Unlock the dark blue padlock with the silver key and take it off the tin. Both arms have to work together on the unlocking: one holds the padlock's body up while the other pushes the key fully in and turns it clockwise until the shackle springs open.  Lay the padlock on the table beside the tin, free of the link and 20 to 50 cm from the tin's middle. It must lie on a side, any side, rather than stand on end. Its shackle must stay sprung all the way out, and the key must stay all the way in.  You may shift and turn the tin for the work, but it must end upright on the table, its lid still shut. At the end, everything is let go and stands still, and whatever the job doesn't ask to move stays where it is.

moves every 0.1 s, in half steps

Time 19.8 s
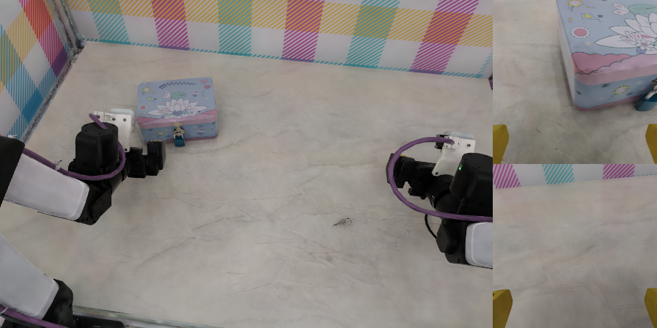C555 R584657365503538592599510493093 L442666380507548588600497493093

R480496489485494496500
R461492477471488492500
R445482467460482489500
R439468470460478485500
R443482463453478482495
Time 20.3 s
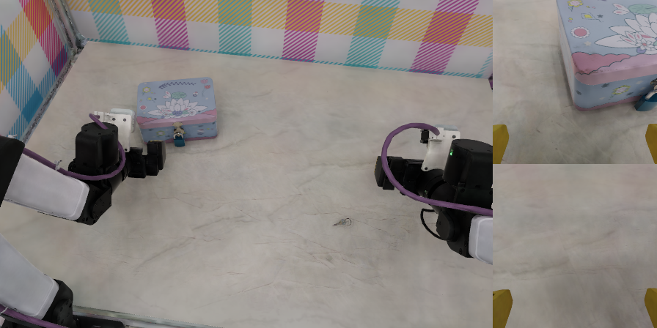C555 R575654362496553585600507501092 L442666380507548588600497493093

R445506451445480481495
R446516443443480482482
R448512443445480481485
R450508444447480481477
R450510446447478481484
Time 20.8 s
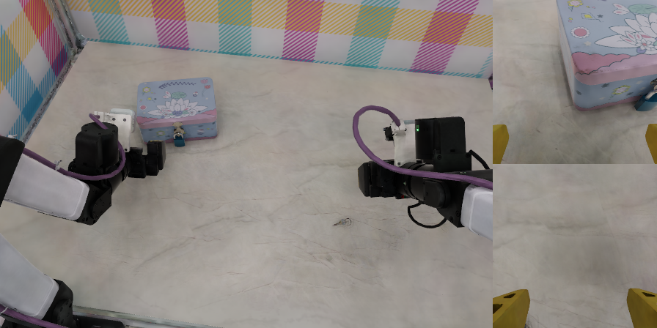C555 R562655355490577563599501514064 L442666380507548588600497493093

R452522444445480479477
R453532440443480480485
R453534440443478480480
R456530441445480479488
R476518455460486485493
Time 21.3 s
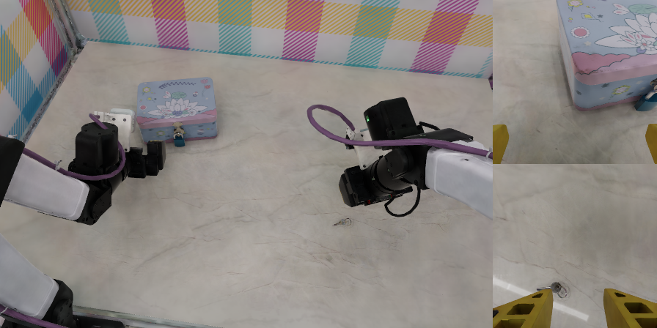C555 R550661347491593535596499529034 L442666380507548588600497493093

R480516456464488485500
R484514460466488487500
R477514467466488487500
R484508472472490490500
R490506471477492491500
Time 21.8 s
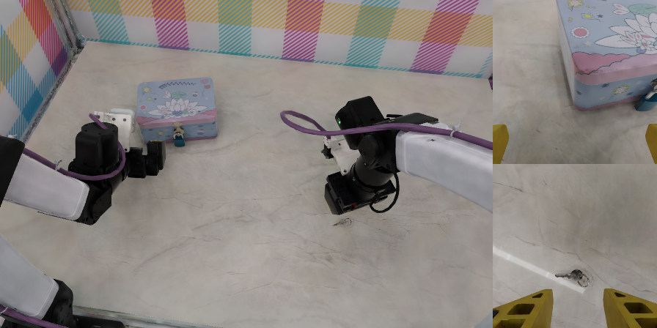C555 R546665344494598518593499536034 L442666380507548588600497493093

R492504473477492491500
R488504473479492493500
R487504476479492493500
R488504473479492493500
R489504475479492493500
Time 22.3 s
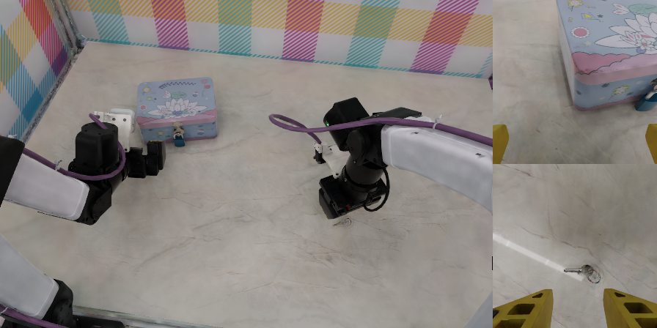C555 R544667342497599511592499539034 L442666380507548588600497493093

R489504475479492495500
R493500477483452494500
R497496480487410494500
R498492482489376493500
R498492484491358495500
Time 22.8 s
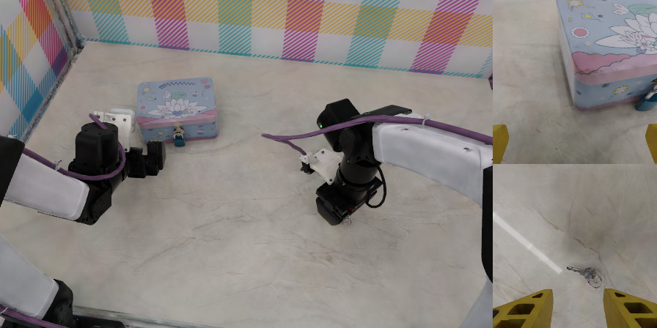C555 R543668340498600505571498570034 L442666380507548588600497493093

R498494484491350495500
R500494484491346495500
R500494484491344495500
R500496484491344495500
R500496482491384495500
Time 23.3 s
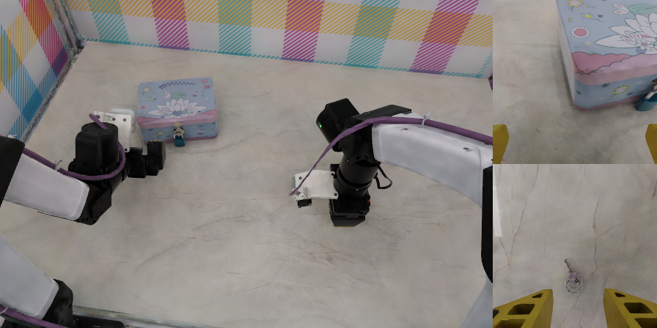C555 R544668340497600503492497600034 L442666380507548588600497493093

R500494482489426495500
R500496482490460497500
R500494482490478497500
R500494482490486497500
R500494482490490497500
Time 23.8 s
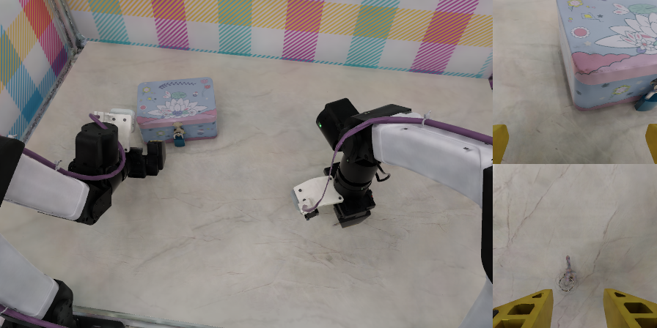C555 R544667340498600502470497595034 L442666380507548588600497493093

R500496484490494497500
R500498484492496499500
R500500488494500499500
R501500492
R499500496
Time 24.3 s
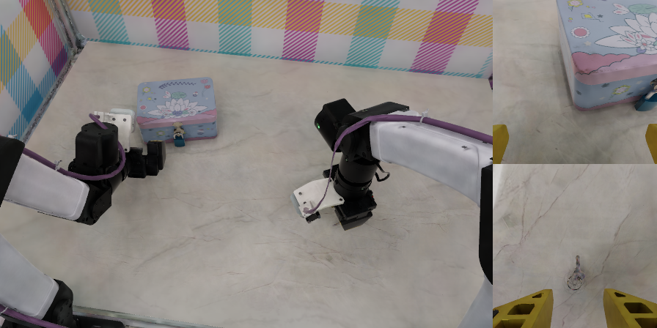C555 R544667338499600498467501594034 L442666380507548588600497493093

hold
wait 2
R494510501500500502500
R492520499500498502500
R492528501500496502491
R494530501502496502491
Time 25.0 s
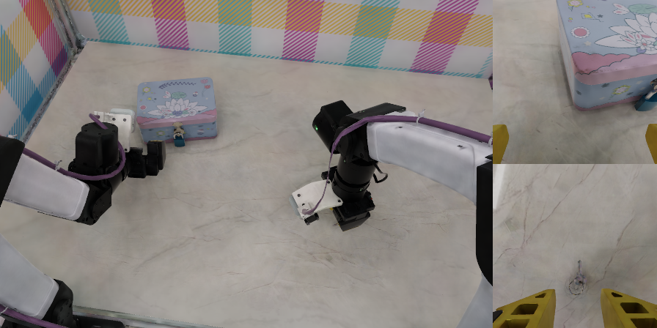C555 R544668337499600497467503594028 L442666380507548588600497493093

R496532503502496502495
R498532500
R496532503
R498532502
R496528503
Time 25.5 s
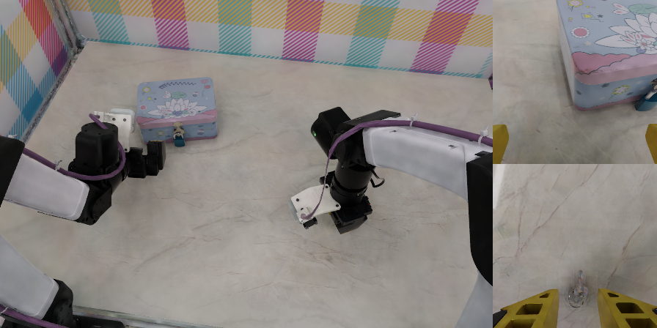C555 R544672337499600497466503594026 L442666380507548588600497493093

R498522502
R498518502
R498514502
R498514500
R498514500
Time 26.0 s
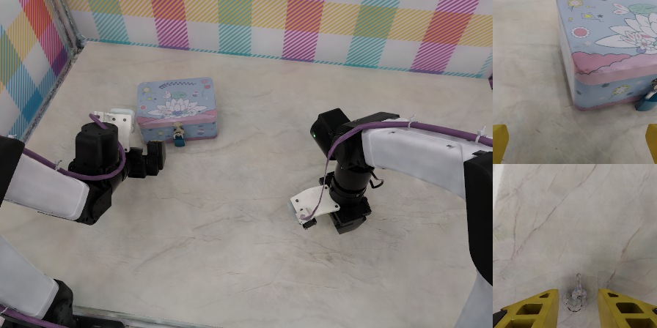C555 R544673338499600497466502594026 L442666380507548588600497493093

R500514500
R500512500
R498508502
R498504502
hold
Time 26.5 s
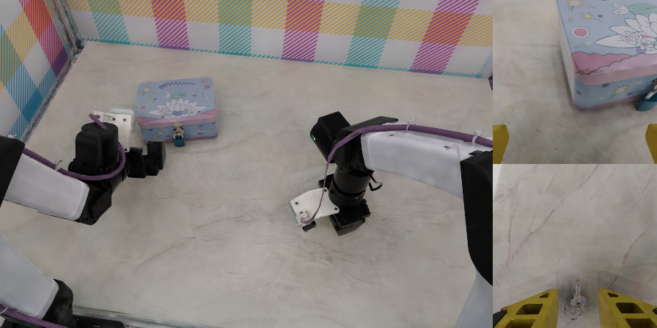C555 R544674338499600498465501594026 L442666380507548588600497493093

hold
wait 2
R502508500
R502520500500498500500
R502522500500498500494
R502520502500498500494
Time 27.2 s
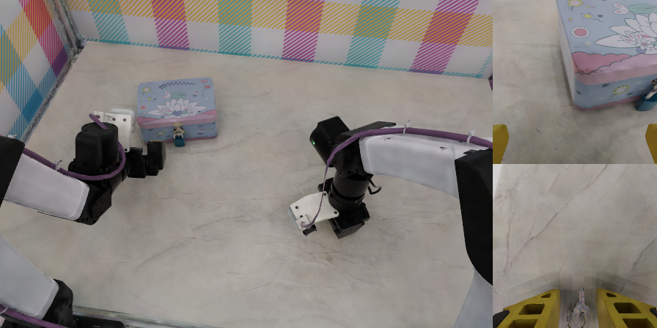C555 R544677337499600497464502593022 L442666380507548588600497493093

R499512506502500500494
R499510506
R501508504502500500480
R501508504502500500482
R502508500500500500494
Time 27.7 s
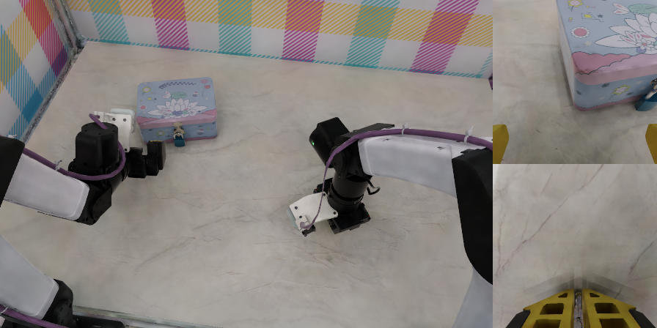C555 R543678338498600499464501593004 L442666380507548588600497493093

R502508500
R502508500
R502508500
R502496500500516500497
R502486500500532500497
R502486500500566500497
R502486500500592500497
R502486500500612500497
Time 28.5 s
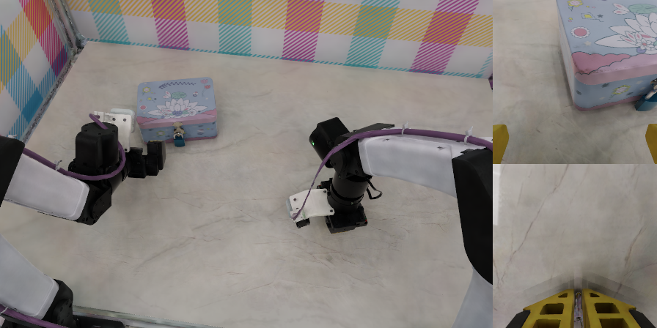C555 R543678338498600499489501599004 L442666380507548588600497493093

R502486500500622500497
R502486500500626500497
R502486500500628500497
R502490500500612500497
R502494500500594500497
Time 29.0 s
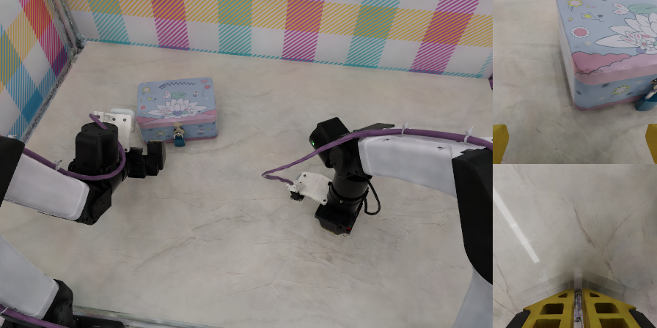C555 R542678338498600501554500584004 L442666380507548588600497493093

R502498500500564500497
R502500502500542500497
R502500502500524500514
R502500502500516500513
R504500501500512498511
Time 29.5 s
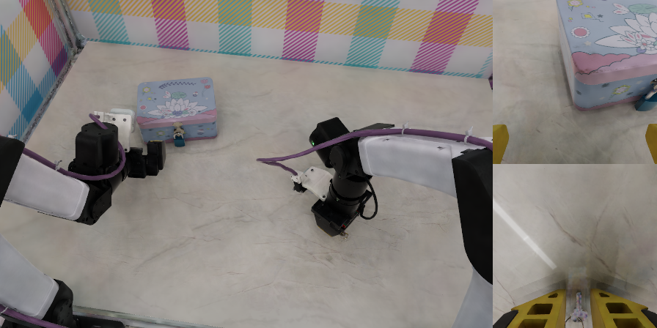C555 R542678338498600501569501573016 L442666380507548588600497493093

R504500501500510498500
R504500501500508498500
R504500501500508498500
R504494501500508498507
R504490501500508498507
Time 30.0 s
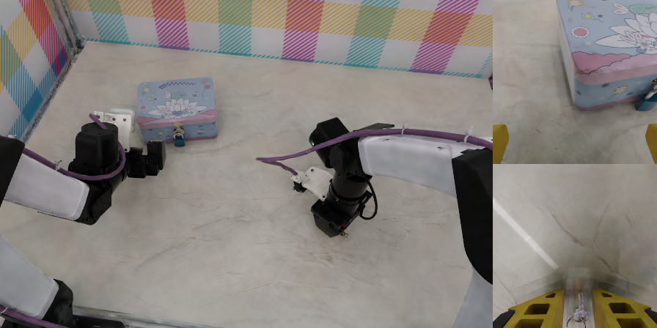C555 R541678338497600500569502572020 L442666380507548588600497493093

R506470503500508498515
R509452505502508498511
R507446507513506508496
R506442511525504521491
R507440509535502532494
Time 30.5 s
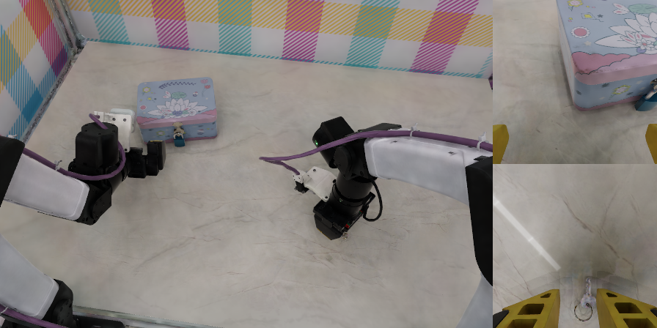C555 R542674335493600502569503572024 L442666380507548588600497493093

R506446513540500539500
R505454520544498542500
R499460522546494544500
R499462524548494544505
R498460527553492545505
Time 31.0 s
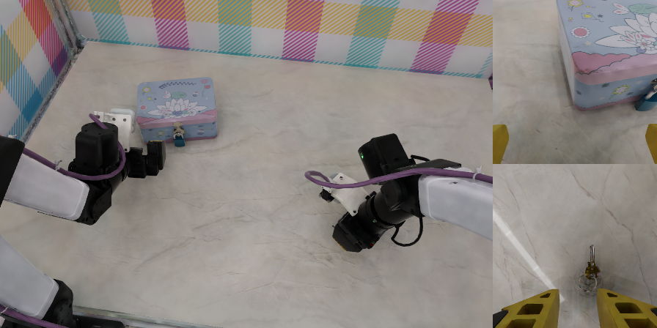C555 R546672330471594518569507572026 L442666380507548588600497493093

R496460531552492543507 L524492487500494500500
R494460533552492541505 L551484473500488500500
R491460536547492536500 L556478468500484500500
R493460535547492534500 L553478475502476500460
R494458533545494532500 L540486484502468500460
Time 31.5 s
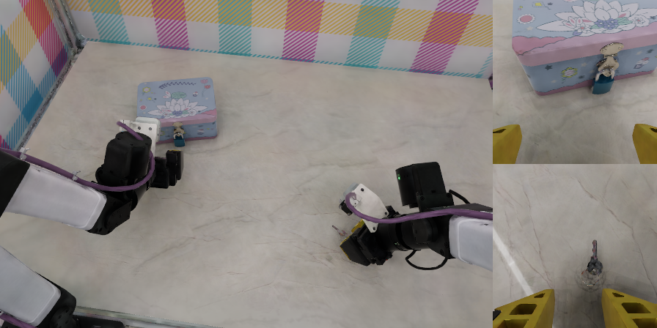C555 R547673328452582532566509575032 L455666374507549587600499492064

R496458533545494530500 L537490493504466499474
R494456533539494523500 L524494499504470499494
R494454533537494521500 L504506514502472502487
R496456533537496519500 L495510525502474502489
R500460528535498517500 L498508533502478502494
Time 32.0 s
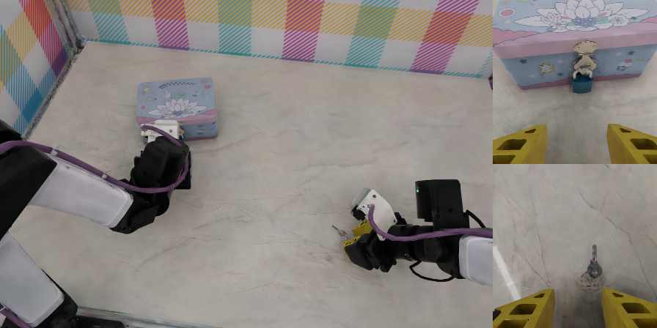C555 R548673328442571540564509577032 L462667374498549587600500503039

R500462526532498514500 L502504530502482500500
R500460528530496512500 L502498526504486499500
R500458530530498510500 L503500522502488500500
R502460528528498510500 L503502520502488500500
R501466524526498511500 L505502520502490500500
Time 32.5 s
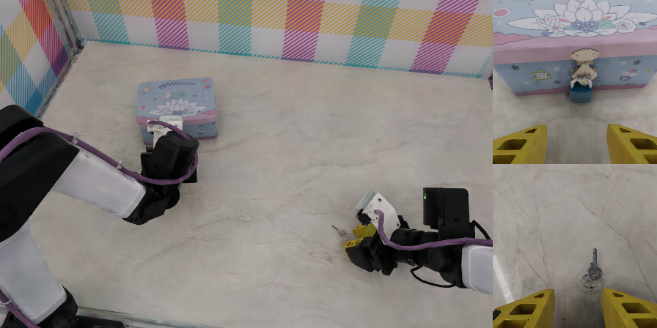C555 R548672328438565544563508578032 L463669378494549587600499507038

R503466524526498511500 L505502520502490500500
R503468524523500507500 L502500514502490502500
R501468524521500505500 L502498512502492502500
R501470524519500504500 L499496508502492502500
R503470522517500504500 L497496506502492502500
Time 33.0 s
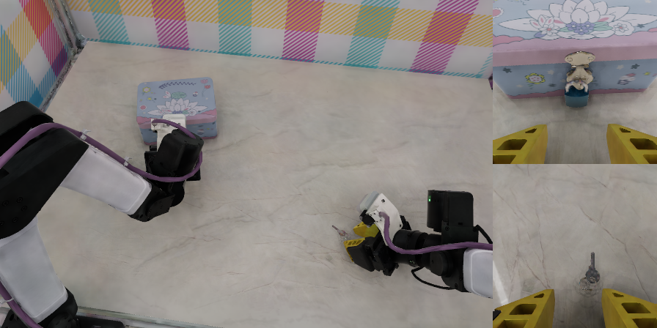C555 R548672329436561546562506578032 L464669380493549587600499509038

R503472520514500502500 L497496506502494502500
R502476518514500502500 L497498506502494502500
R502480516512500500500 L497498505
R502486512508500501500 L496498503
R501492506 L498498500
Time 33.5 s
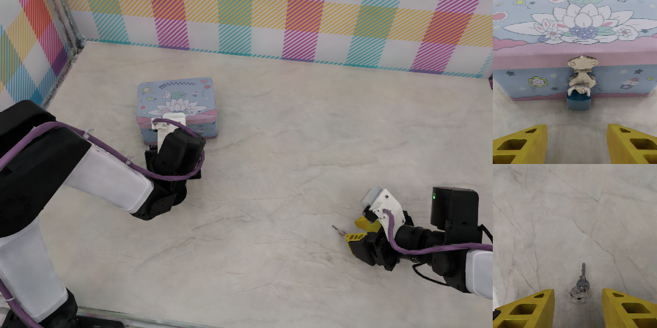C555 R548669331435558549562502578032 L463669380490548587599500511038

R500496502
hold
hold
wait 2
R493504509496496501500 L501508508506500499500
R484508516494492503500 L502516516512498500500
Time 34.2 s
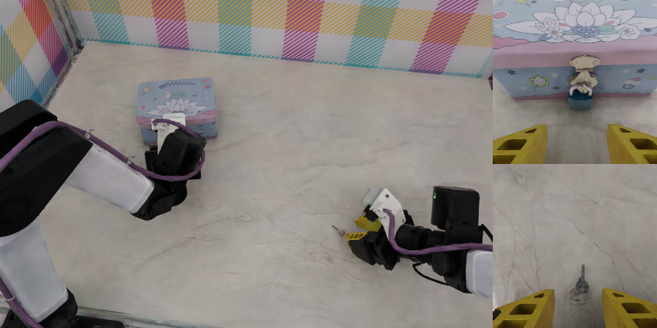C555 R548668331435557550562502579032 L463669380490548587599500512038

R481516521494490503500 L503520524518498502500
R482526519492490503500 L502512530524498501500
R483530510496490503500 L503496534528498498500
R487526508498492502500 L501484534528498498500
R489522508 L500478532528498498500
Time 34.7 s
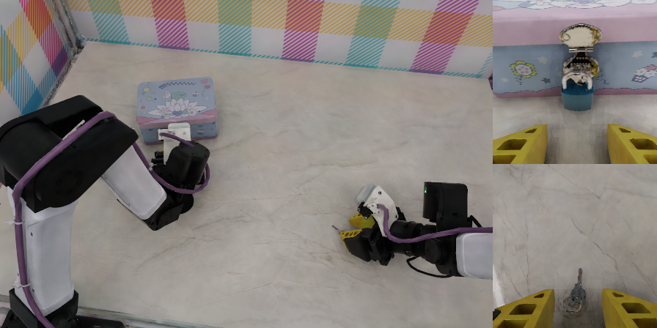C555 R547673334432558545559506581032 L464677384487541590599502513038

R491514505 L502474528522500499500
R490510503 L500476526518500498500
R490508499 L496480527514500498500
R492510497 L494486527512500498500
R491512495 L491492525510500501500
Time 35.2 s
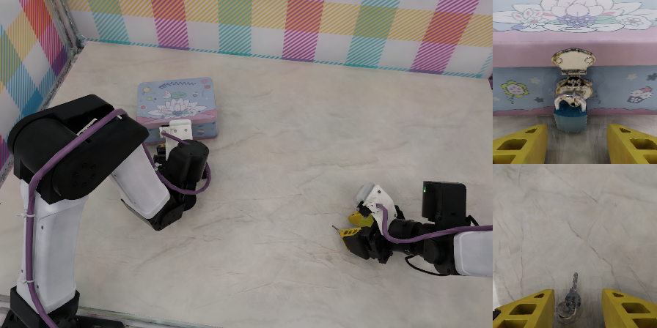C555 R547673335432557546558504581032 L464676388487535593599500514038

R491512495 L495492519508500501500
R493510495 L496490513506502499500
R496504499 L497488510506502499500
L495490509
L495490509
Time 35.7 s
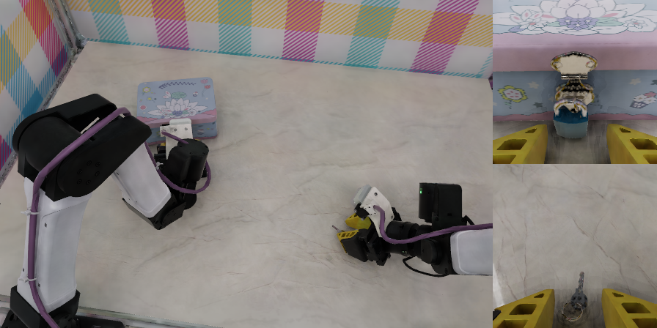C555 R546675334431558544557506582032 L464676389487534593599500514038

L495490509
L497492506
hold
L504502499
L504504497
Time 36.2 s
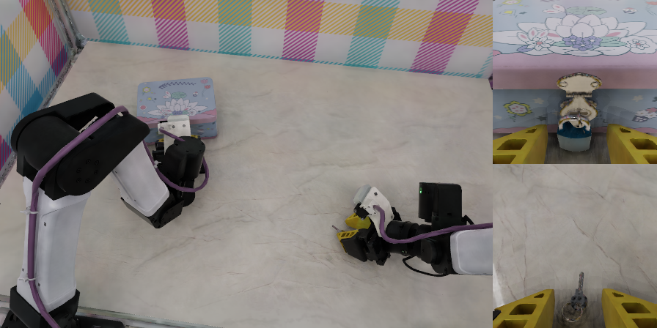C555 R546675334431558544557506582032 L463674390487531594599499514038

L501506496
L499506496
L499506496
L499504496
L497504496
L497504496
L497504496
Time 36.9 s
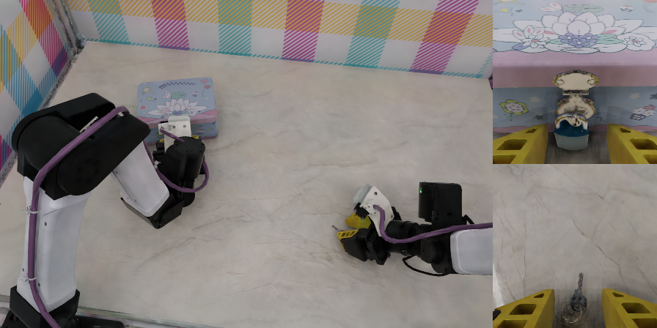C555 R546674335431558544557506582032 L464674390488532594599499513038

L497502496
L500502498
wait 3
R498506498
R497510496
R497510496
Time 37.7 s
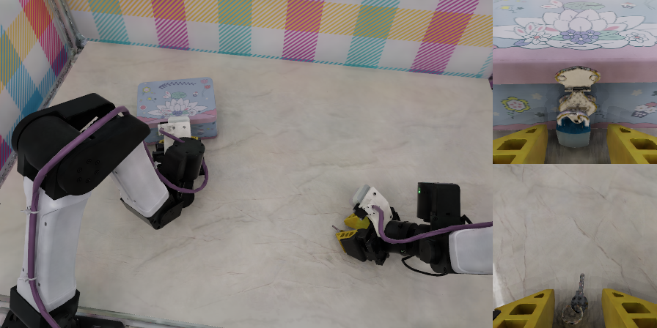C555 R545675334431558544557506582032 L464674390488532594599499513038

R499506496
R501504496
R501506494
R501506494
R501506494
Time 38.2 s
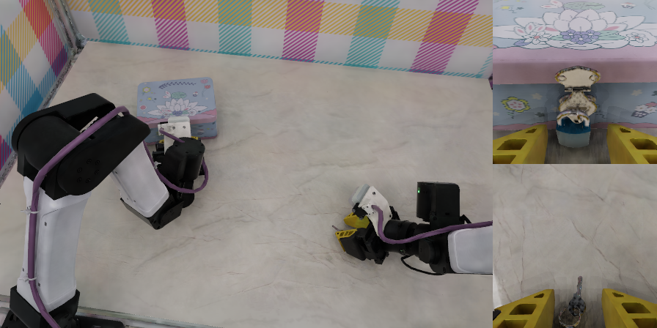C555 R545675335431557544557505582032 L464674390488532594599499513038

R501506492
R501508492
R501508492
R501506494
R502502498
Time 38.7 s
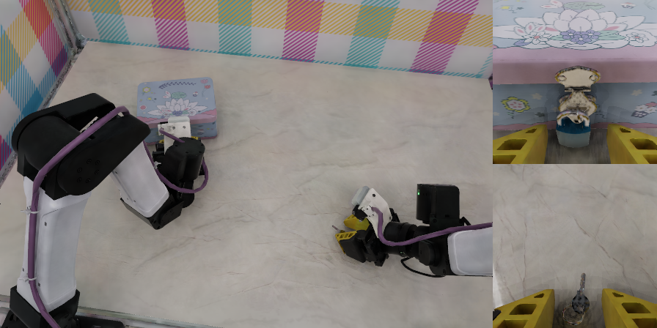C555 R545676334431557544557505582032 L464674390488532594599499513038

R500502498
hold
hold
hold
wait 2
R502508502 L497502505
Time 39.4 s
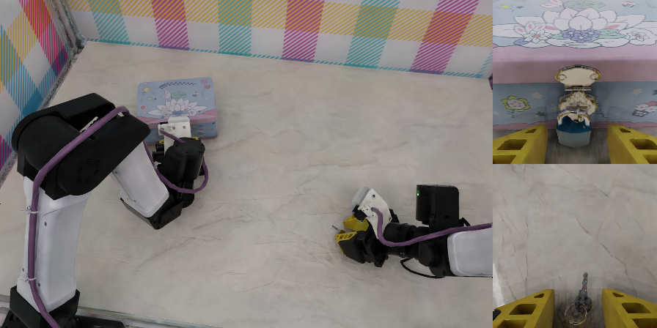C555 R545676334431558544557506582032 L464675390488532594599500513038

R502516502 L495504509
R502518498 L497504508500500500494
R503514494498502498500 L497502508502500500494
R502516488492502497500 L499496508502500500492
R504518483488502498500 L501494508504500497495
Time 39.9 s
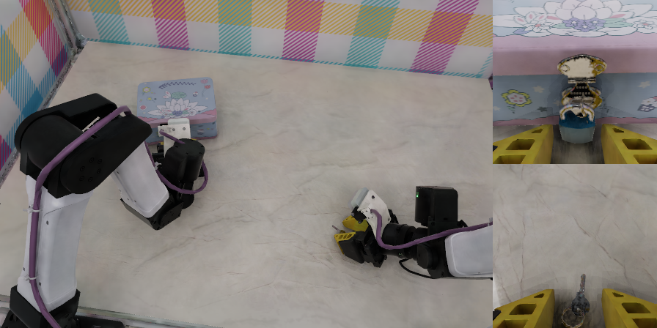C555 R545677335430556545557504582032 L463676389487533593599501513030

R504518483488502498495 L501492510504500497493
R504520481486502498495 L501492510504500497495
R504520481486502498494 L501492508504500497488
R504520481486502498494 L501494506502500498490
R504520481486502498494 L503496504502500498491
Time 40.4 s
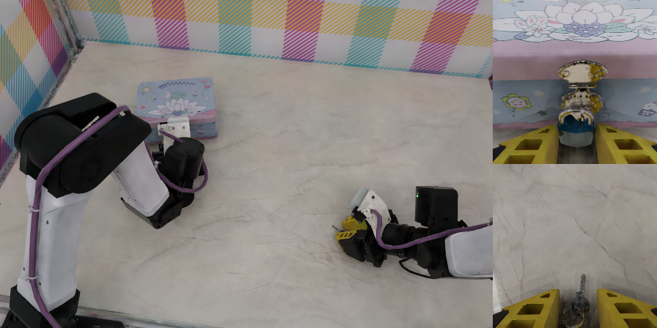C555 R545677335431556545557505582024 L463676390487533594599500514023

R504520481486502498494 L503496504502502498492
R504518481486502498494 L503496504502502500492
R502518484488502498494 L502496502
R502516484488502498494 L502496502
R504516483488502498495 L502496502
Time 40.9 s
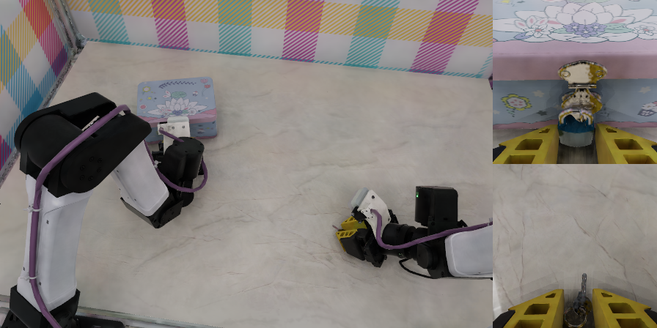C555 R545677335431556545557505582018 L463676390487533594599500514023

R502516484488502498495 L502496502
R503506490492502499507
R503500494496502499500
R504492497498502498500
R504490499
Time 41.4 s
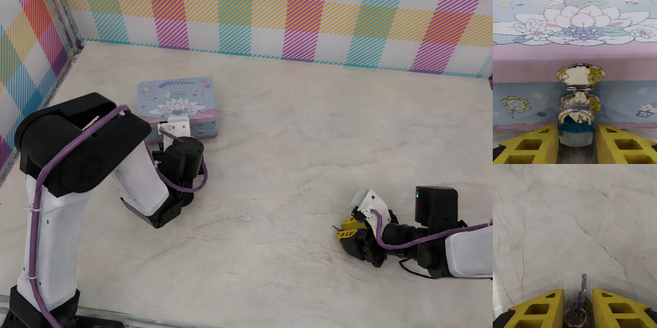C555 R545677334431557544557505582018 L463675391488532594599500513023

R502486500
R503480504
R503474506 L500500500500500500478
R503468510
R502468516508500499500
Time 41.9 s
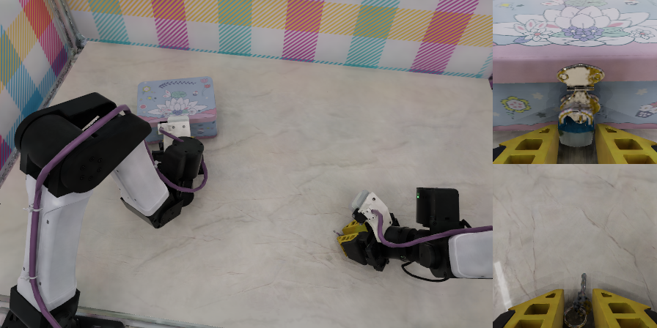C555 R545676332431559542557509581018 L463675391488532594599500513023

R501468520512500498500
R502468526516500500500
R502468526516500500500
R500468528518500500500
R500468528518500500500
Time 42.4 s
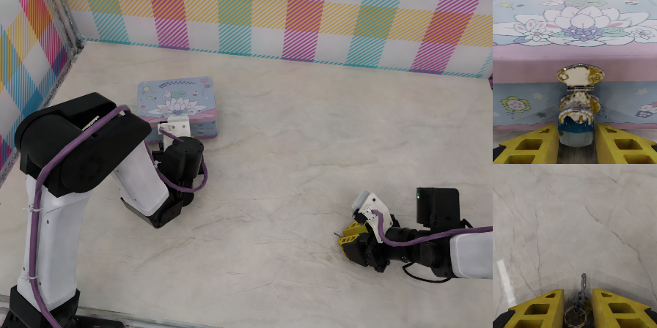C555 R545676331432561541558511581018 L463675391488532594599500513023

R500470528516500500500
R500472526516498500500
R499476522512498500500
R498484514510498501500
R497490508506498501500
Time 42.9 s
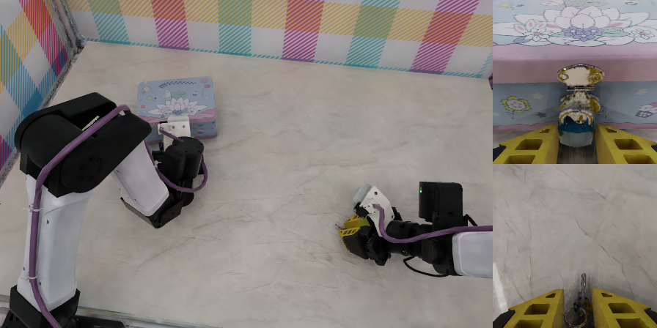C555 R545673334432559544558507581018 L463675391488532594599500513023

R499496504
R499496504
R499496504
R499496504
R498496502
hold
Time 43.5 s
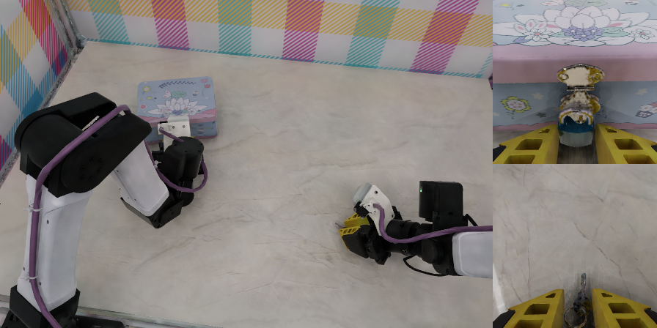C555 R545673334432559544558506581018 L463675391488532594599500513023

hold
hold
R473484506502506502500 L501496496486500498490
R447470511504514501500 L501494492473500496490
R445468514504518501500 L501490490469500494490
R448478519504530499500 L498490484463498493490
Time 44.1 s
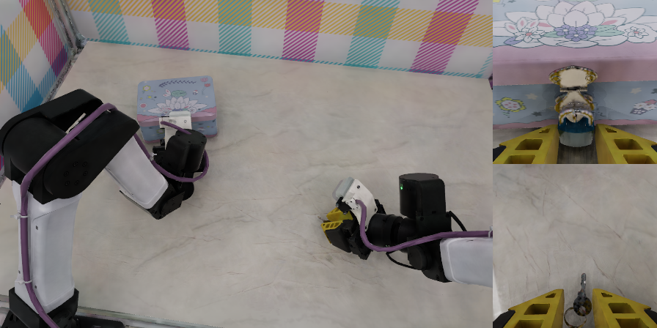C555 R535667335430554546556502583018 L464674391489540591599500512023

R453494523498540498500 L495496480459496494490
R460504520498540498500 L493498481461496493490
R459502524500542498500 L493498477459496494490
R460504534502548498500 L490500473455496492490
R466508533500544498500 L490498471459496494490
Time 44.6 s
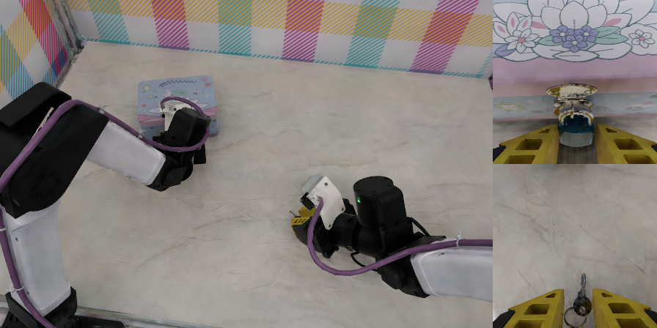C555 R522665336435554553564501577018 L465674390490557581599500512023

R457504542502546500500 L492496469455498494490
R455494553508548501500 L491498463453498494490
R458492550508546501500 L489494465457498494490
R454494547510544501500 L489494461455496494490
R454496549510548501500 L488492459451496495490
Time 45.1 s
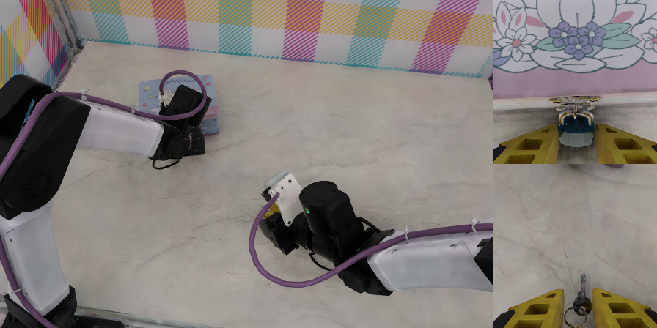C555 R506665339444554563574500567018 L465673389493576565599499512023

R462498546508544501500 L491490461455496496490
R458500544508544501500 L488494457453496496490
R458500546510546501500 L485502452449496497490
R463506541508542499500 L486506454451496499490
R460514536508542497500 L486508456449496499490
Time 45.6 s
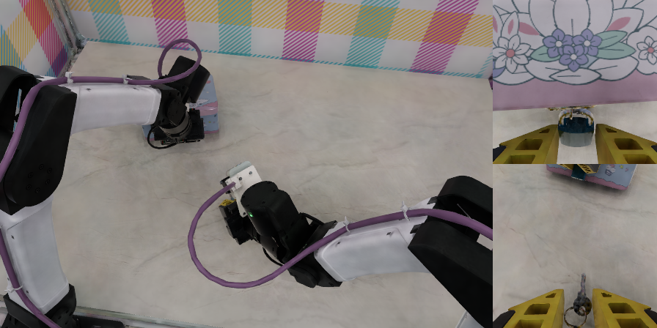C555 R490663345451549573583499556018 L466669389497587548599496512023

R465518537505544495500 L485512450445496499490
R472524534503542494500 L485510450449496499490
R472528532503542494500 L485506450447496499490
R471534536503542492500 L484504446445496499490
R478536533503540490500 L485504448448498501490
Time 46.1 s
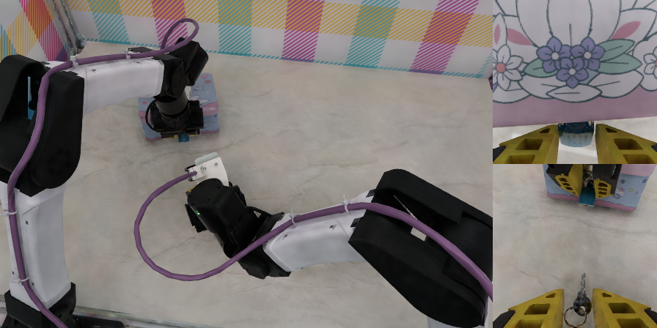C555 R475662351461544581590500543018 L467669388501596528599495514023

R474538534503540490500 L484502444446498501490
R477540536504542487500 L482500440442500502490
R481540535504538487500 L484500442446500501490
R493544537502532486500 L481498438446500501490
R507546537500528484500 L481498434448500501490
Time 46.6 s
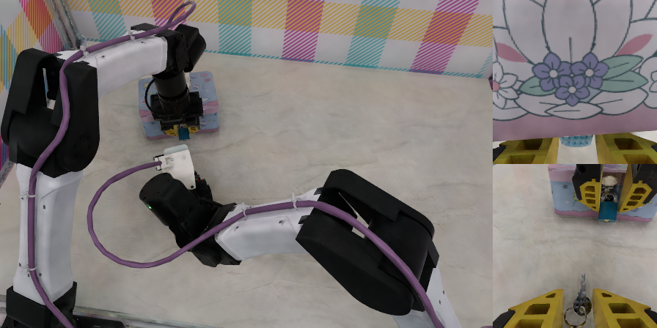C555 R463663357471542586595500532018 L467668389504599510599495516023

R510544541500524486500 L483496436450502503490
R513546537500522486500 L483494436454502502490
R520546530500520486500 L483494436458502504490
R528544530498520486500 L483494438464500505490
R534540530498518486500 L484494440468500504490
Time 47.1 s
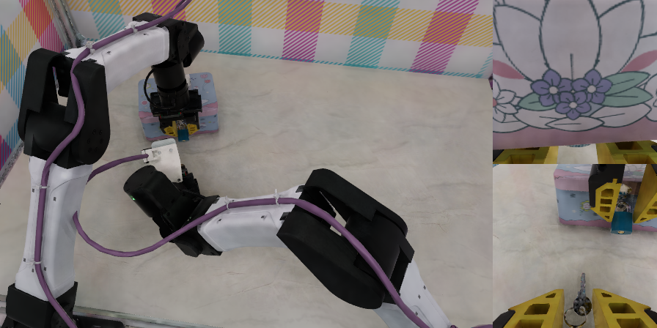C555 R458664362473542587595500530018 L467668387505600498599495516022

R537536531500518486500 L486496443473500506490
R534536530500516486500 L487496447475500506490
R532540528498516486500 L485496450475500506490
R530542526498514486500 L486496454476500505490
R531542520498514484500 L488496459480500505490
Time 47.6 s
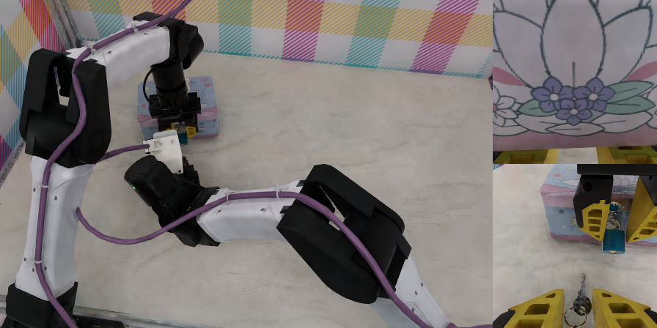C555 R458662366474541587596500528018 L466668384505600493599496516022

R530544514498512484500 L489496467484500504490
R530544510498512484500 L491498475488500504490
R529544508498512486500 L494498483492500503490
R529544508498512486500 L497498492
R529544508498512486500 L498500498
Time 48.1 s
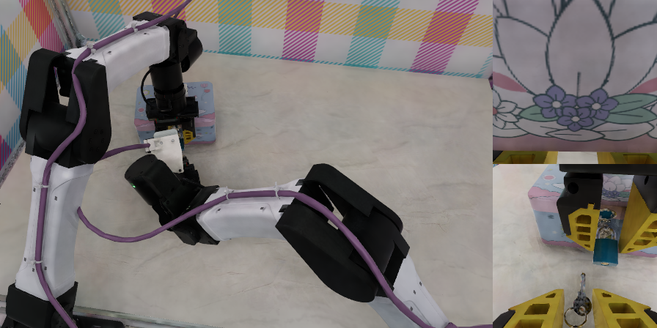C555 R459664366476542587596499527018 L465667380503599486599499516022

R527538508498512486500
R523522507501510490500
R515504506501506496500
R505492503
R500492502
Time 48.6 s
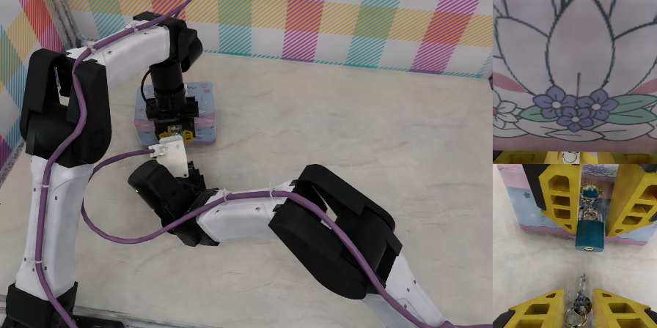C555 R462669367482544588597493523018 L465667380503599485599500516022

R498492500
R498494500
R498494500
R498494500
R498494500
R498494500
R498494500
R498494500
R498494500
R498494500
R498496500
R498496498
R498496498
R498496498
R497494505500502502500
R497490510500504502500
R498490512503506504500
R498490516500506502500
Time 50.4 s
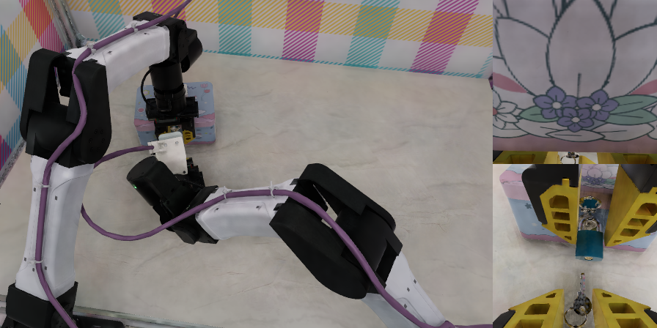C555 R462667368482543588597494523018 L465667380503599485599500516022

R502498518500508500500
R504502516500510498500
R506512511497508496500
R508524503497506494500
R512534500495506493500
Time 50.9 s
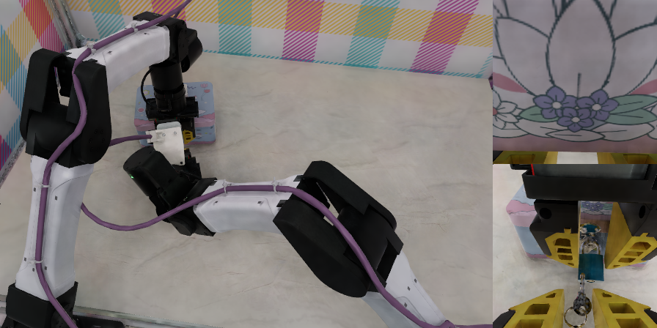C555 R460662371482540590598498521018 L465667380503599485599499516022

R512534498495506491500
R512534498495506491500
R510532499497504492500
R508526499497502494500
R504516499
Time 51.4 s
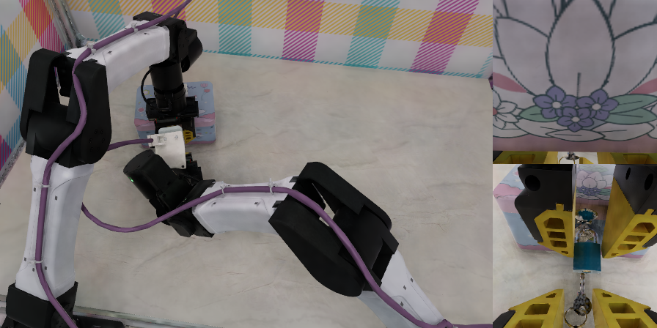C555 R461666371485542589598495519018 L465667380503599486599499516022

R502506500
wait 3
R502502502
R505504503
R503504504
hold
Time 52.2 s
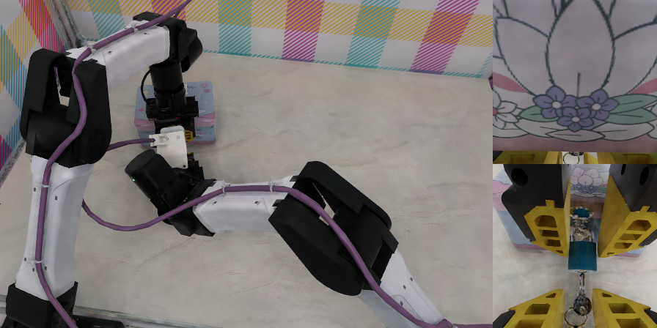C555 R462666372486543589598495518018 L465667380503599486599499516022

hold
R498502498
R498502498
R498502498
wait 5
R499502496
R500502498
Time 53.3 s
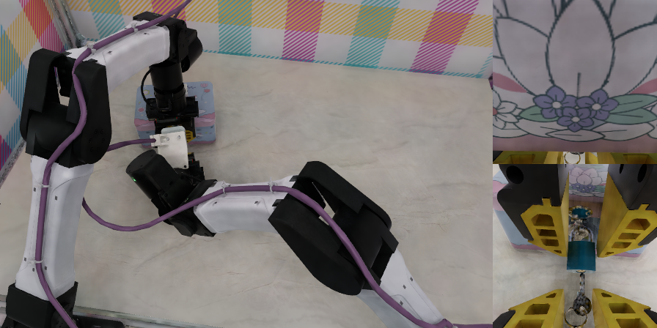C555 R463667372486543589598495518018 L465667380503599486599499516022

hold
hold
R496498499
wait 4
R498498502
R497498505
R497496506
R495496507
R495494509
R493494511
R493492511
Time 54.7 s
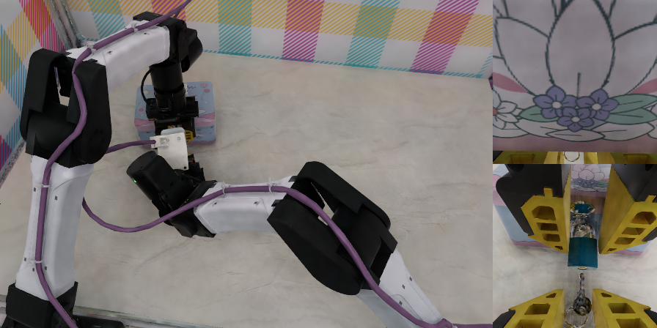C555 R462668372485543589598495519018 L465667380503599486599499516022

R493490511
R497490510
R497490510
R497490510
R497490510
R499492506
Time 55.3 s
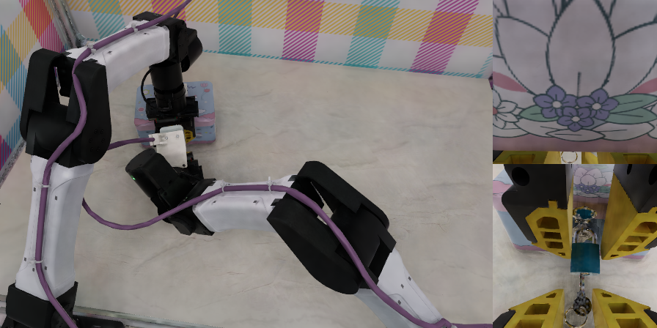C555 R462667373485543589598495519018 L465668381503599486599499516022

R501496504
R500496502
hold
hold
hold
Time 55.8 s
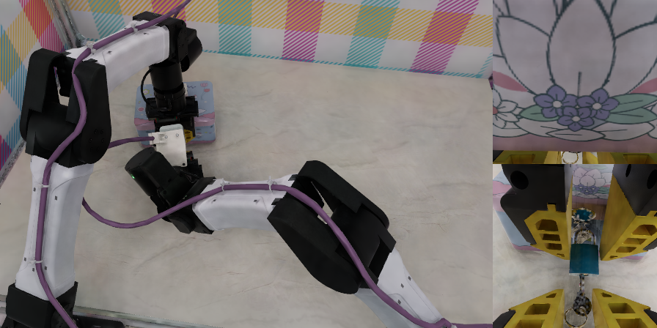C555 R462667373485543589598495519018 L465668381503599486599499516022

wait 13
R499498496
R501500492
R503502492
R503504492
R503504492
R503504492
R503504492
R503504492
R503504492
R503502494
R505500495
R506500497
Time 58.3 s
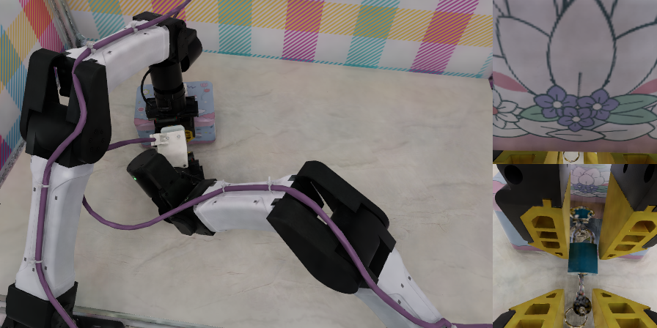C555 R462667373485542589598496518018 L465668381503599486599499516022

R506500497
R504496499
R502494500
R504494499
R502494500
R502494500
R502494500
R502494500
R502494500
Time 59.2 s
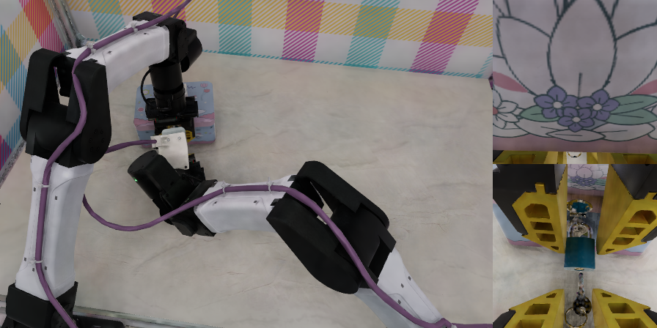C555 R463669372486544589598494519018 L464668380503599486599500516022

R500492500
R500490502
R498488502
R498488502
R498490502
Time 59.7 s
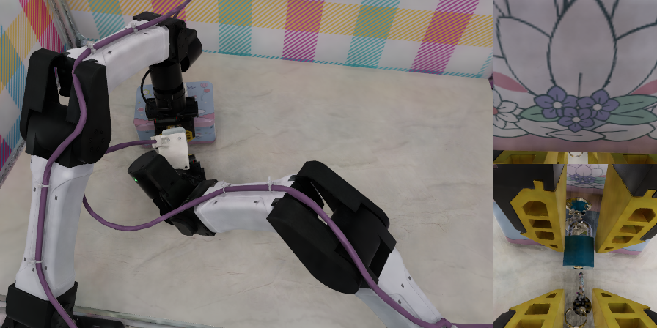C555 R463668372486544589598494519018 L464668380503599486599500516022

R498492502
R498494502
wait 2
R496494499
R493490495
R494492497
R494492497
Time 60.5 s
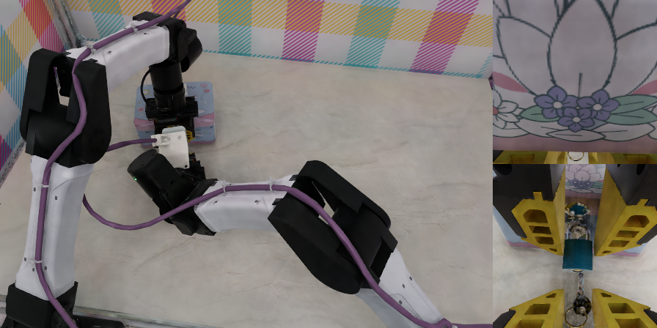C555 R463668372486543589598494518018 L464668380503599486599500516022

R494494497
R493494495
R493494495
R494494497
R494494497
R496496499
R498496500
R498494502
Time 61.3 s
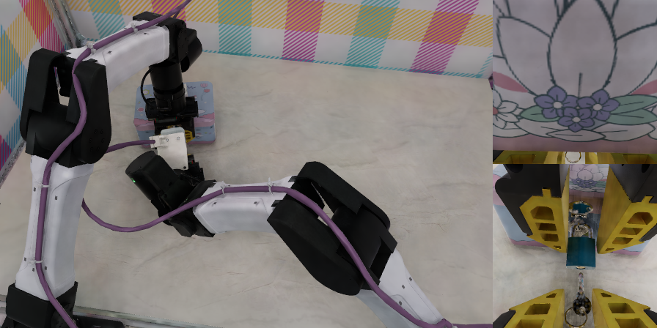C555 R462668371486543589598494518018 L464668380503599486599500516022

R498494502
R498494502
hold
hold
hold
hold
R500504500
R500504500
R500504500
R500504500
R500504500
R500504500
R500504500
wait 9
R500504502
R502506502
R502504500
R502504502
R502506500
R502506500
R502504500
R502504502
R502504500
R502506500
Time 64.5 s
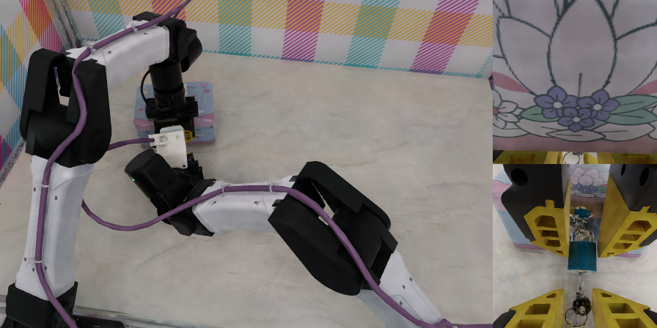C555 R462666372486543589598495518018 L464668380503599486599500516022

R502506500
R502506500
R502506500
R502506500
R504508499
R502508500
R502506500
R502506498
R502506500
R502506498
hold
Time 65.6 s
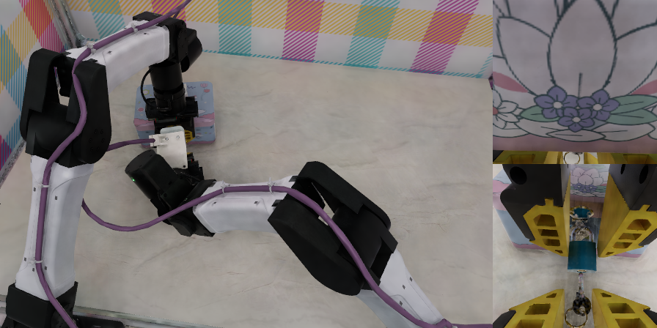C555 R462667372486543589598495518018 L464668380503599486599500516022

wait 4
R498502502
R499500506
R499500508
R497500508
R495500509
R495500511
R495500511
R493500509
R493500509
R493500509
R495502509
R497506505
R499504504
R498504502
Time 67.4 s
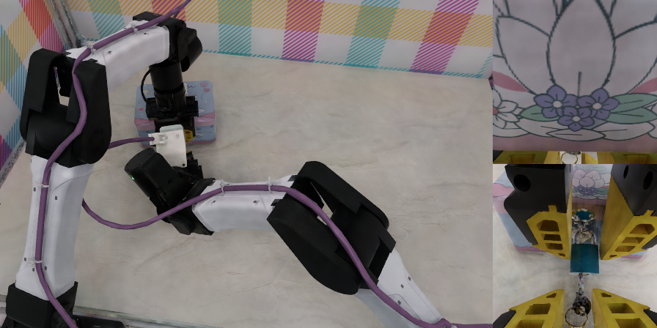C555 R462666373486542589598495518018 L465668381503599487599499516022

L499498496
L499498494
L499498494
L497498494
L497498494
L497498494
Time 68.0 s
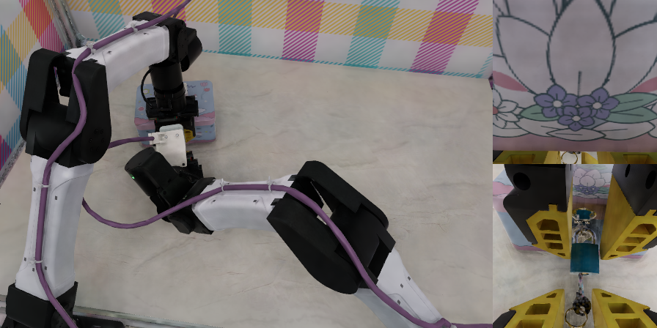C555 R462667373486543589598495518017 L465668381503599487599499516022

L499498494
L497498494
L497498494
L497498494
L499498494
L499500494
L499500494
L497500496
L497500496
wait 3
R499500496
R501500492
R503502494
R507504493
R507502495
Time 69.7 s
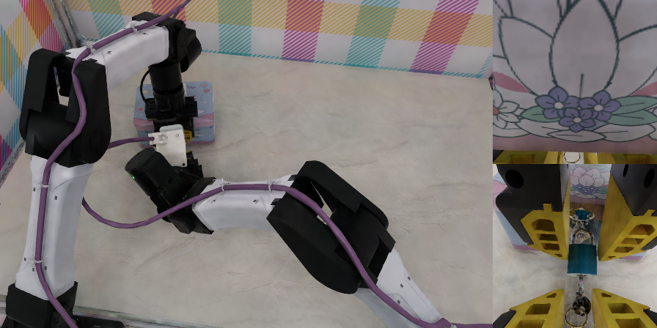C555 R462667373485543589598495519017 L464668381503599486599500516022

R507502493
R505504491 L503498506
R507504493 L503498506
R507504493 L503498506
R507502493 L503498506
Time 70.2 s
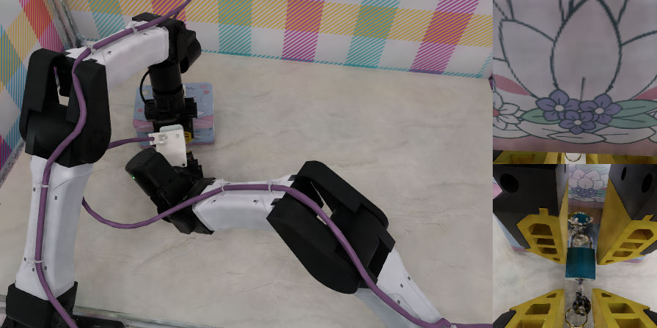C555 R462667373485543589598495519017 L464668380502599485599500516022

R507502493 L503498506
R507502495 L503498506
R506498497 L503498506
R504492499 L501498508
R502488500500502500507 L501498506
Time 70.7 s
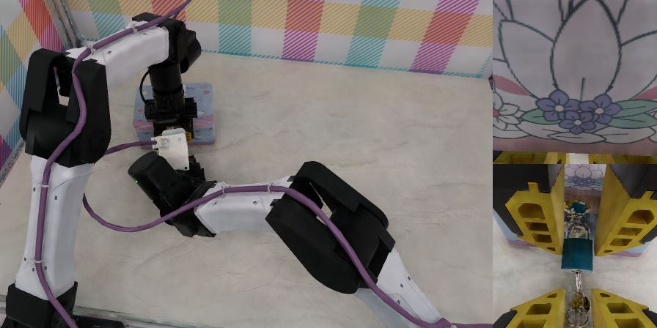C555 R463669372485543589598495519016 L464668380502599484599500516022

R502488500 L501498506
R502488500 L503498506
R502490502 L501498506
R502488502 L501498506
R500488502 L501498506
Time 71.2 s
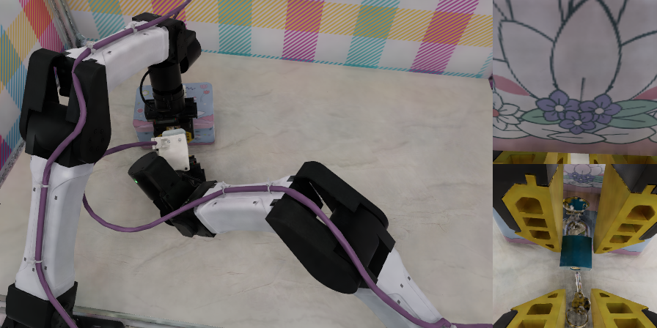C555 R463670372486544589598494519016 L464668380502599484599500516022

R498486502 L503498506
R498484502 L501498506
R497484505 L501498506
R497482505505502503500 L501498506
R497484505505502503500 L503498506
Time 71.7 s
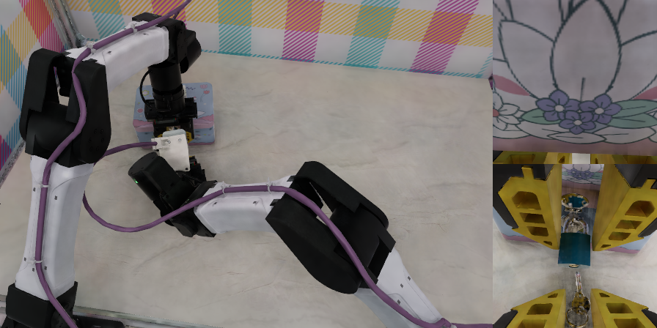C555 R463670372487545588598493518016 L464668380502599484599500516022

R497484505 L501498506
R497486505 L501498506
R496492503 L501498504
R498496500 L501498504
hold
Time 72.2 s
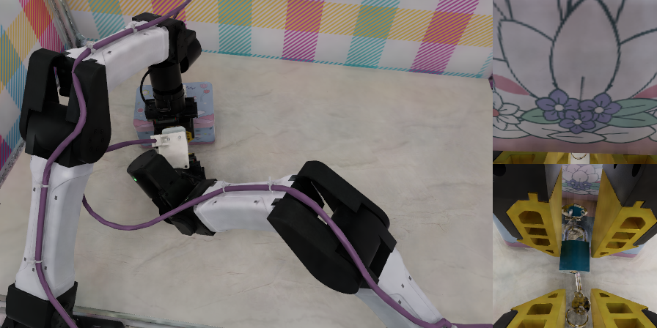C555 R463668372487543589598493518016 L464668380503599485599500516022

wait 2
R499500496
R501500494
R499500492
R497500490
R497504490
R497506490
R497506490
R497506492
R497506492
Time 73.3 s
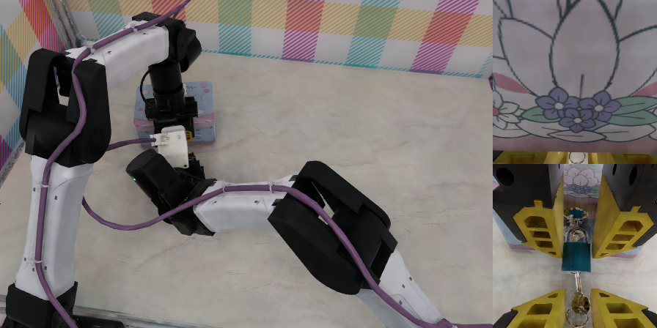C555 R463667372487543590598494517016 L464668380503599486599499516022

R499506492
R499506494
R501506496
R504506497
R504506499
R504506499
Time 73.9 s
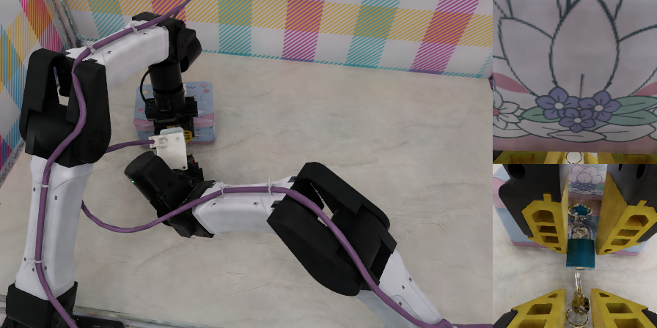C555 R462667371486543589598494518016 L464668380503599486599499516022

R504504499
R502504500
hold
hold
hold
R498498500497506510500
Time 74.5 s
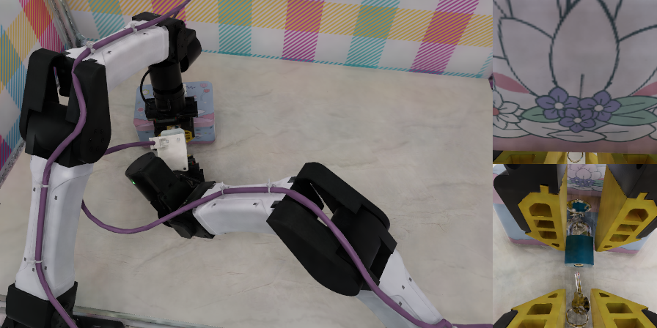C555 R463668371487543589598494518016 L464668380503599486599499516022

R498498500496514519500
R498498500495520525500
R496498499494522529500
R496500501495516519500
R500508502493510509500
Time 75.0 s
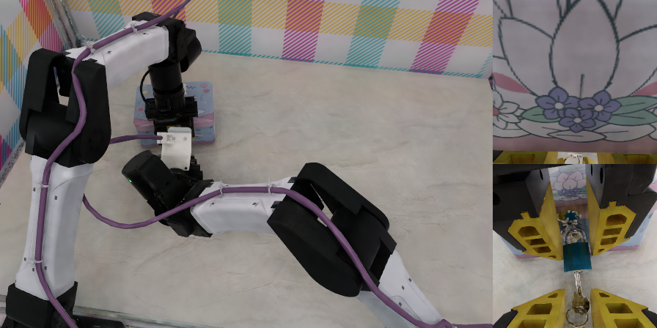C555 R462665372489542590599510508016 L464668380503599486599499516022

R505514503494506501500
R505516505495502497500
R503514506495502497500
R503514506495502495500
R503514506495502495500
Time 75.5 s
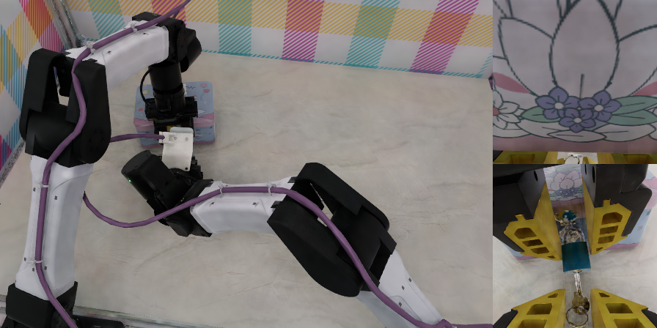C555 R462665372489542590599513506016 L464668380503599486599499516022

R503514506495500495500
R505516505497500494500
R502518502497500494500
R502518500497500494500
R502518500497500494500
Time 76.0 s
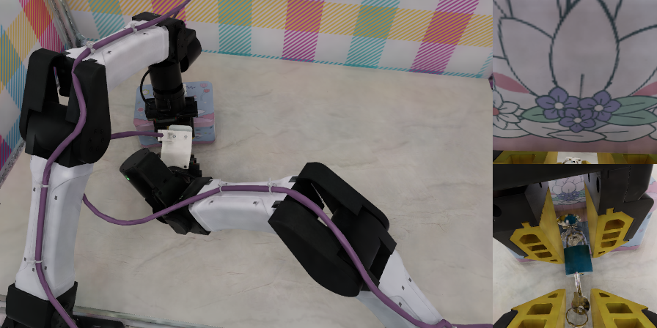C555 R462665372489542590599512506016 L464668380503599486599499516022

R502520500497500494500
R504522497497500494500
R502520500
R502520500
R502516500
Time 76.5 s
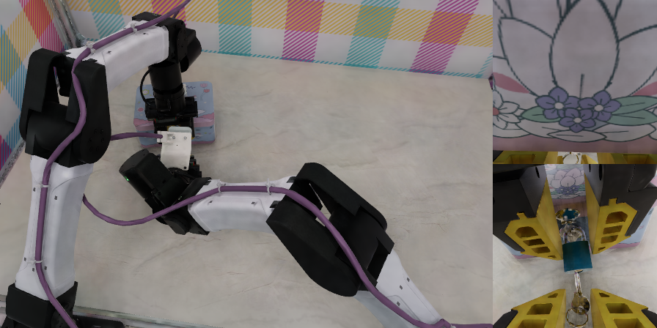C555 R462666372490544589599511506016 L464668380503599486599499516022

R502508500
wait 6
R500498502
R503498506
R501496508
R501496510
R500496512
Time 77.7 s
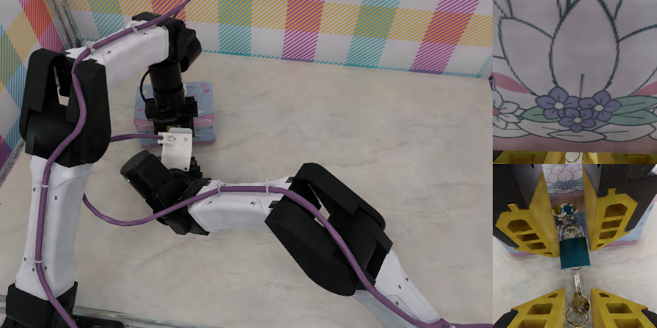C555 R463667372491544589599510505016 L464668380503599486599499516022

R498496514
R498498512
R499504508
R501508504
R500510502
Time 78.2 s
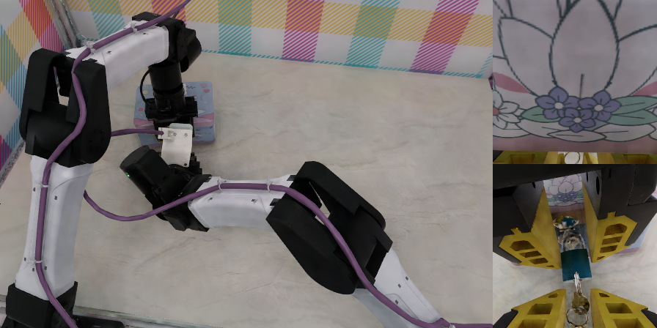C555 R462666374491543590599512505015 L464668380503599486599499516022

R500510502
R500508502
R500504500
R500504500
R500504500
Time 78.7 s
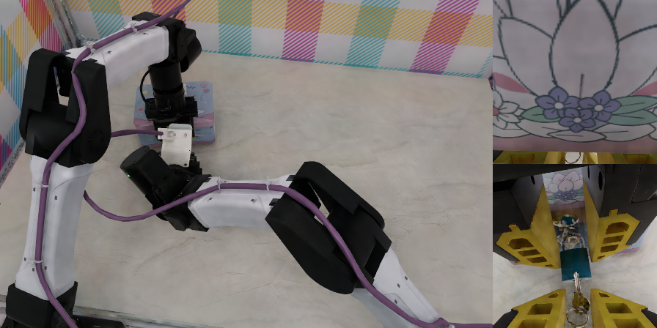C555 R462666374491543590599510505015 L464668380503599486599499516022

R500504500
R500504500
R500504500
R500504500
R498504498
R498504498
R498502498
hold
R498496498500500502507
R498496498
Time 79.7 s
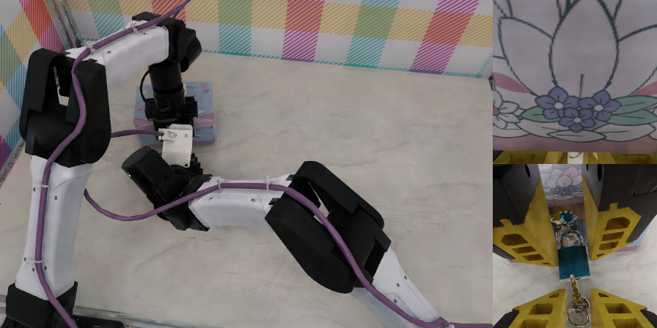C555 R463667374491544589599510506015 L464668380503599486599499516022

R498496498
R498496498
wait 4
R504496483495492497500
R510496468491486493500
R521498459488480489500
R530490452486476486500
R529462462489476491500
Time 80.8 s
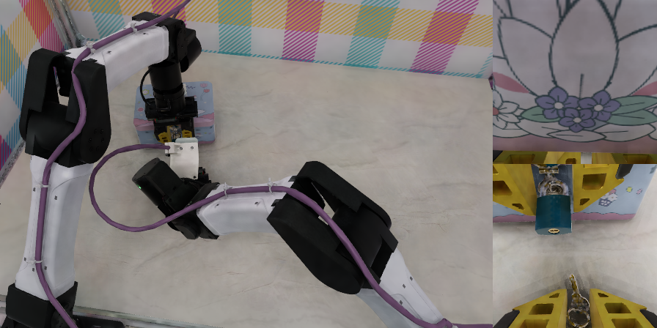C555 R467675368488553584599502512014 L464668380503599486599499516023

R523444473494478497500
R519442479496482499500
R514454488500486500500
R519466491500490498500
R521470493500492498500
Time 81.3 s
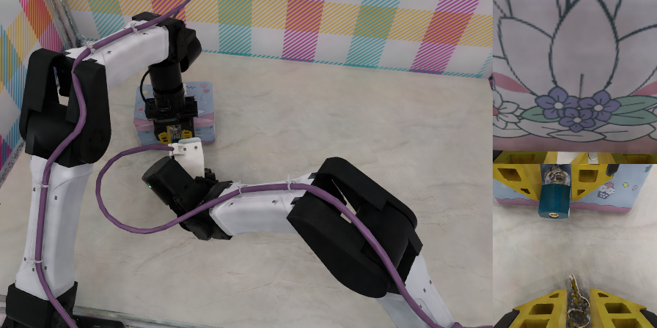C555 R470673364483557580598500521014 L464668380503599486599499516023

R521464493500492500500
R522456495500492502500
R522454495503492504500
R518456496503494504500
R512458498505494505500
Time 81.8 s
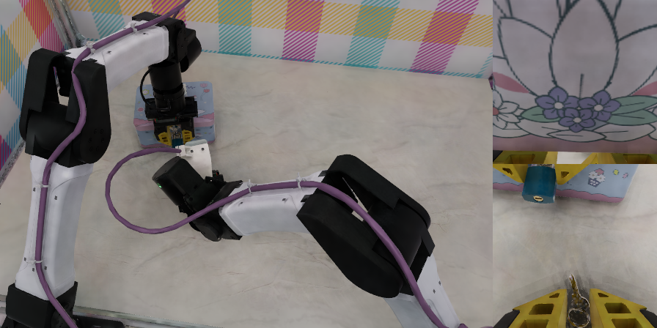C555 R473673362482560578597498524014 L464668380503599486599499516023

R504456501505496505500
R502456502507496507500
R501452504507498507500
R503452504507498507500
R499454506507500509500
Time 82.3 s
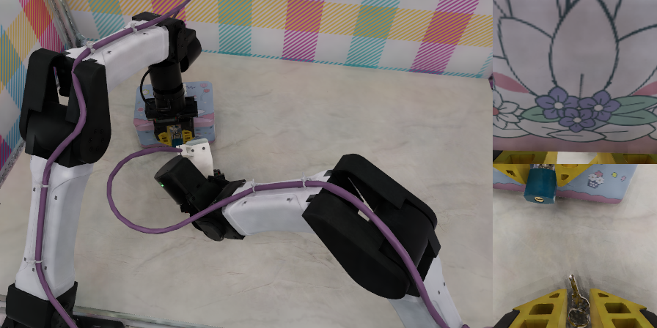C555 R474671362480560578597498526014 L464668380503599486599499516023

R499466506505500507500
R499486504
hold
R500508498
R498504498
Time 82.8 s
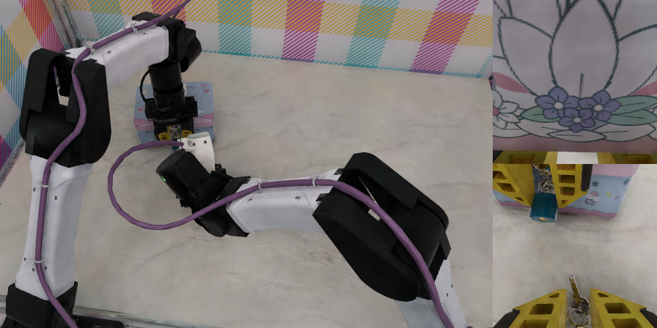C555 R474667363479558579597500526014 L464668380503599486599499516023

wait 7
R498520500
R498536500
R500536500
R502552498
R505568493497500494500
R507570493495500493500
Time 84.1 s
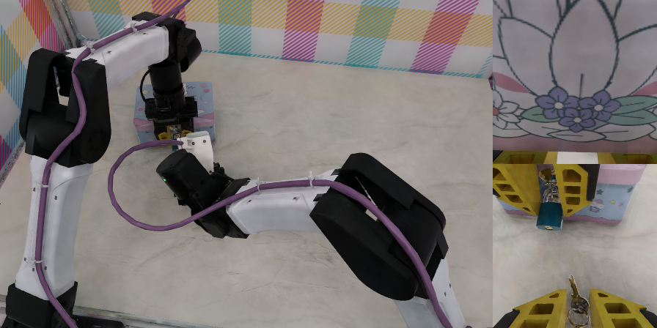C555 R472668364477555580597503526014 L464668380503599486599499516023

R511572492495500491500
R509564495495500493500
R507554493495500493500
R509552493495500493500
R509552493495500493500
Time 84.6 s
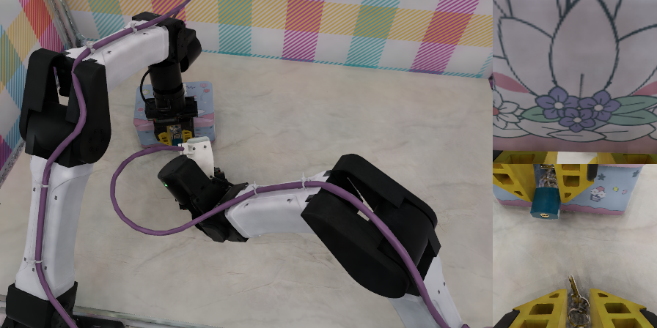C555 R472671364477555580597503526014 L464668380503599486599499516023

R509552493495500493514
R509552493495500493505
R511550490495500491500
R511550490495500491495
R511550492495500491500
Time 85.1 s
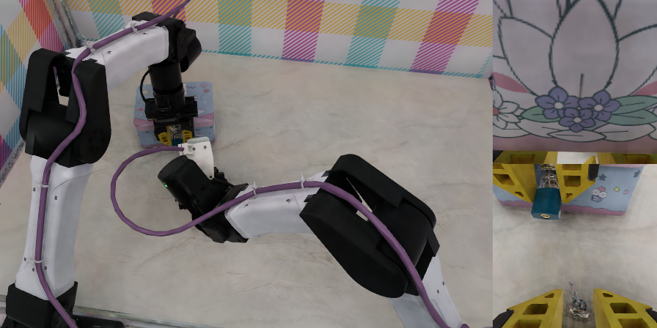C555 R472671364477555580597503526020 L464668380503599486599499516023

R513550492495500491500
R513544492495500491500
R507526495497500494508
R502504500500500498508
R500494500500500500511
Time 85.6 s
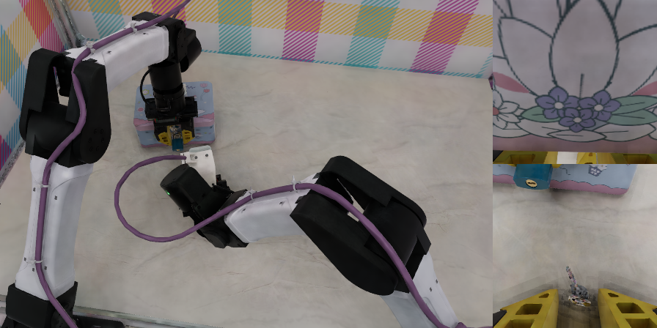C555 R474677363479558579597500526028 L464668380503599486599499516023

R500490500500500500507
R500484500
R500478500
R500480500
R500480500
R500480500
R500480500
R502480500
R502480500
R500480500
R500480500
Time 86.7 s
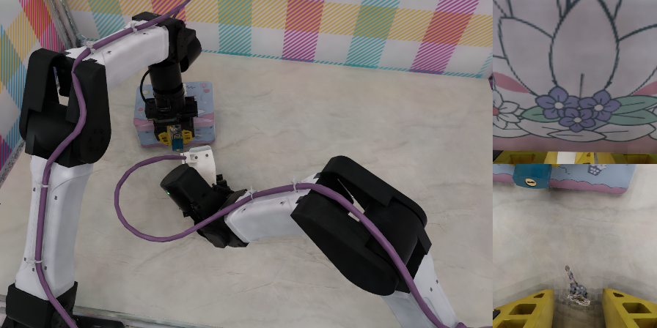C555 R474677362479558579597500526033 L464668380503599486599499516022

R500482502
R496482503
R493482505
R493484505
R493486507
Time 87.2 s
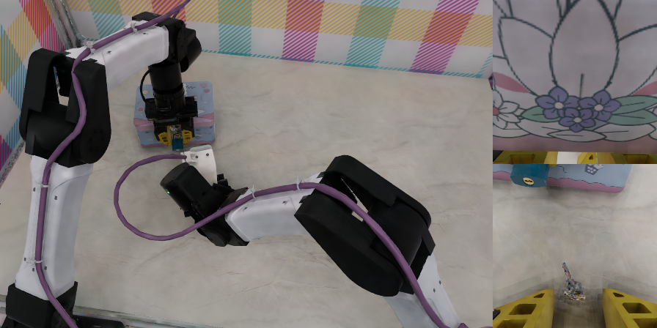C555 R475676362480559578597499526033 L464668380503599486599499516022

R493488505
R493490505
R492492503
R494492503
R496494503
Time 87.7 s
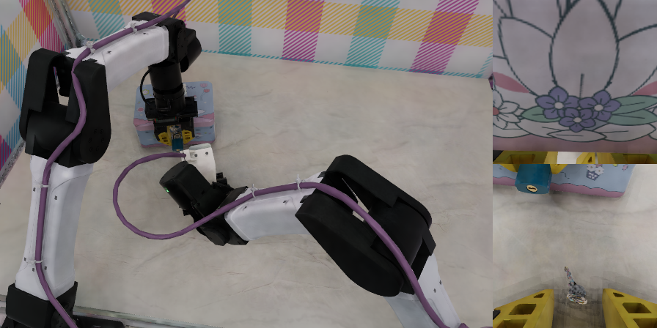C555 R474675362479559578597499526033 L464668380503599486599499516022

R498496502
R498496502
R496498503
R498498500
hold
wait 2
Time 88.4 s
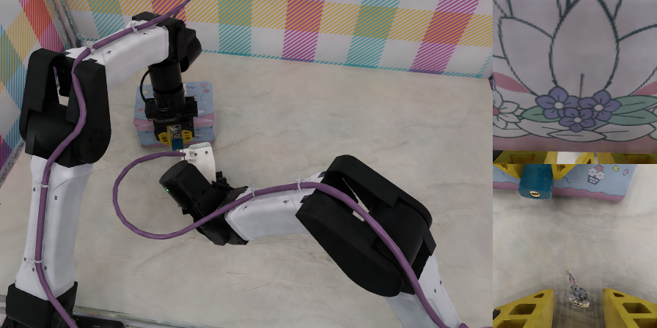C555 R474675363479558579597500526033 L464668380503599486599499516022

hold
hold
R500504502500484498500
R496508503498468500500
R496512503498456500500
R500520502498450498500
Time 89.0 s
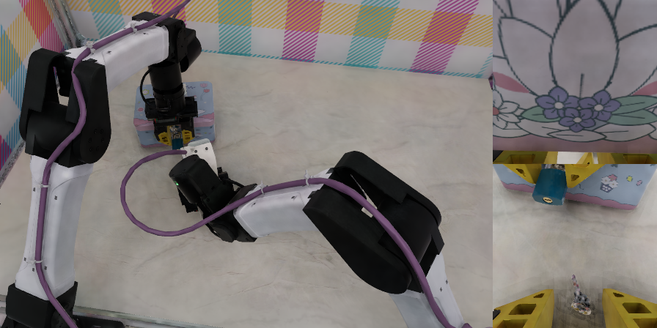C555 R473674364468557575592501538033 L464668380503599486599499516022

R496524499498444498500
R489522493498440500500
R486516490498454500500
R488510486498470502500
R490510483498482500500
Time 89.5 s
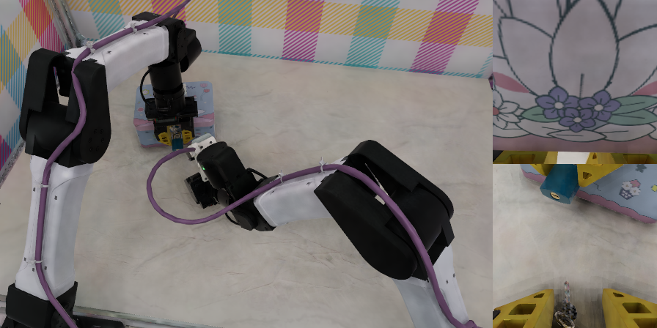C555 R474675366452558566582501558033 L464668380503599486599499516022

R494512483498488500500
R498514484498492498500
R500514486498494498500
R503514490
R501508492
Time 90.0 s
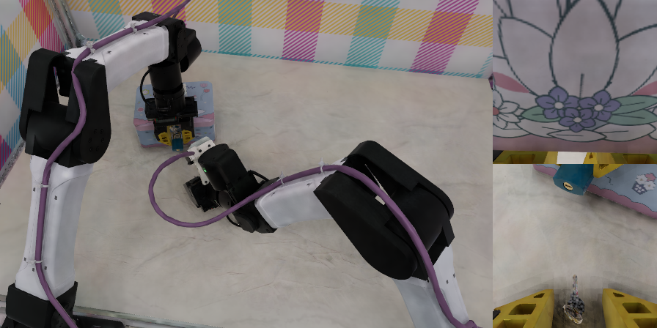C555 R473677364449558563579502562033 L464668380503599486599499516022

R499504496
hold
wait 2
R499508496500496500500
R499514494500492500500
R501518494498492498500
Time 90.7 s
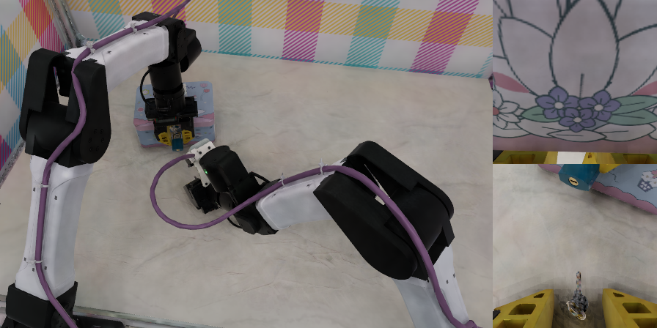C555 R473677363447558562577502563033 L464668380503599486599499516022

R503518495495494497500
R507520495495498497500
R509524495493498495500
R509526495493500495495
R511526494493500493495
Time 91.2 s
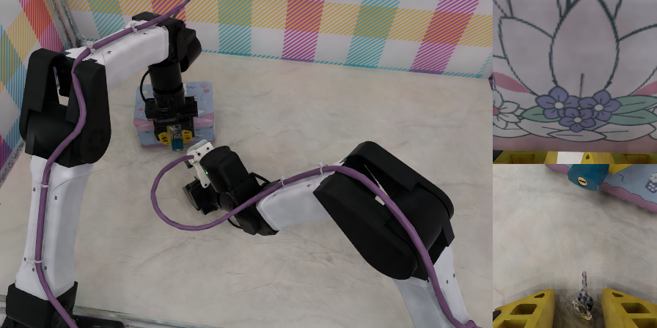C555 R473677363446558561576502565030 L464668380503599486599499516022

R511526494493500493494
R511526494493500493494
R514526496493500493494
R514526496493500493494
R511526494493502493494
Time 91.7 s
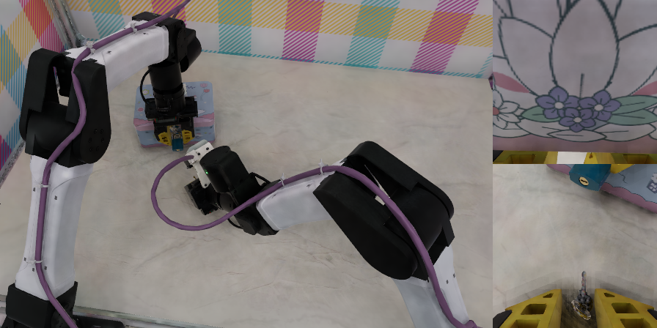C555 R472677363446558561576502565020 L464668380503599486599499516022

R511526494493502493494
R509524493493500493494
R509524493493500493494
R509524493493500495494
R509524493493500495495
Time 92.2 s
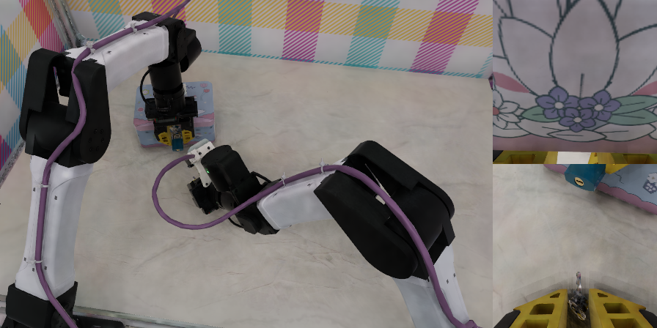C555 R473677363446558561576502565013 L464668380503599486599499516022

R507524491493500495495
R507522491493500495495
R507522491493500495507
R503508495495500497500
R498492500500500500500
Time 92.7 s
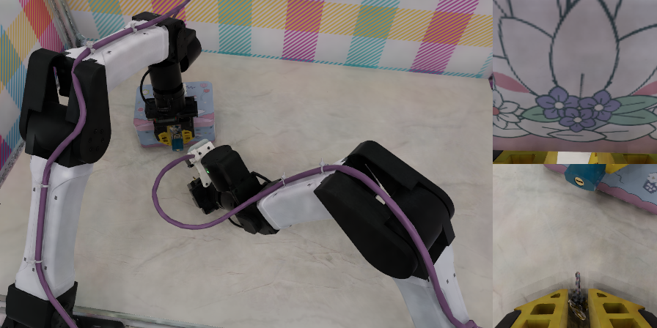C555 R473677363446558561576502565013 L464668380503599486599499516022

R498478500
R498466500
R498468502
R499468504
R495468507
R493468507505502505500
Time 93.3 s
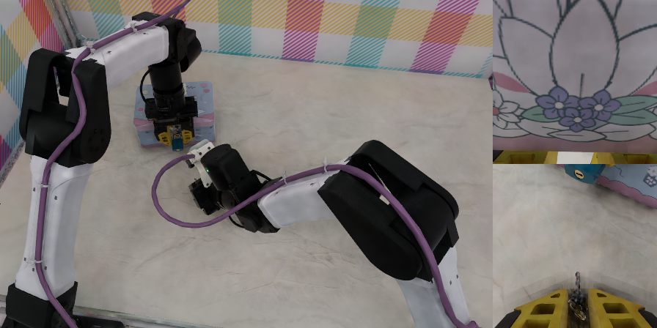C555 R474677362447560560576502565013 L464668380503599486599499516022

R493468507505502505500
R493470507505502505500
R493470509505502505500
R493470509505502505500
R491472511507502507500
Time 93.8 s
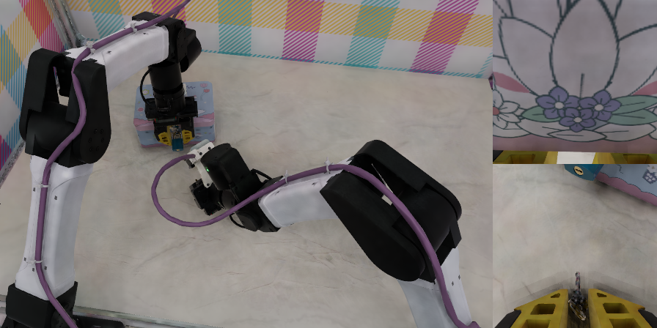C555 R474677361448562559576501565013 L464668380503599486599499516022

R491472511507502507500
R490472514507502507500
R490472514507502507500
R489474512507500507500
R491476509505500507500
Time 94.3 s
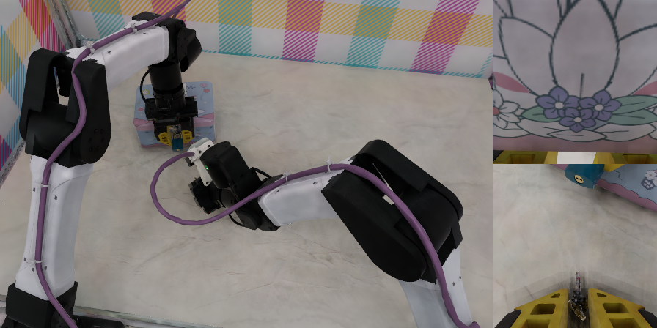C555 R474675362448561559576502565013 L464668380503599486599499516022

R493482507505500505500
R493488507505500505500
R495492505
R497494505
R498496502
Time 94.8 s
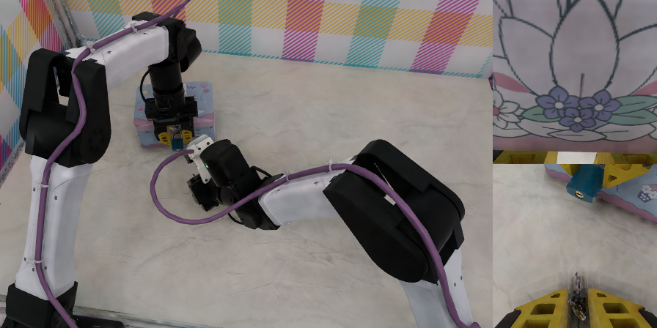C555 R473674363446559561576502565013 L464668380503599486599499516022

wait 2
R502504498
R502504498
R502506498
R502506498
R499498496502514500500
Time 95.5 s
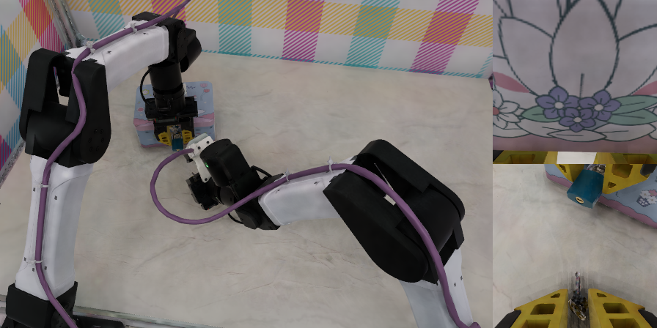C555 R473673363446558561576502565013 L464668380503599486599499516023

R497488494508530501500
R491484493512542502500
R485482492515548504500
R484482502517554504500
R488484514517558504500
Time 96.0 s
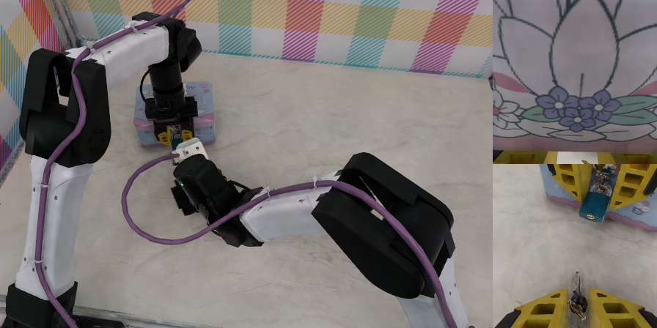C555 R468669360456552573586501551013 L464668380503599486599499516023

R502506518512548498500
R515542508505544491500
R522572501500542484500
R518574498498542482500
R511566494498536482500
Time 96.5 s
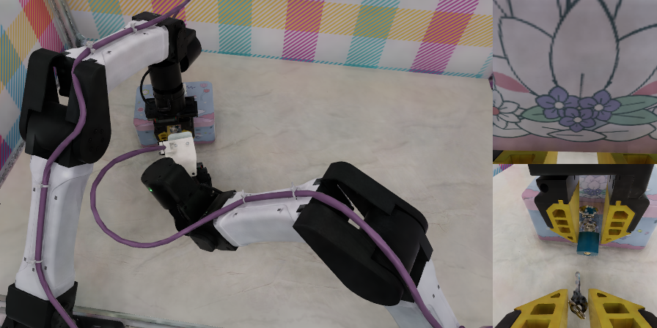C555 R463661363473540587596506527013 L464668380503599486599499516023

R509560493500532484500
R511560494500530482500
R517566494497524480500
R523570493495516478500
R527570492493512477500
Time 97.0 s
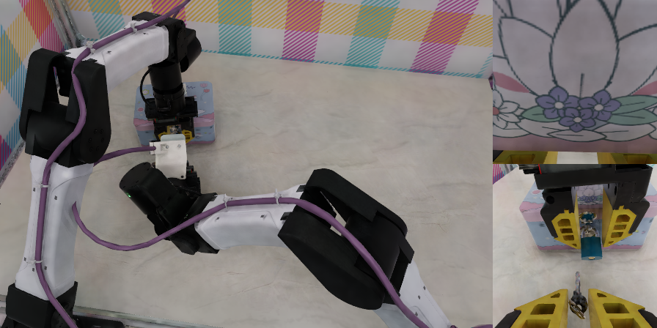C555 R461660364482537591598508516013 L464668380503599486599499516023

R523568493493508477500
R521568493493506477500
R519566493493506477500
R517560492493504481500
R513542492494502485500
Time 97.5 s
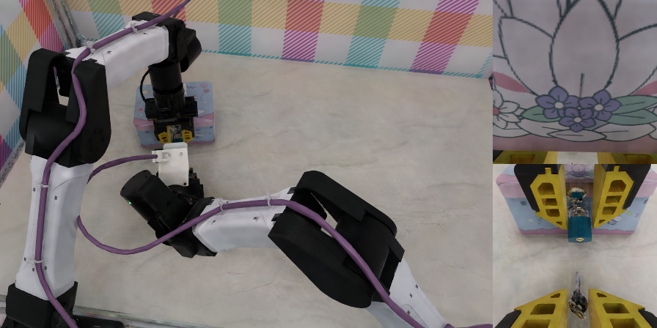C555 R463667363488541590599500513013 L464668380503599486599499516023

R505516495497502494500
hold
R498496500
R498496500
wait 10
R498498516502498500500
R498498529
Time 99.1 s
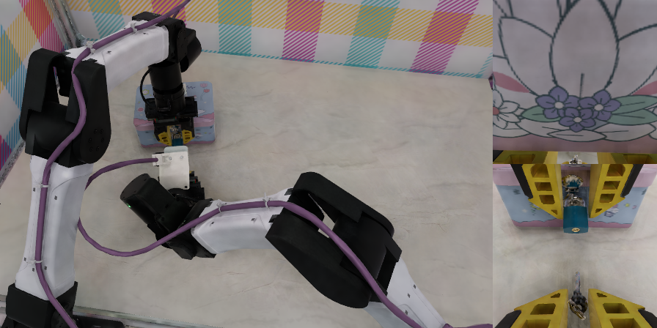C555 R464668363489542590599499512013 L464668380503599486599499516023

R498498533502496502500
R497500535
R501506534
R496506533
R494506529500494498500
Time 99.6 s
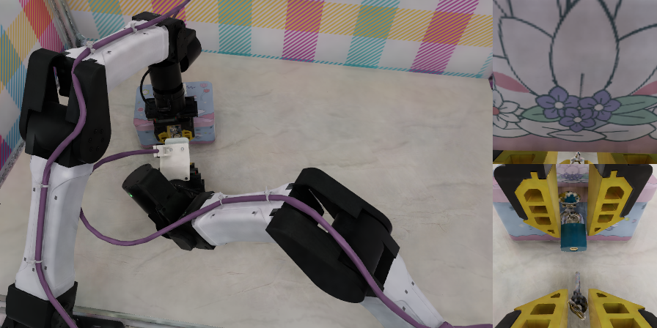C555 R464667367489540591599500512013 L464668380503599486599499516023

R494504527498494498500
R494506527498494498500
R497508523498494498500
R498514518497494496500
R500516512497494496500
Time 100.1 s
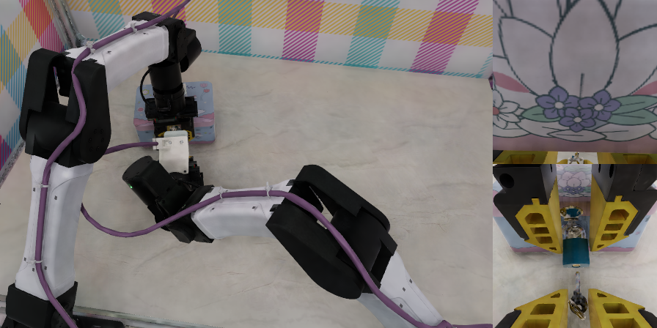C555 R463666370489540591599501512013 L464668380503599486599499516023

R497516510497494496500
R499512510497494496500
R499510510497494496500
R499508508498494498500
R499506506
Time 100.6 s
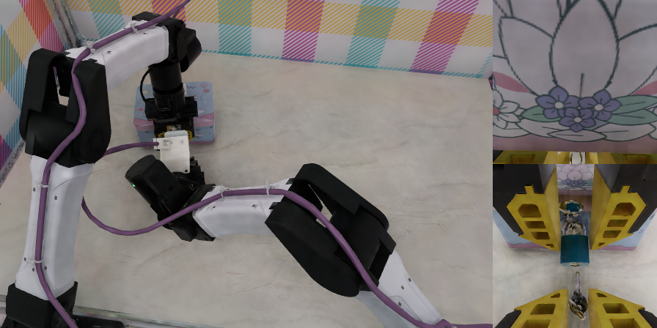C555 R463668371488541590599499514013 L464668380503599486599499516023

R496502503
R496500501
hold
hold
hold
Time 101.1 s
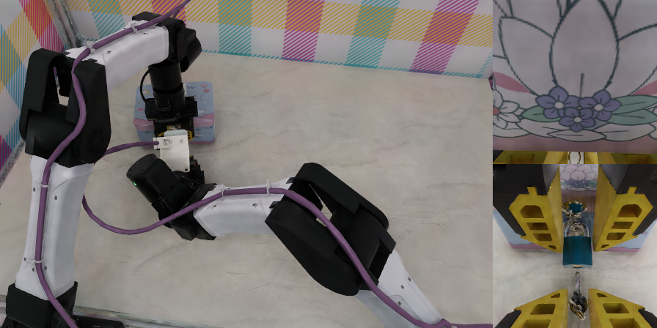C555 R463668372487541590599499515013 L464668380503599486599499516023

hold
R500498498
R500496500
hold
R500496502
R501496504
R499496506
R499496510
R500496512
R503500510
R503500508
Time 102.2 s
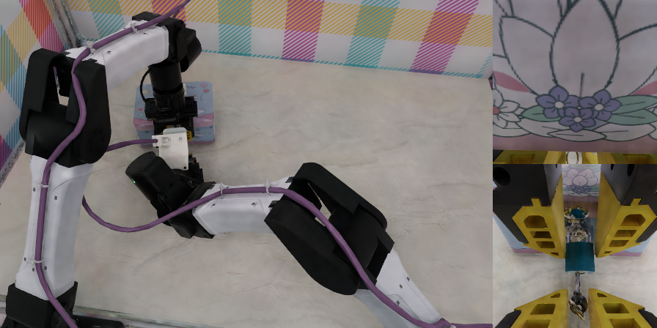C555 R462667373486541590599500515013 L464668381503599486599500516023

R503498506
R503498506
R503498506
R503498506
R503498504
R503498504
R503498504
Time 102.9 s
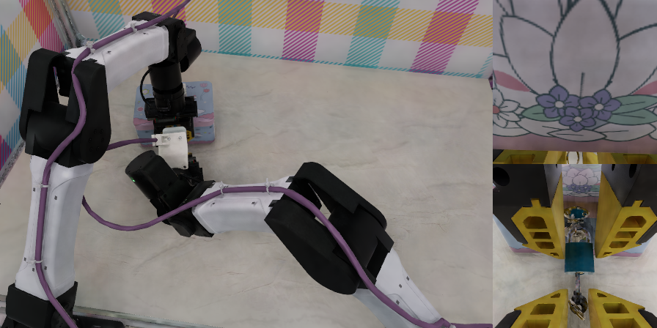C555 R462667373487541590599499515013 L464668381502599486599500516023

R503498504
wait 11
R502500500
R504500499
hold
hold
R502500502
R503500504
R501500504
R499500506
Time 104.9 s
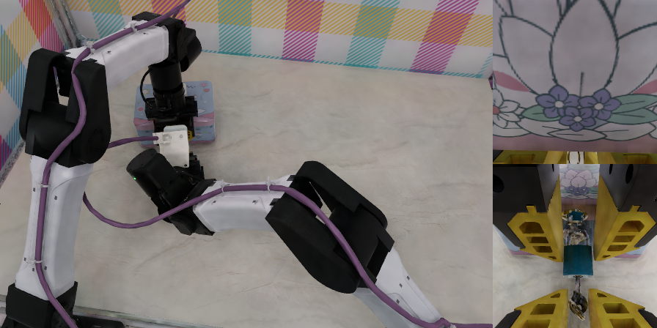C555 R462667374487541590599500515013 L464668381503599486599499516023

R499500506
hold
hold
R495504497
R495504497
R497504496
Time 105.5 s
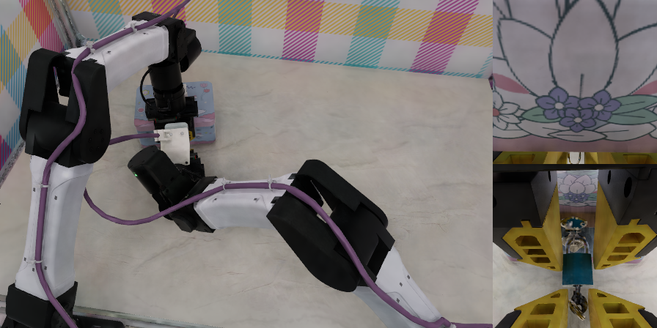C555 R463666375487541590599500515013 L465668380504599485599499516023

R497504496
R497504496
R497504496
R499504496
R499504496
R499504496
R499504496
R501504496
R502504498
R502504498
R502504498
R502504498
R504504499
R504504499
R504504499
R502504498
R502504500
R502504500
R502504500
R500502502
R499502506
R499502510
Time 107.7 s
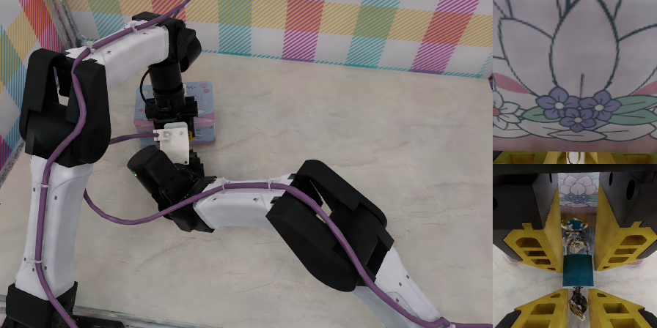C555 R462666375487541590599500515012 L464668380503599485599499516023

R498500512
R497500510
R500500512 L504500499
R501500506 L506500499
R502502502 L506500499
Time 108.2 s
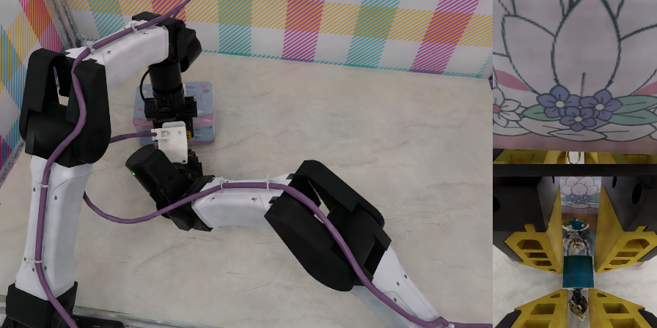C555 R462666376487541590599500515012 L464668381502599486599500516023

L504500499
hold
hold
L504500499
L504500499
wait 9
R498500502
R499500504
R499500504
R497498506
R497498505496496517500
R499498504494494531500
R498498502492492547500
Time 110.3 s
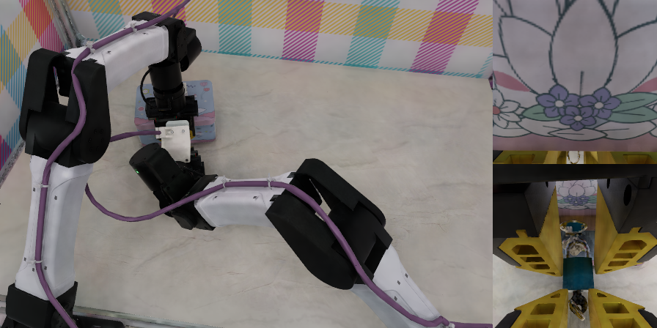C555 R462667377485540591599505514012 L465668381504599487599499516023

R498498500489488556500 L497500494
R495496497488486560500 L495498491
R495496497488486560500 L495500491
R495496497486486562500 L495498491
R495496497486484562500 L497498490
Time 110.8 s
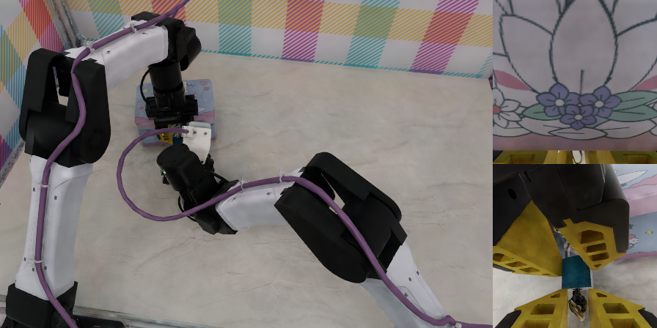C555 R463666377467535588591537519012 L465668382504599488599498516023

R497496496486484562500 L496498488
R497496496486486562500 L496498488
R497494496488488546500 L498498488
R498494498492492529500 L499498490
R498494498496498503500 L499498490
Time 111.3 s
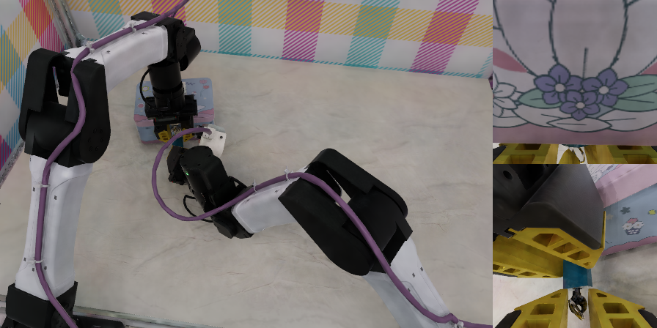C555 R463666377454529584577560522012 L464668382503599488599499516023

R498494500500502484500 L499498490
R500494500502506469500 L501500492
R500494498502508457500 L501500492
R502496498505510451500 L503498492
R504496497505510447500 L507498491
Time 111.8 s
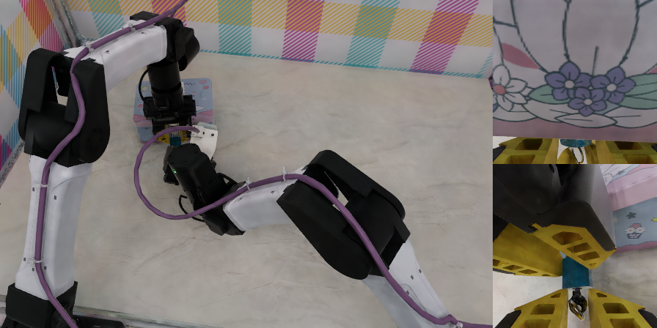C555 R462666377461534586586547520012 L463668382502599487599500517023

R506496497505510445500 L507500493
R506496499507510445500 L509500493
R508498499507510447500 L509500495
R508498501509510446500 L510500499
R508498503507510461500 L510500501
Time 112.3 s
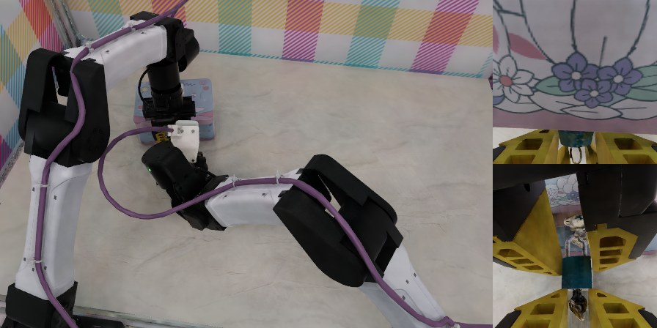C555 R461666376476541588597518518012 L463668381501599486599501517023

R509500505507508475500 L508500503
R507500505504504487500 L508500503
R505500505503504494500 L505500503
R503500506503504495500 L503500504
R503500506 L503500506
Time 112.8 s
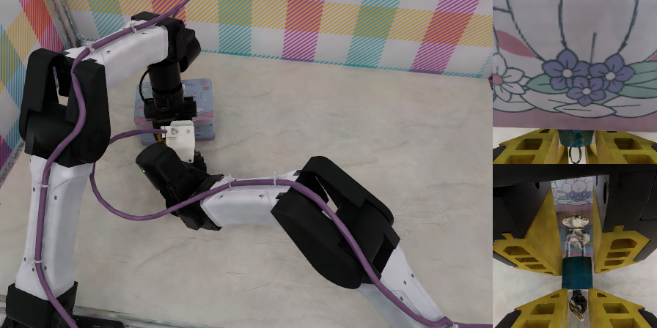C555 R462666375480541589598511517012 L464668380502599485599500516023

R501500506 L503500504
R501500506 L501500506
R501500506 L501500506
R501500506 L501500504
R501500506 L501500504
R501500506 L501500504
R501500506
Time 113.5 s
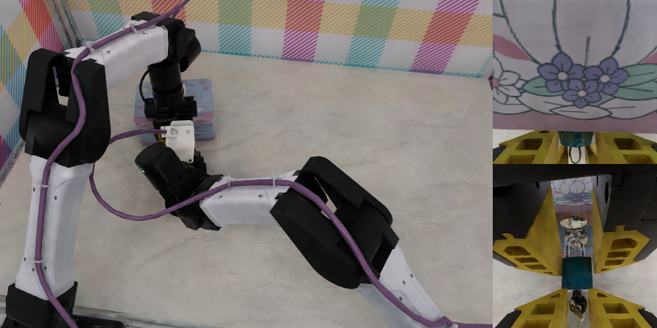C555 R462666376481541589598510516012 L464668381503599486599500516023

hold
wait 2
R498494502
R500490500
R500490500500500500525
R500490500500500500525
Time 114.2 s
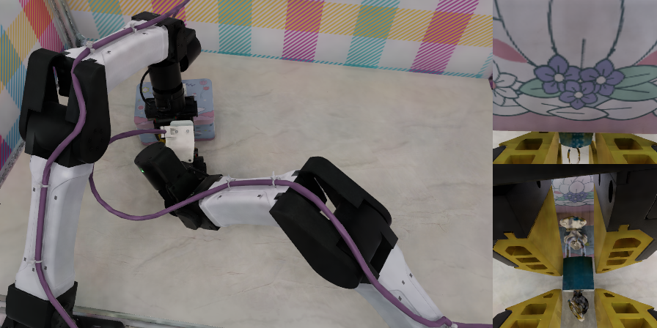C555 R462667376482542589598509516029 L465667380503599485599499516023

R500490500500500500515
R496486501 L492502515506500501490
R494480501 L489504522508498503490
R492478501503500506500 L489504524510498503490
R492478499505500505515 L493504521510500503490
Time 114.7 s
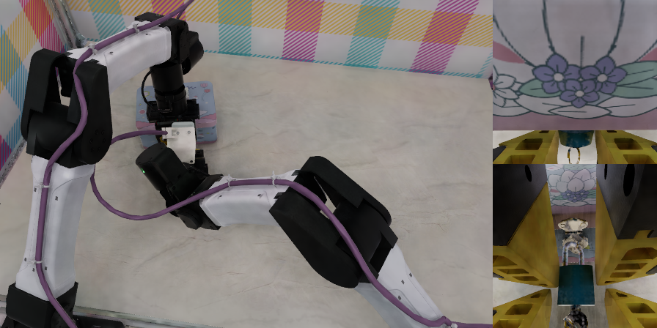C555 R463668376483543589598508516039 L466667378504598482599499515023

R493478495503500506515 L493504521510500503490
R496476484503500506508 L495504521508500501490
R497476476503500506500 L494502517508500501490
R500476474503500506500 L494502513506498501490
R502476469503500506500 L493502511
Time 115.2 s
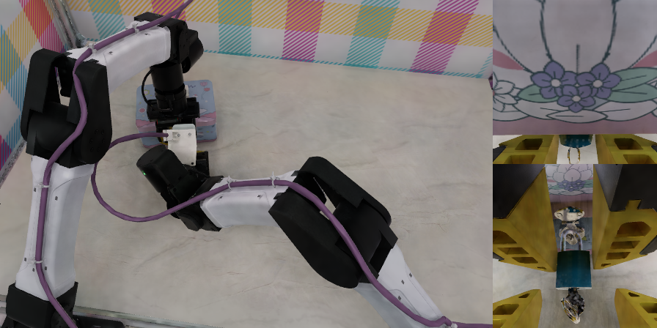C555 R464670375484544588599506515050 L465668380504599485599499516023

R498466468505500507500 L495502507
R496454470506500511500
R494444473508500513500
R494436475508502515500
R493434481508502517500 L501498496
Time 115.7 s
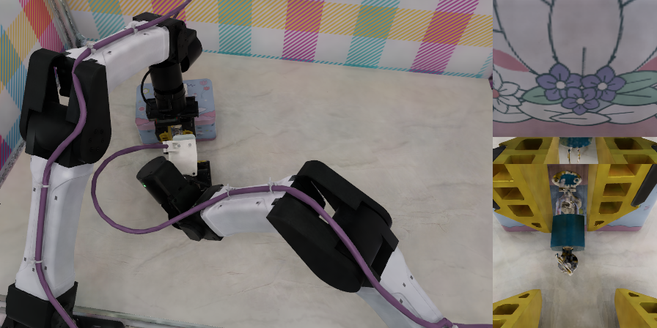C555 R465672371484546587599503516050 L465668381504599486599499516023

R492436485508502517500 L501498496
R492442489508502517500 L501498496
R493444491508502515500
R493446491508502515500
R492446489508502515500
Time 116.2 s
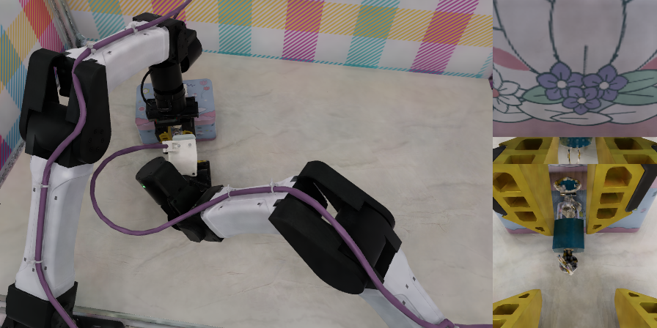C555 R465671370484545588599503516050 L465668380503599486599499516023

R491448491508502515500
R492460497506502511500
R496480501503500508500
hold
R504510501
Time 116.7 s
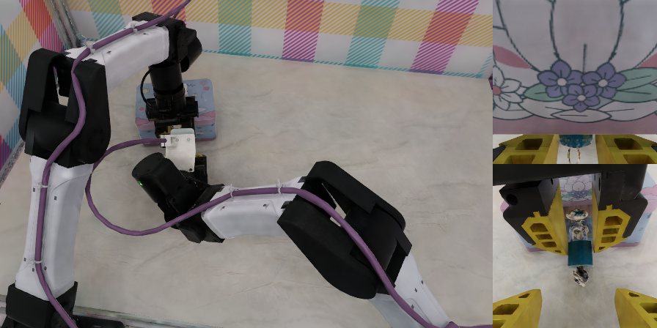C555 R463664369482540590598510516050 L465668380504599486599499516023

R504510501
R502508502
R502506502
R502506500
R500506500
R500506498
R498504500
R498504500
R498504498
R498504498
R498504498
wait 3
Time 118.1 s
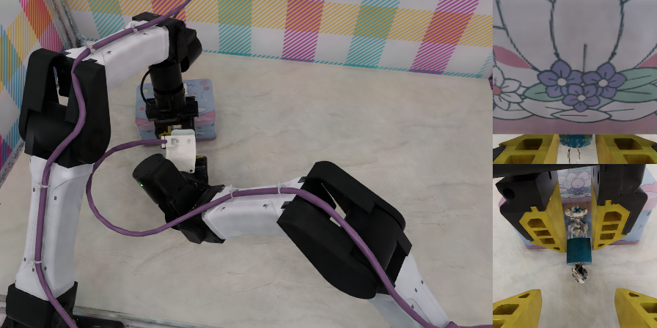C555 R464664369481541589598510516050 L465668380504599486599499516023

hold
R515492478495500497500 L500488498504500501490
R532480455493498495500 L499476496508500503490
R544468441491498493500 L499468496510500503490
R553450444489498495500 L501472504521500503490
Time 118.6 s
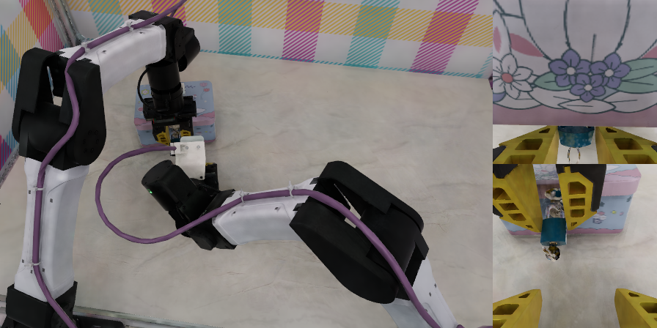C555 R469665365483544588599506516050 L464666379503599487599499517023

R560448451490496497500 L503484508531500504490
R571464460489496495500 L504496512537500505490
R582480469487498492500 L507500525543500504490
R588488478485496490500 L510500541549500503490
R593490485484498488500 L510500547551500503490
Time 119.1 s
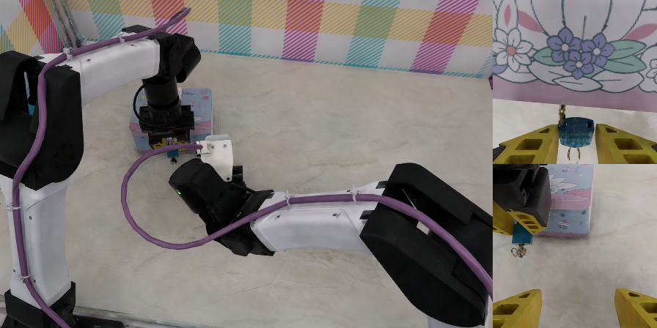C555 R483656356480550585598507518050 L463665374499600501599501515023

R596488491486496488500 L511500551553500503490
R591488490486494488500 L511498553553498505490
R589492490486492486500 L512496555555498503490
R590494492484492486500 L512494555555498503490
R590496492484492484500 L512490557557498502490
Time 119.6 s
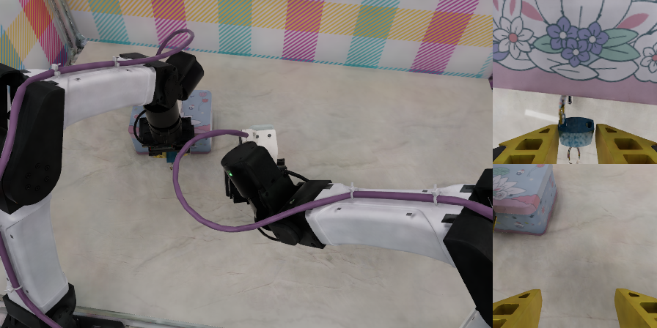C555 R501652356482556581598506518050 L462668373495598520599502514023

R590498492484490484500 L514486559557498502490
R590502492486490484500 L514486559557498502490
R588504492486490486500 L514486559557496500490
R582504491488490487500 L514484557555496501490
R557504490490490489500 L514478557548496499490
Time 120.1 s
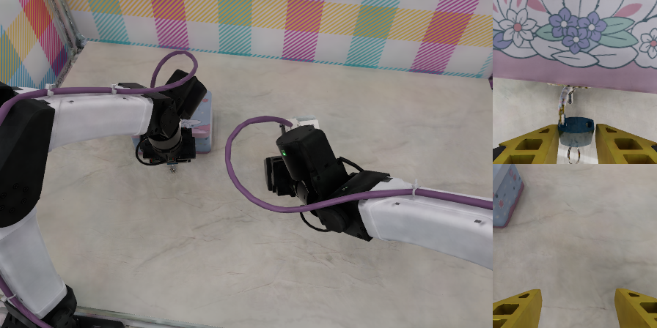C555 R519650357484561578598503518050 L462670374492591540599503513023

R529506488493490491500 L514476559554496499490
R509508489493492493500 L514476559563496500490
R503510490493494493500 L514474557569496501490
R503510490495494495500 L516468560573498502490
R503508490495496495500 L517460564577498502490
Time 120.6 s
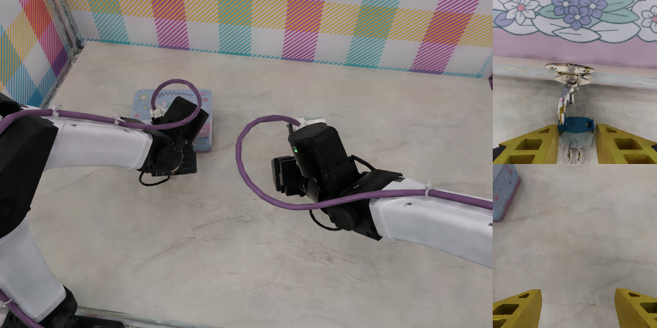C555 R521650357482562576598502521050 L461673375489579560599504513023

R503506492495496495500 L515450567579498501490
R503504494497498494500 L515444565579498501490
R503502495 L514444561579498501490
L513440553563496500490
R502496500 L514438543546496498490
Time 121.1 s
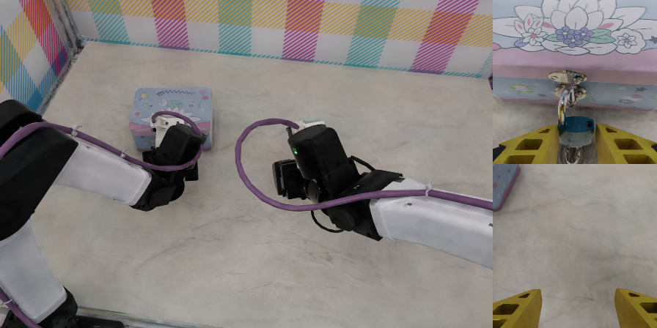C555 R522651356483564575597500522050 L462670379488556582599503512023

R500496502 L516440528532494496490
L514450514522496495490
L513452506517496494490
L508456503513496494490
L506468499508494497490
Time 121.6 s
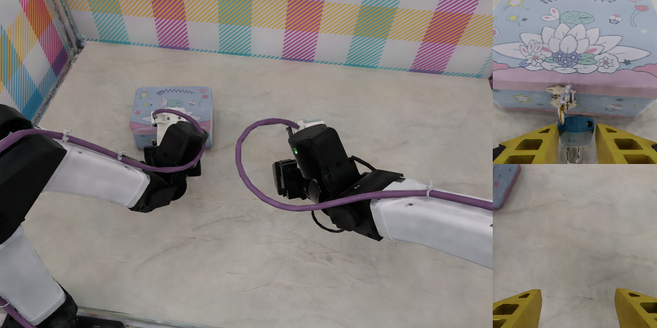C555 R522651356483564575597500522050 L464665378490552585599501511023

L503476495506494497490
L505478495506494497490
L505474503507494495490
L505474509509494495490
L504476514511494494490
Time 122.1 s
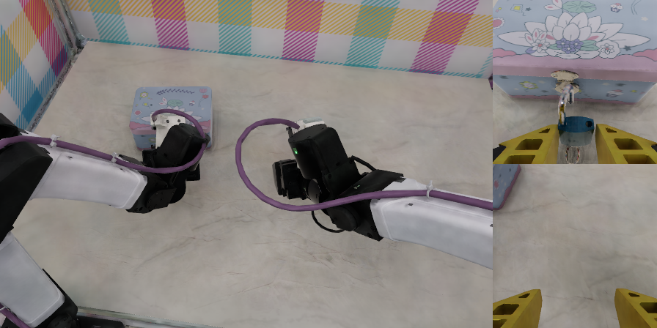C555 R522651356483564575597500522050 L463665375489556582599503511023

L506476517513494494490
L509474519513494494490
L509474519513494494490
L509474519513496494490
L511476519513496494490
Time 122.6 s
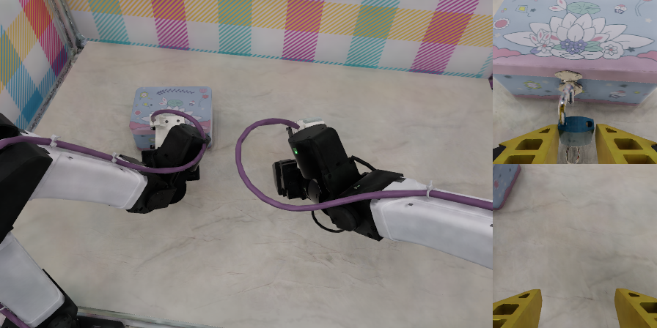C555 R522651356483564575597500522050 L463664375487554583599503513023

L511478519511498494490
L510484515507498495490
L505494507
L502502502
L500508498
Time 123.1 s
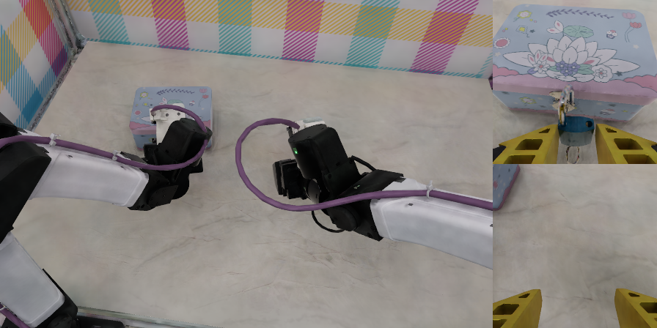C555 R522651356483564575598499522050 L464661378488550586599499515023

L500508498
L500508498
L500508498
L500508498
L500508498
L500508498
L500506498
L500504498
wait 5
L504504481484502498490
L507506465469502496490
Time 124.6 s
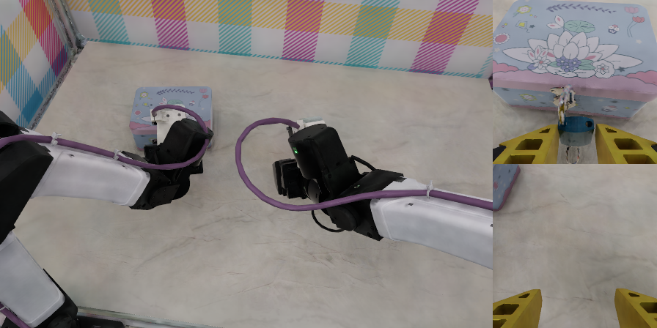C555 R522651356483564575598500522050 L465662377487553584599500515023

L511504450457502494490
L512500440450502491490
L511500434448500489490
L508508426444500489490
L508514422440502492490
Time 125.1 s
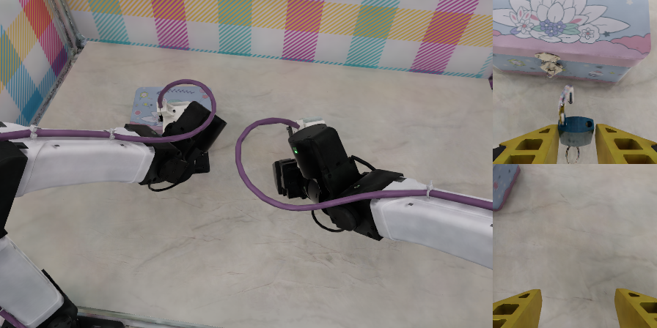C555 R522651356483564575598500522050 L469662370491574567599499515023

L509514420438502492490
L511514420438502492490
L511518418438500492490
L510530414435502495490
L510534412433502497490
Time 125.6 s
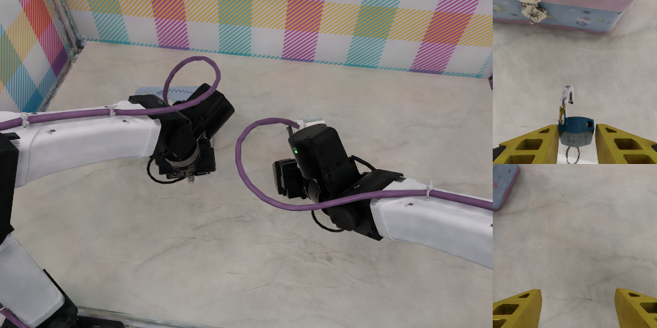C555 R522651356483564575598500522050 L474661361496591542599497515023

L510532414433502497490
L510528414433500495490
L508526414433500495490
L506528412433500495490
L498532413433500495490
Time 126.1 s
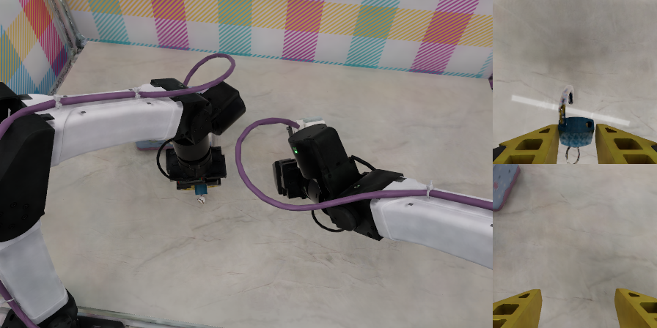C555 R522651356483564575598500522050 L479665351501599512599497514023

L491534417432498493490
L476536427430498493490
L467536436432500493490
L464530446447504493490
L465522448461506495490
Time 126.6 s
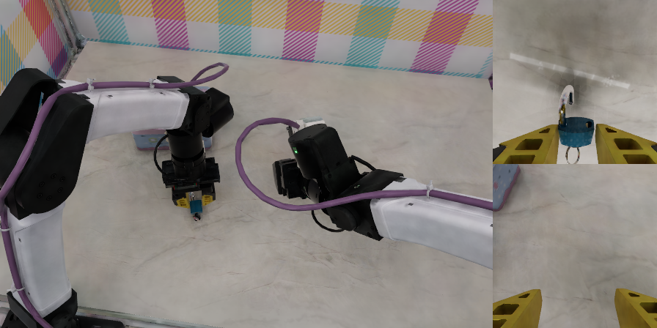C555 R522651356483564575598500522050 L476673346504599484598499518023

L469514452473506496490
L469518450476506499490
L471516451478504499490
L474514459482502498490
L477514463484502498490
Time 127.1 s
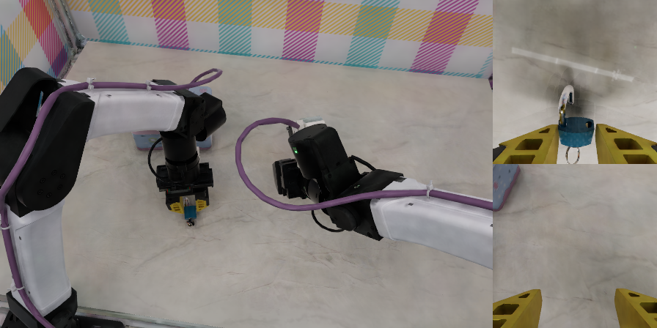C555 R522651356483564575598500522050 L473675344504598479599500516023

L477514465484502498490
L477512465486502498490
L479512467485502496490
L483510466485502496490
L485506468485502496514
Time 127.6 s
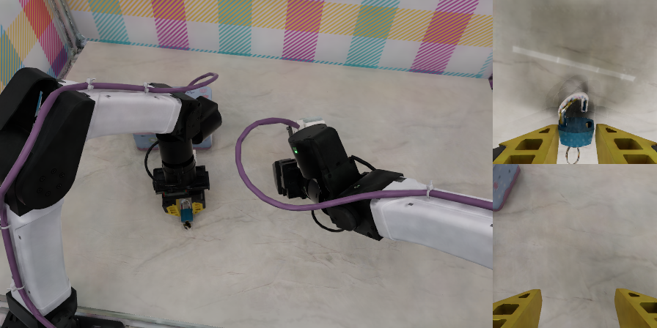C555 R522651356483564575598500522050 L472677343504598479599500517023

L488502469485502496505
L487502467486502498500
L487502467486502498500
L488500469488502498500
L491498477490502499500
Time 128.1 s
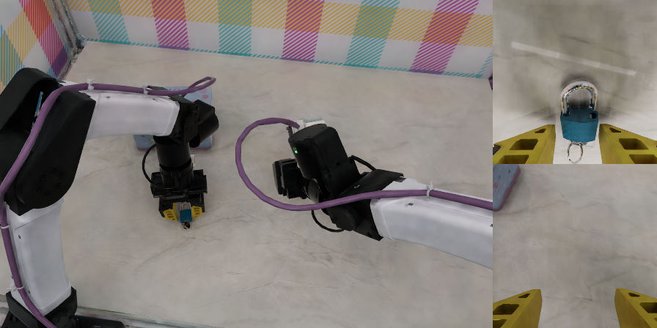C555 R522651356483564575598500522050 L471678341505597475599499516027

L494494485494500499500
L497492490496500501512
L495492493498500502512
L495486495498500502514
L498482498500500502508
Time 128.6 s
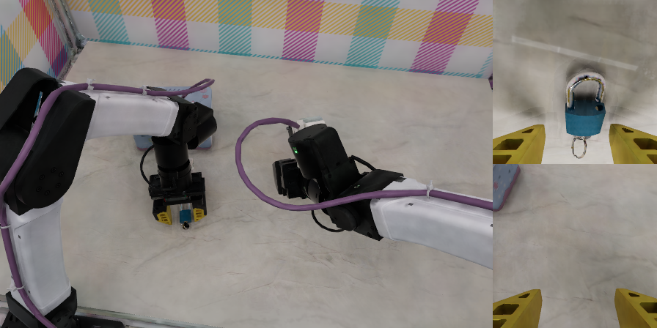C555 R522651356483564575598500522050 L470677339504596472599500515044

L500484502
L503486506
L503490508
L505490509
L506490511
L505490509
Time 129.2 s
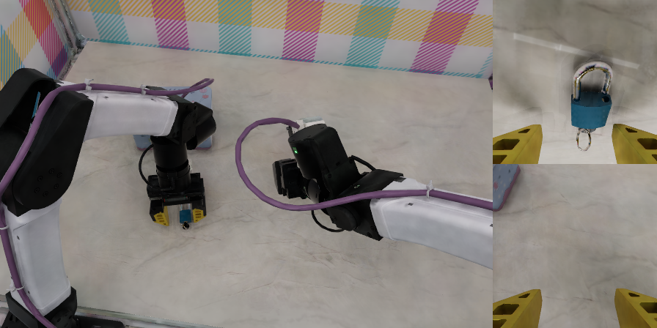C555 R522651356483564575598500522050 L470677338504596471599501515046

L505492509
L505492509
L505496509
L503498508
hold
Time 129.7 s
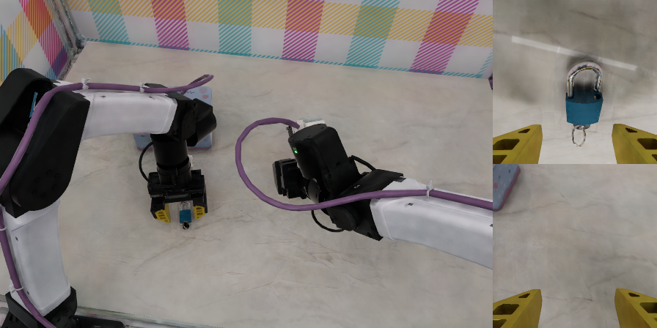C555 R522651356483564575598500522050 L470675339505596472599499515046

hold
hold
L498478502516500502505
L498454502531500506505
L498434500543498506500
L497434494548498510500
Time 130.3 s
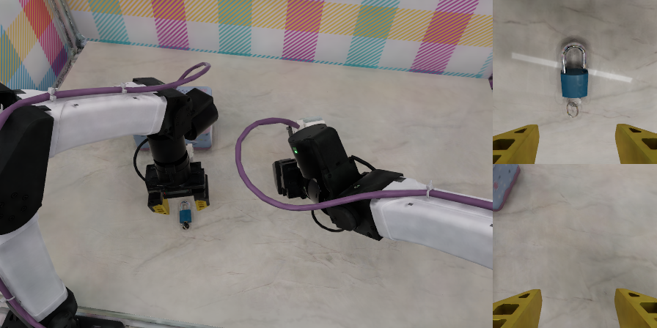C555 R522651356483564575598500522050 L472666339506599488599496513050

L490446487542494512500
L488454486538492515500
L487476492526492513500
L484498498514492512500
L482516502506492511500
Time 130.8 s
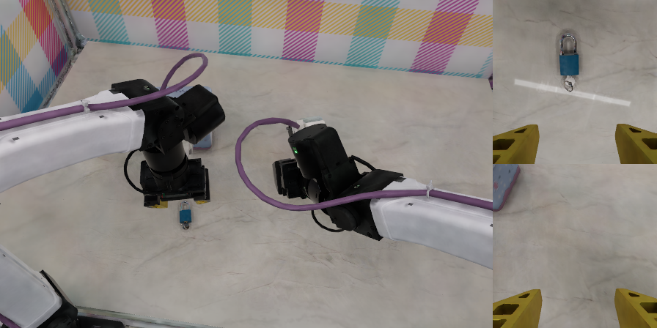C555 R522651356483564575598500522050 L473656337504600508599495512050

L484520502501492510500
L488520500501494508500
L488520500501496506500
L492518501
L499510506
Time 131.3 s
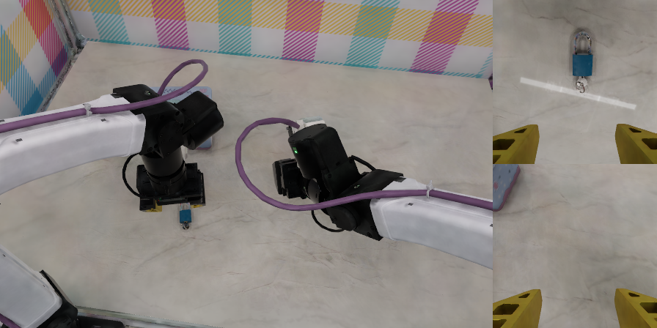C555 R522651356483564575598500522050 L470658336499600507599500515050

L505504509
L507504507
L507504507
L505504503
L502504502
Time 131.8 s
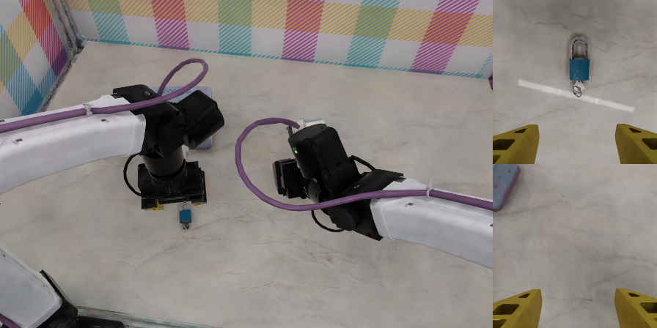C555 R522651356483564575598500522050 L471658337500600509599498515050

L500504500
L500504498
hold
hold
hold
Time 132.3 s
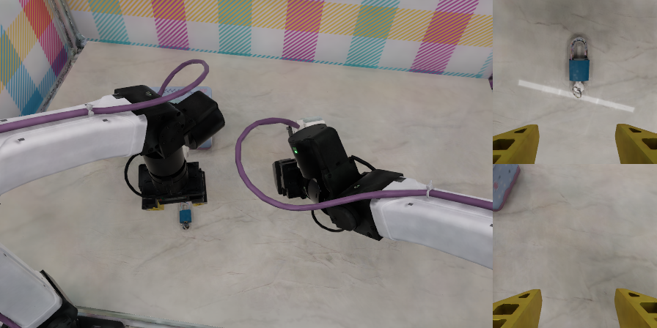C555 R522651356483564575598500522050 L471658337500600509599499515050

hold
hold
hold
hold
hold
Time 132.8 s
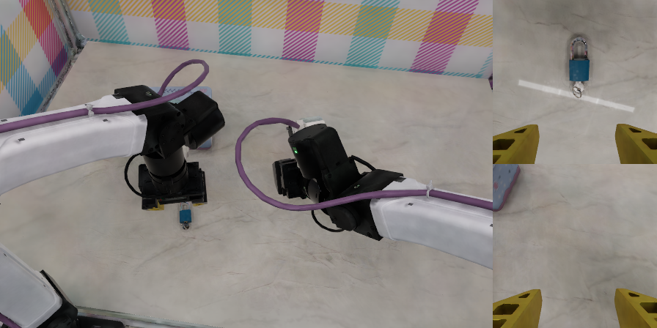C555 R522651356483564575598500522050 L471658337500600509599499515050

hold
hold
hold
hold
hold
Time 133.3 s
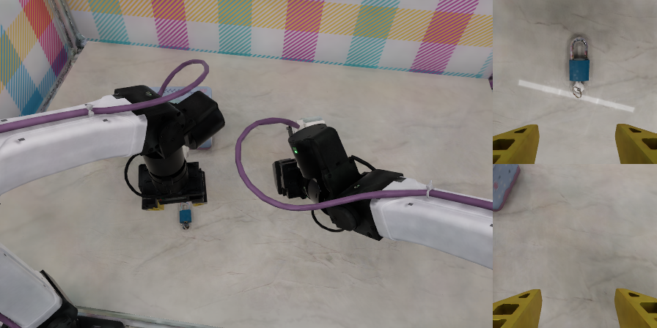C555 R522651356483564575598500522050 L471658337500600509599499515050

done
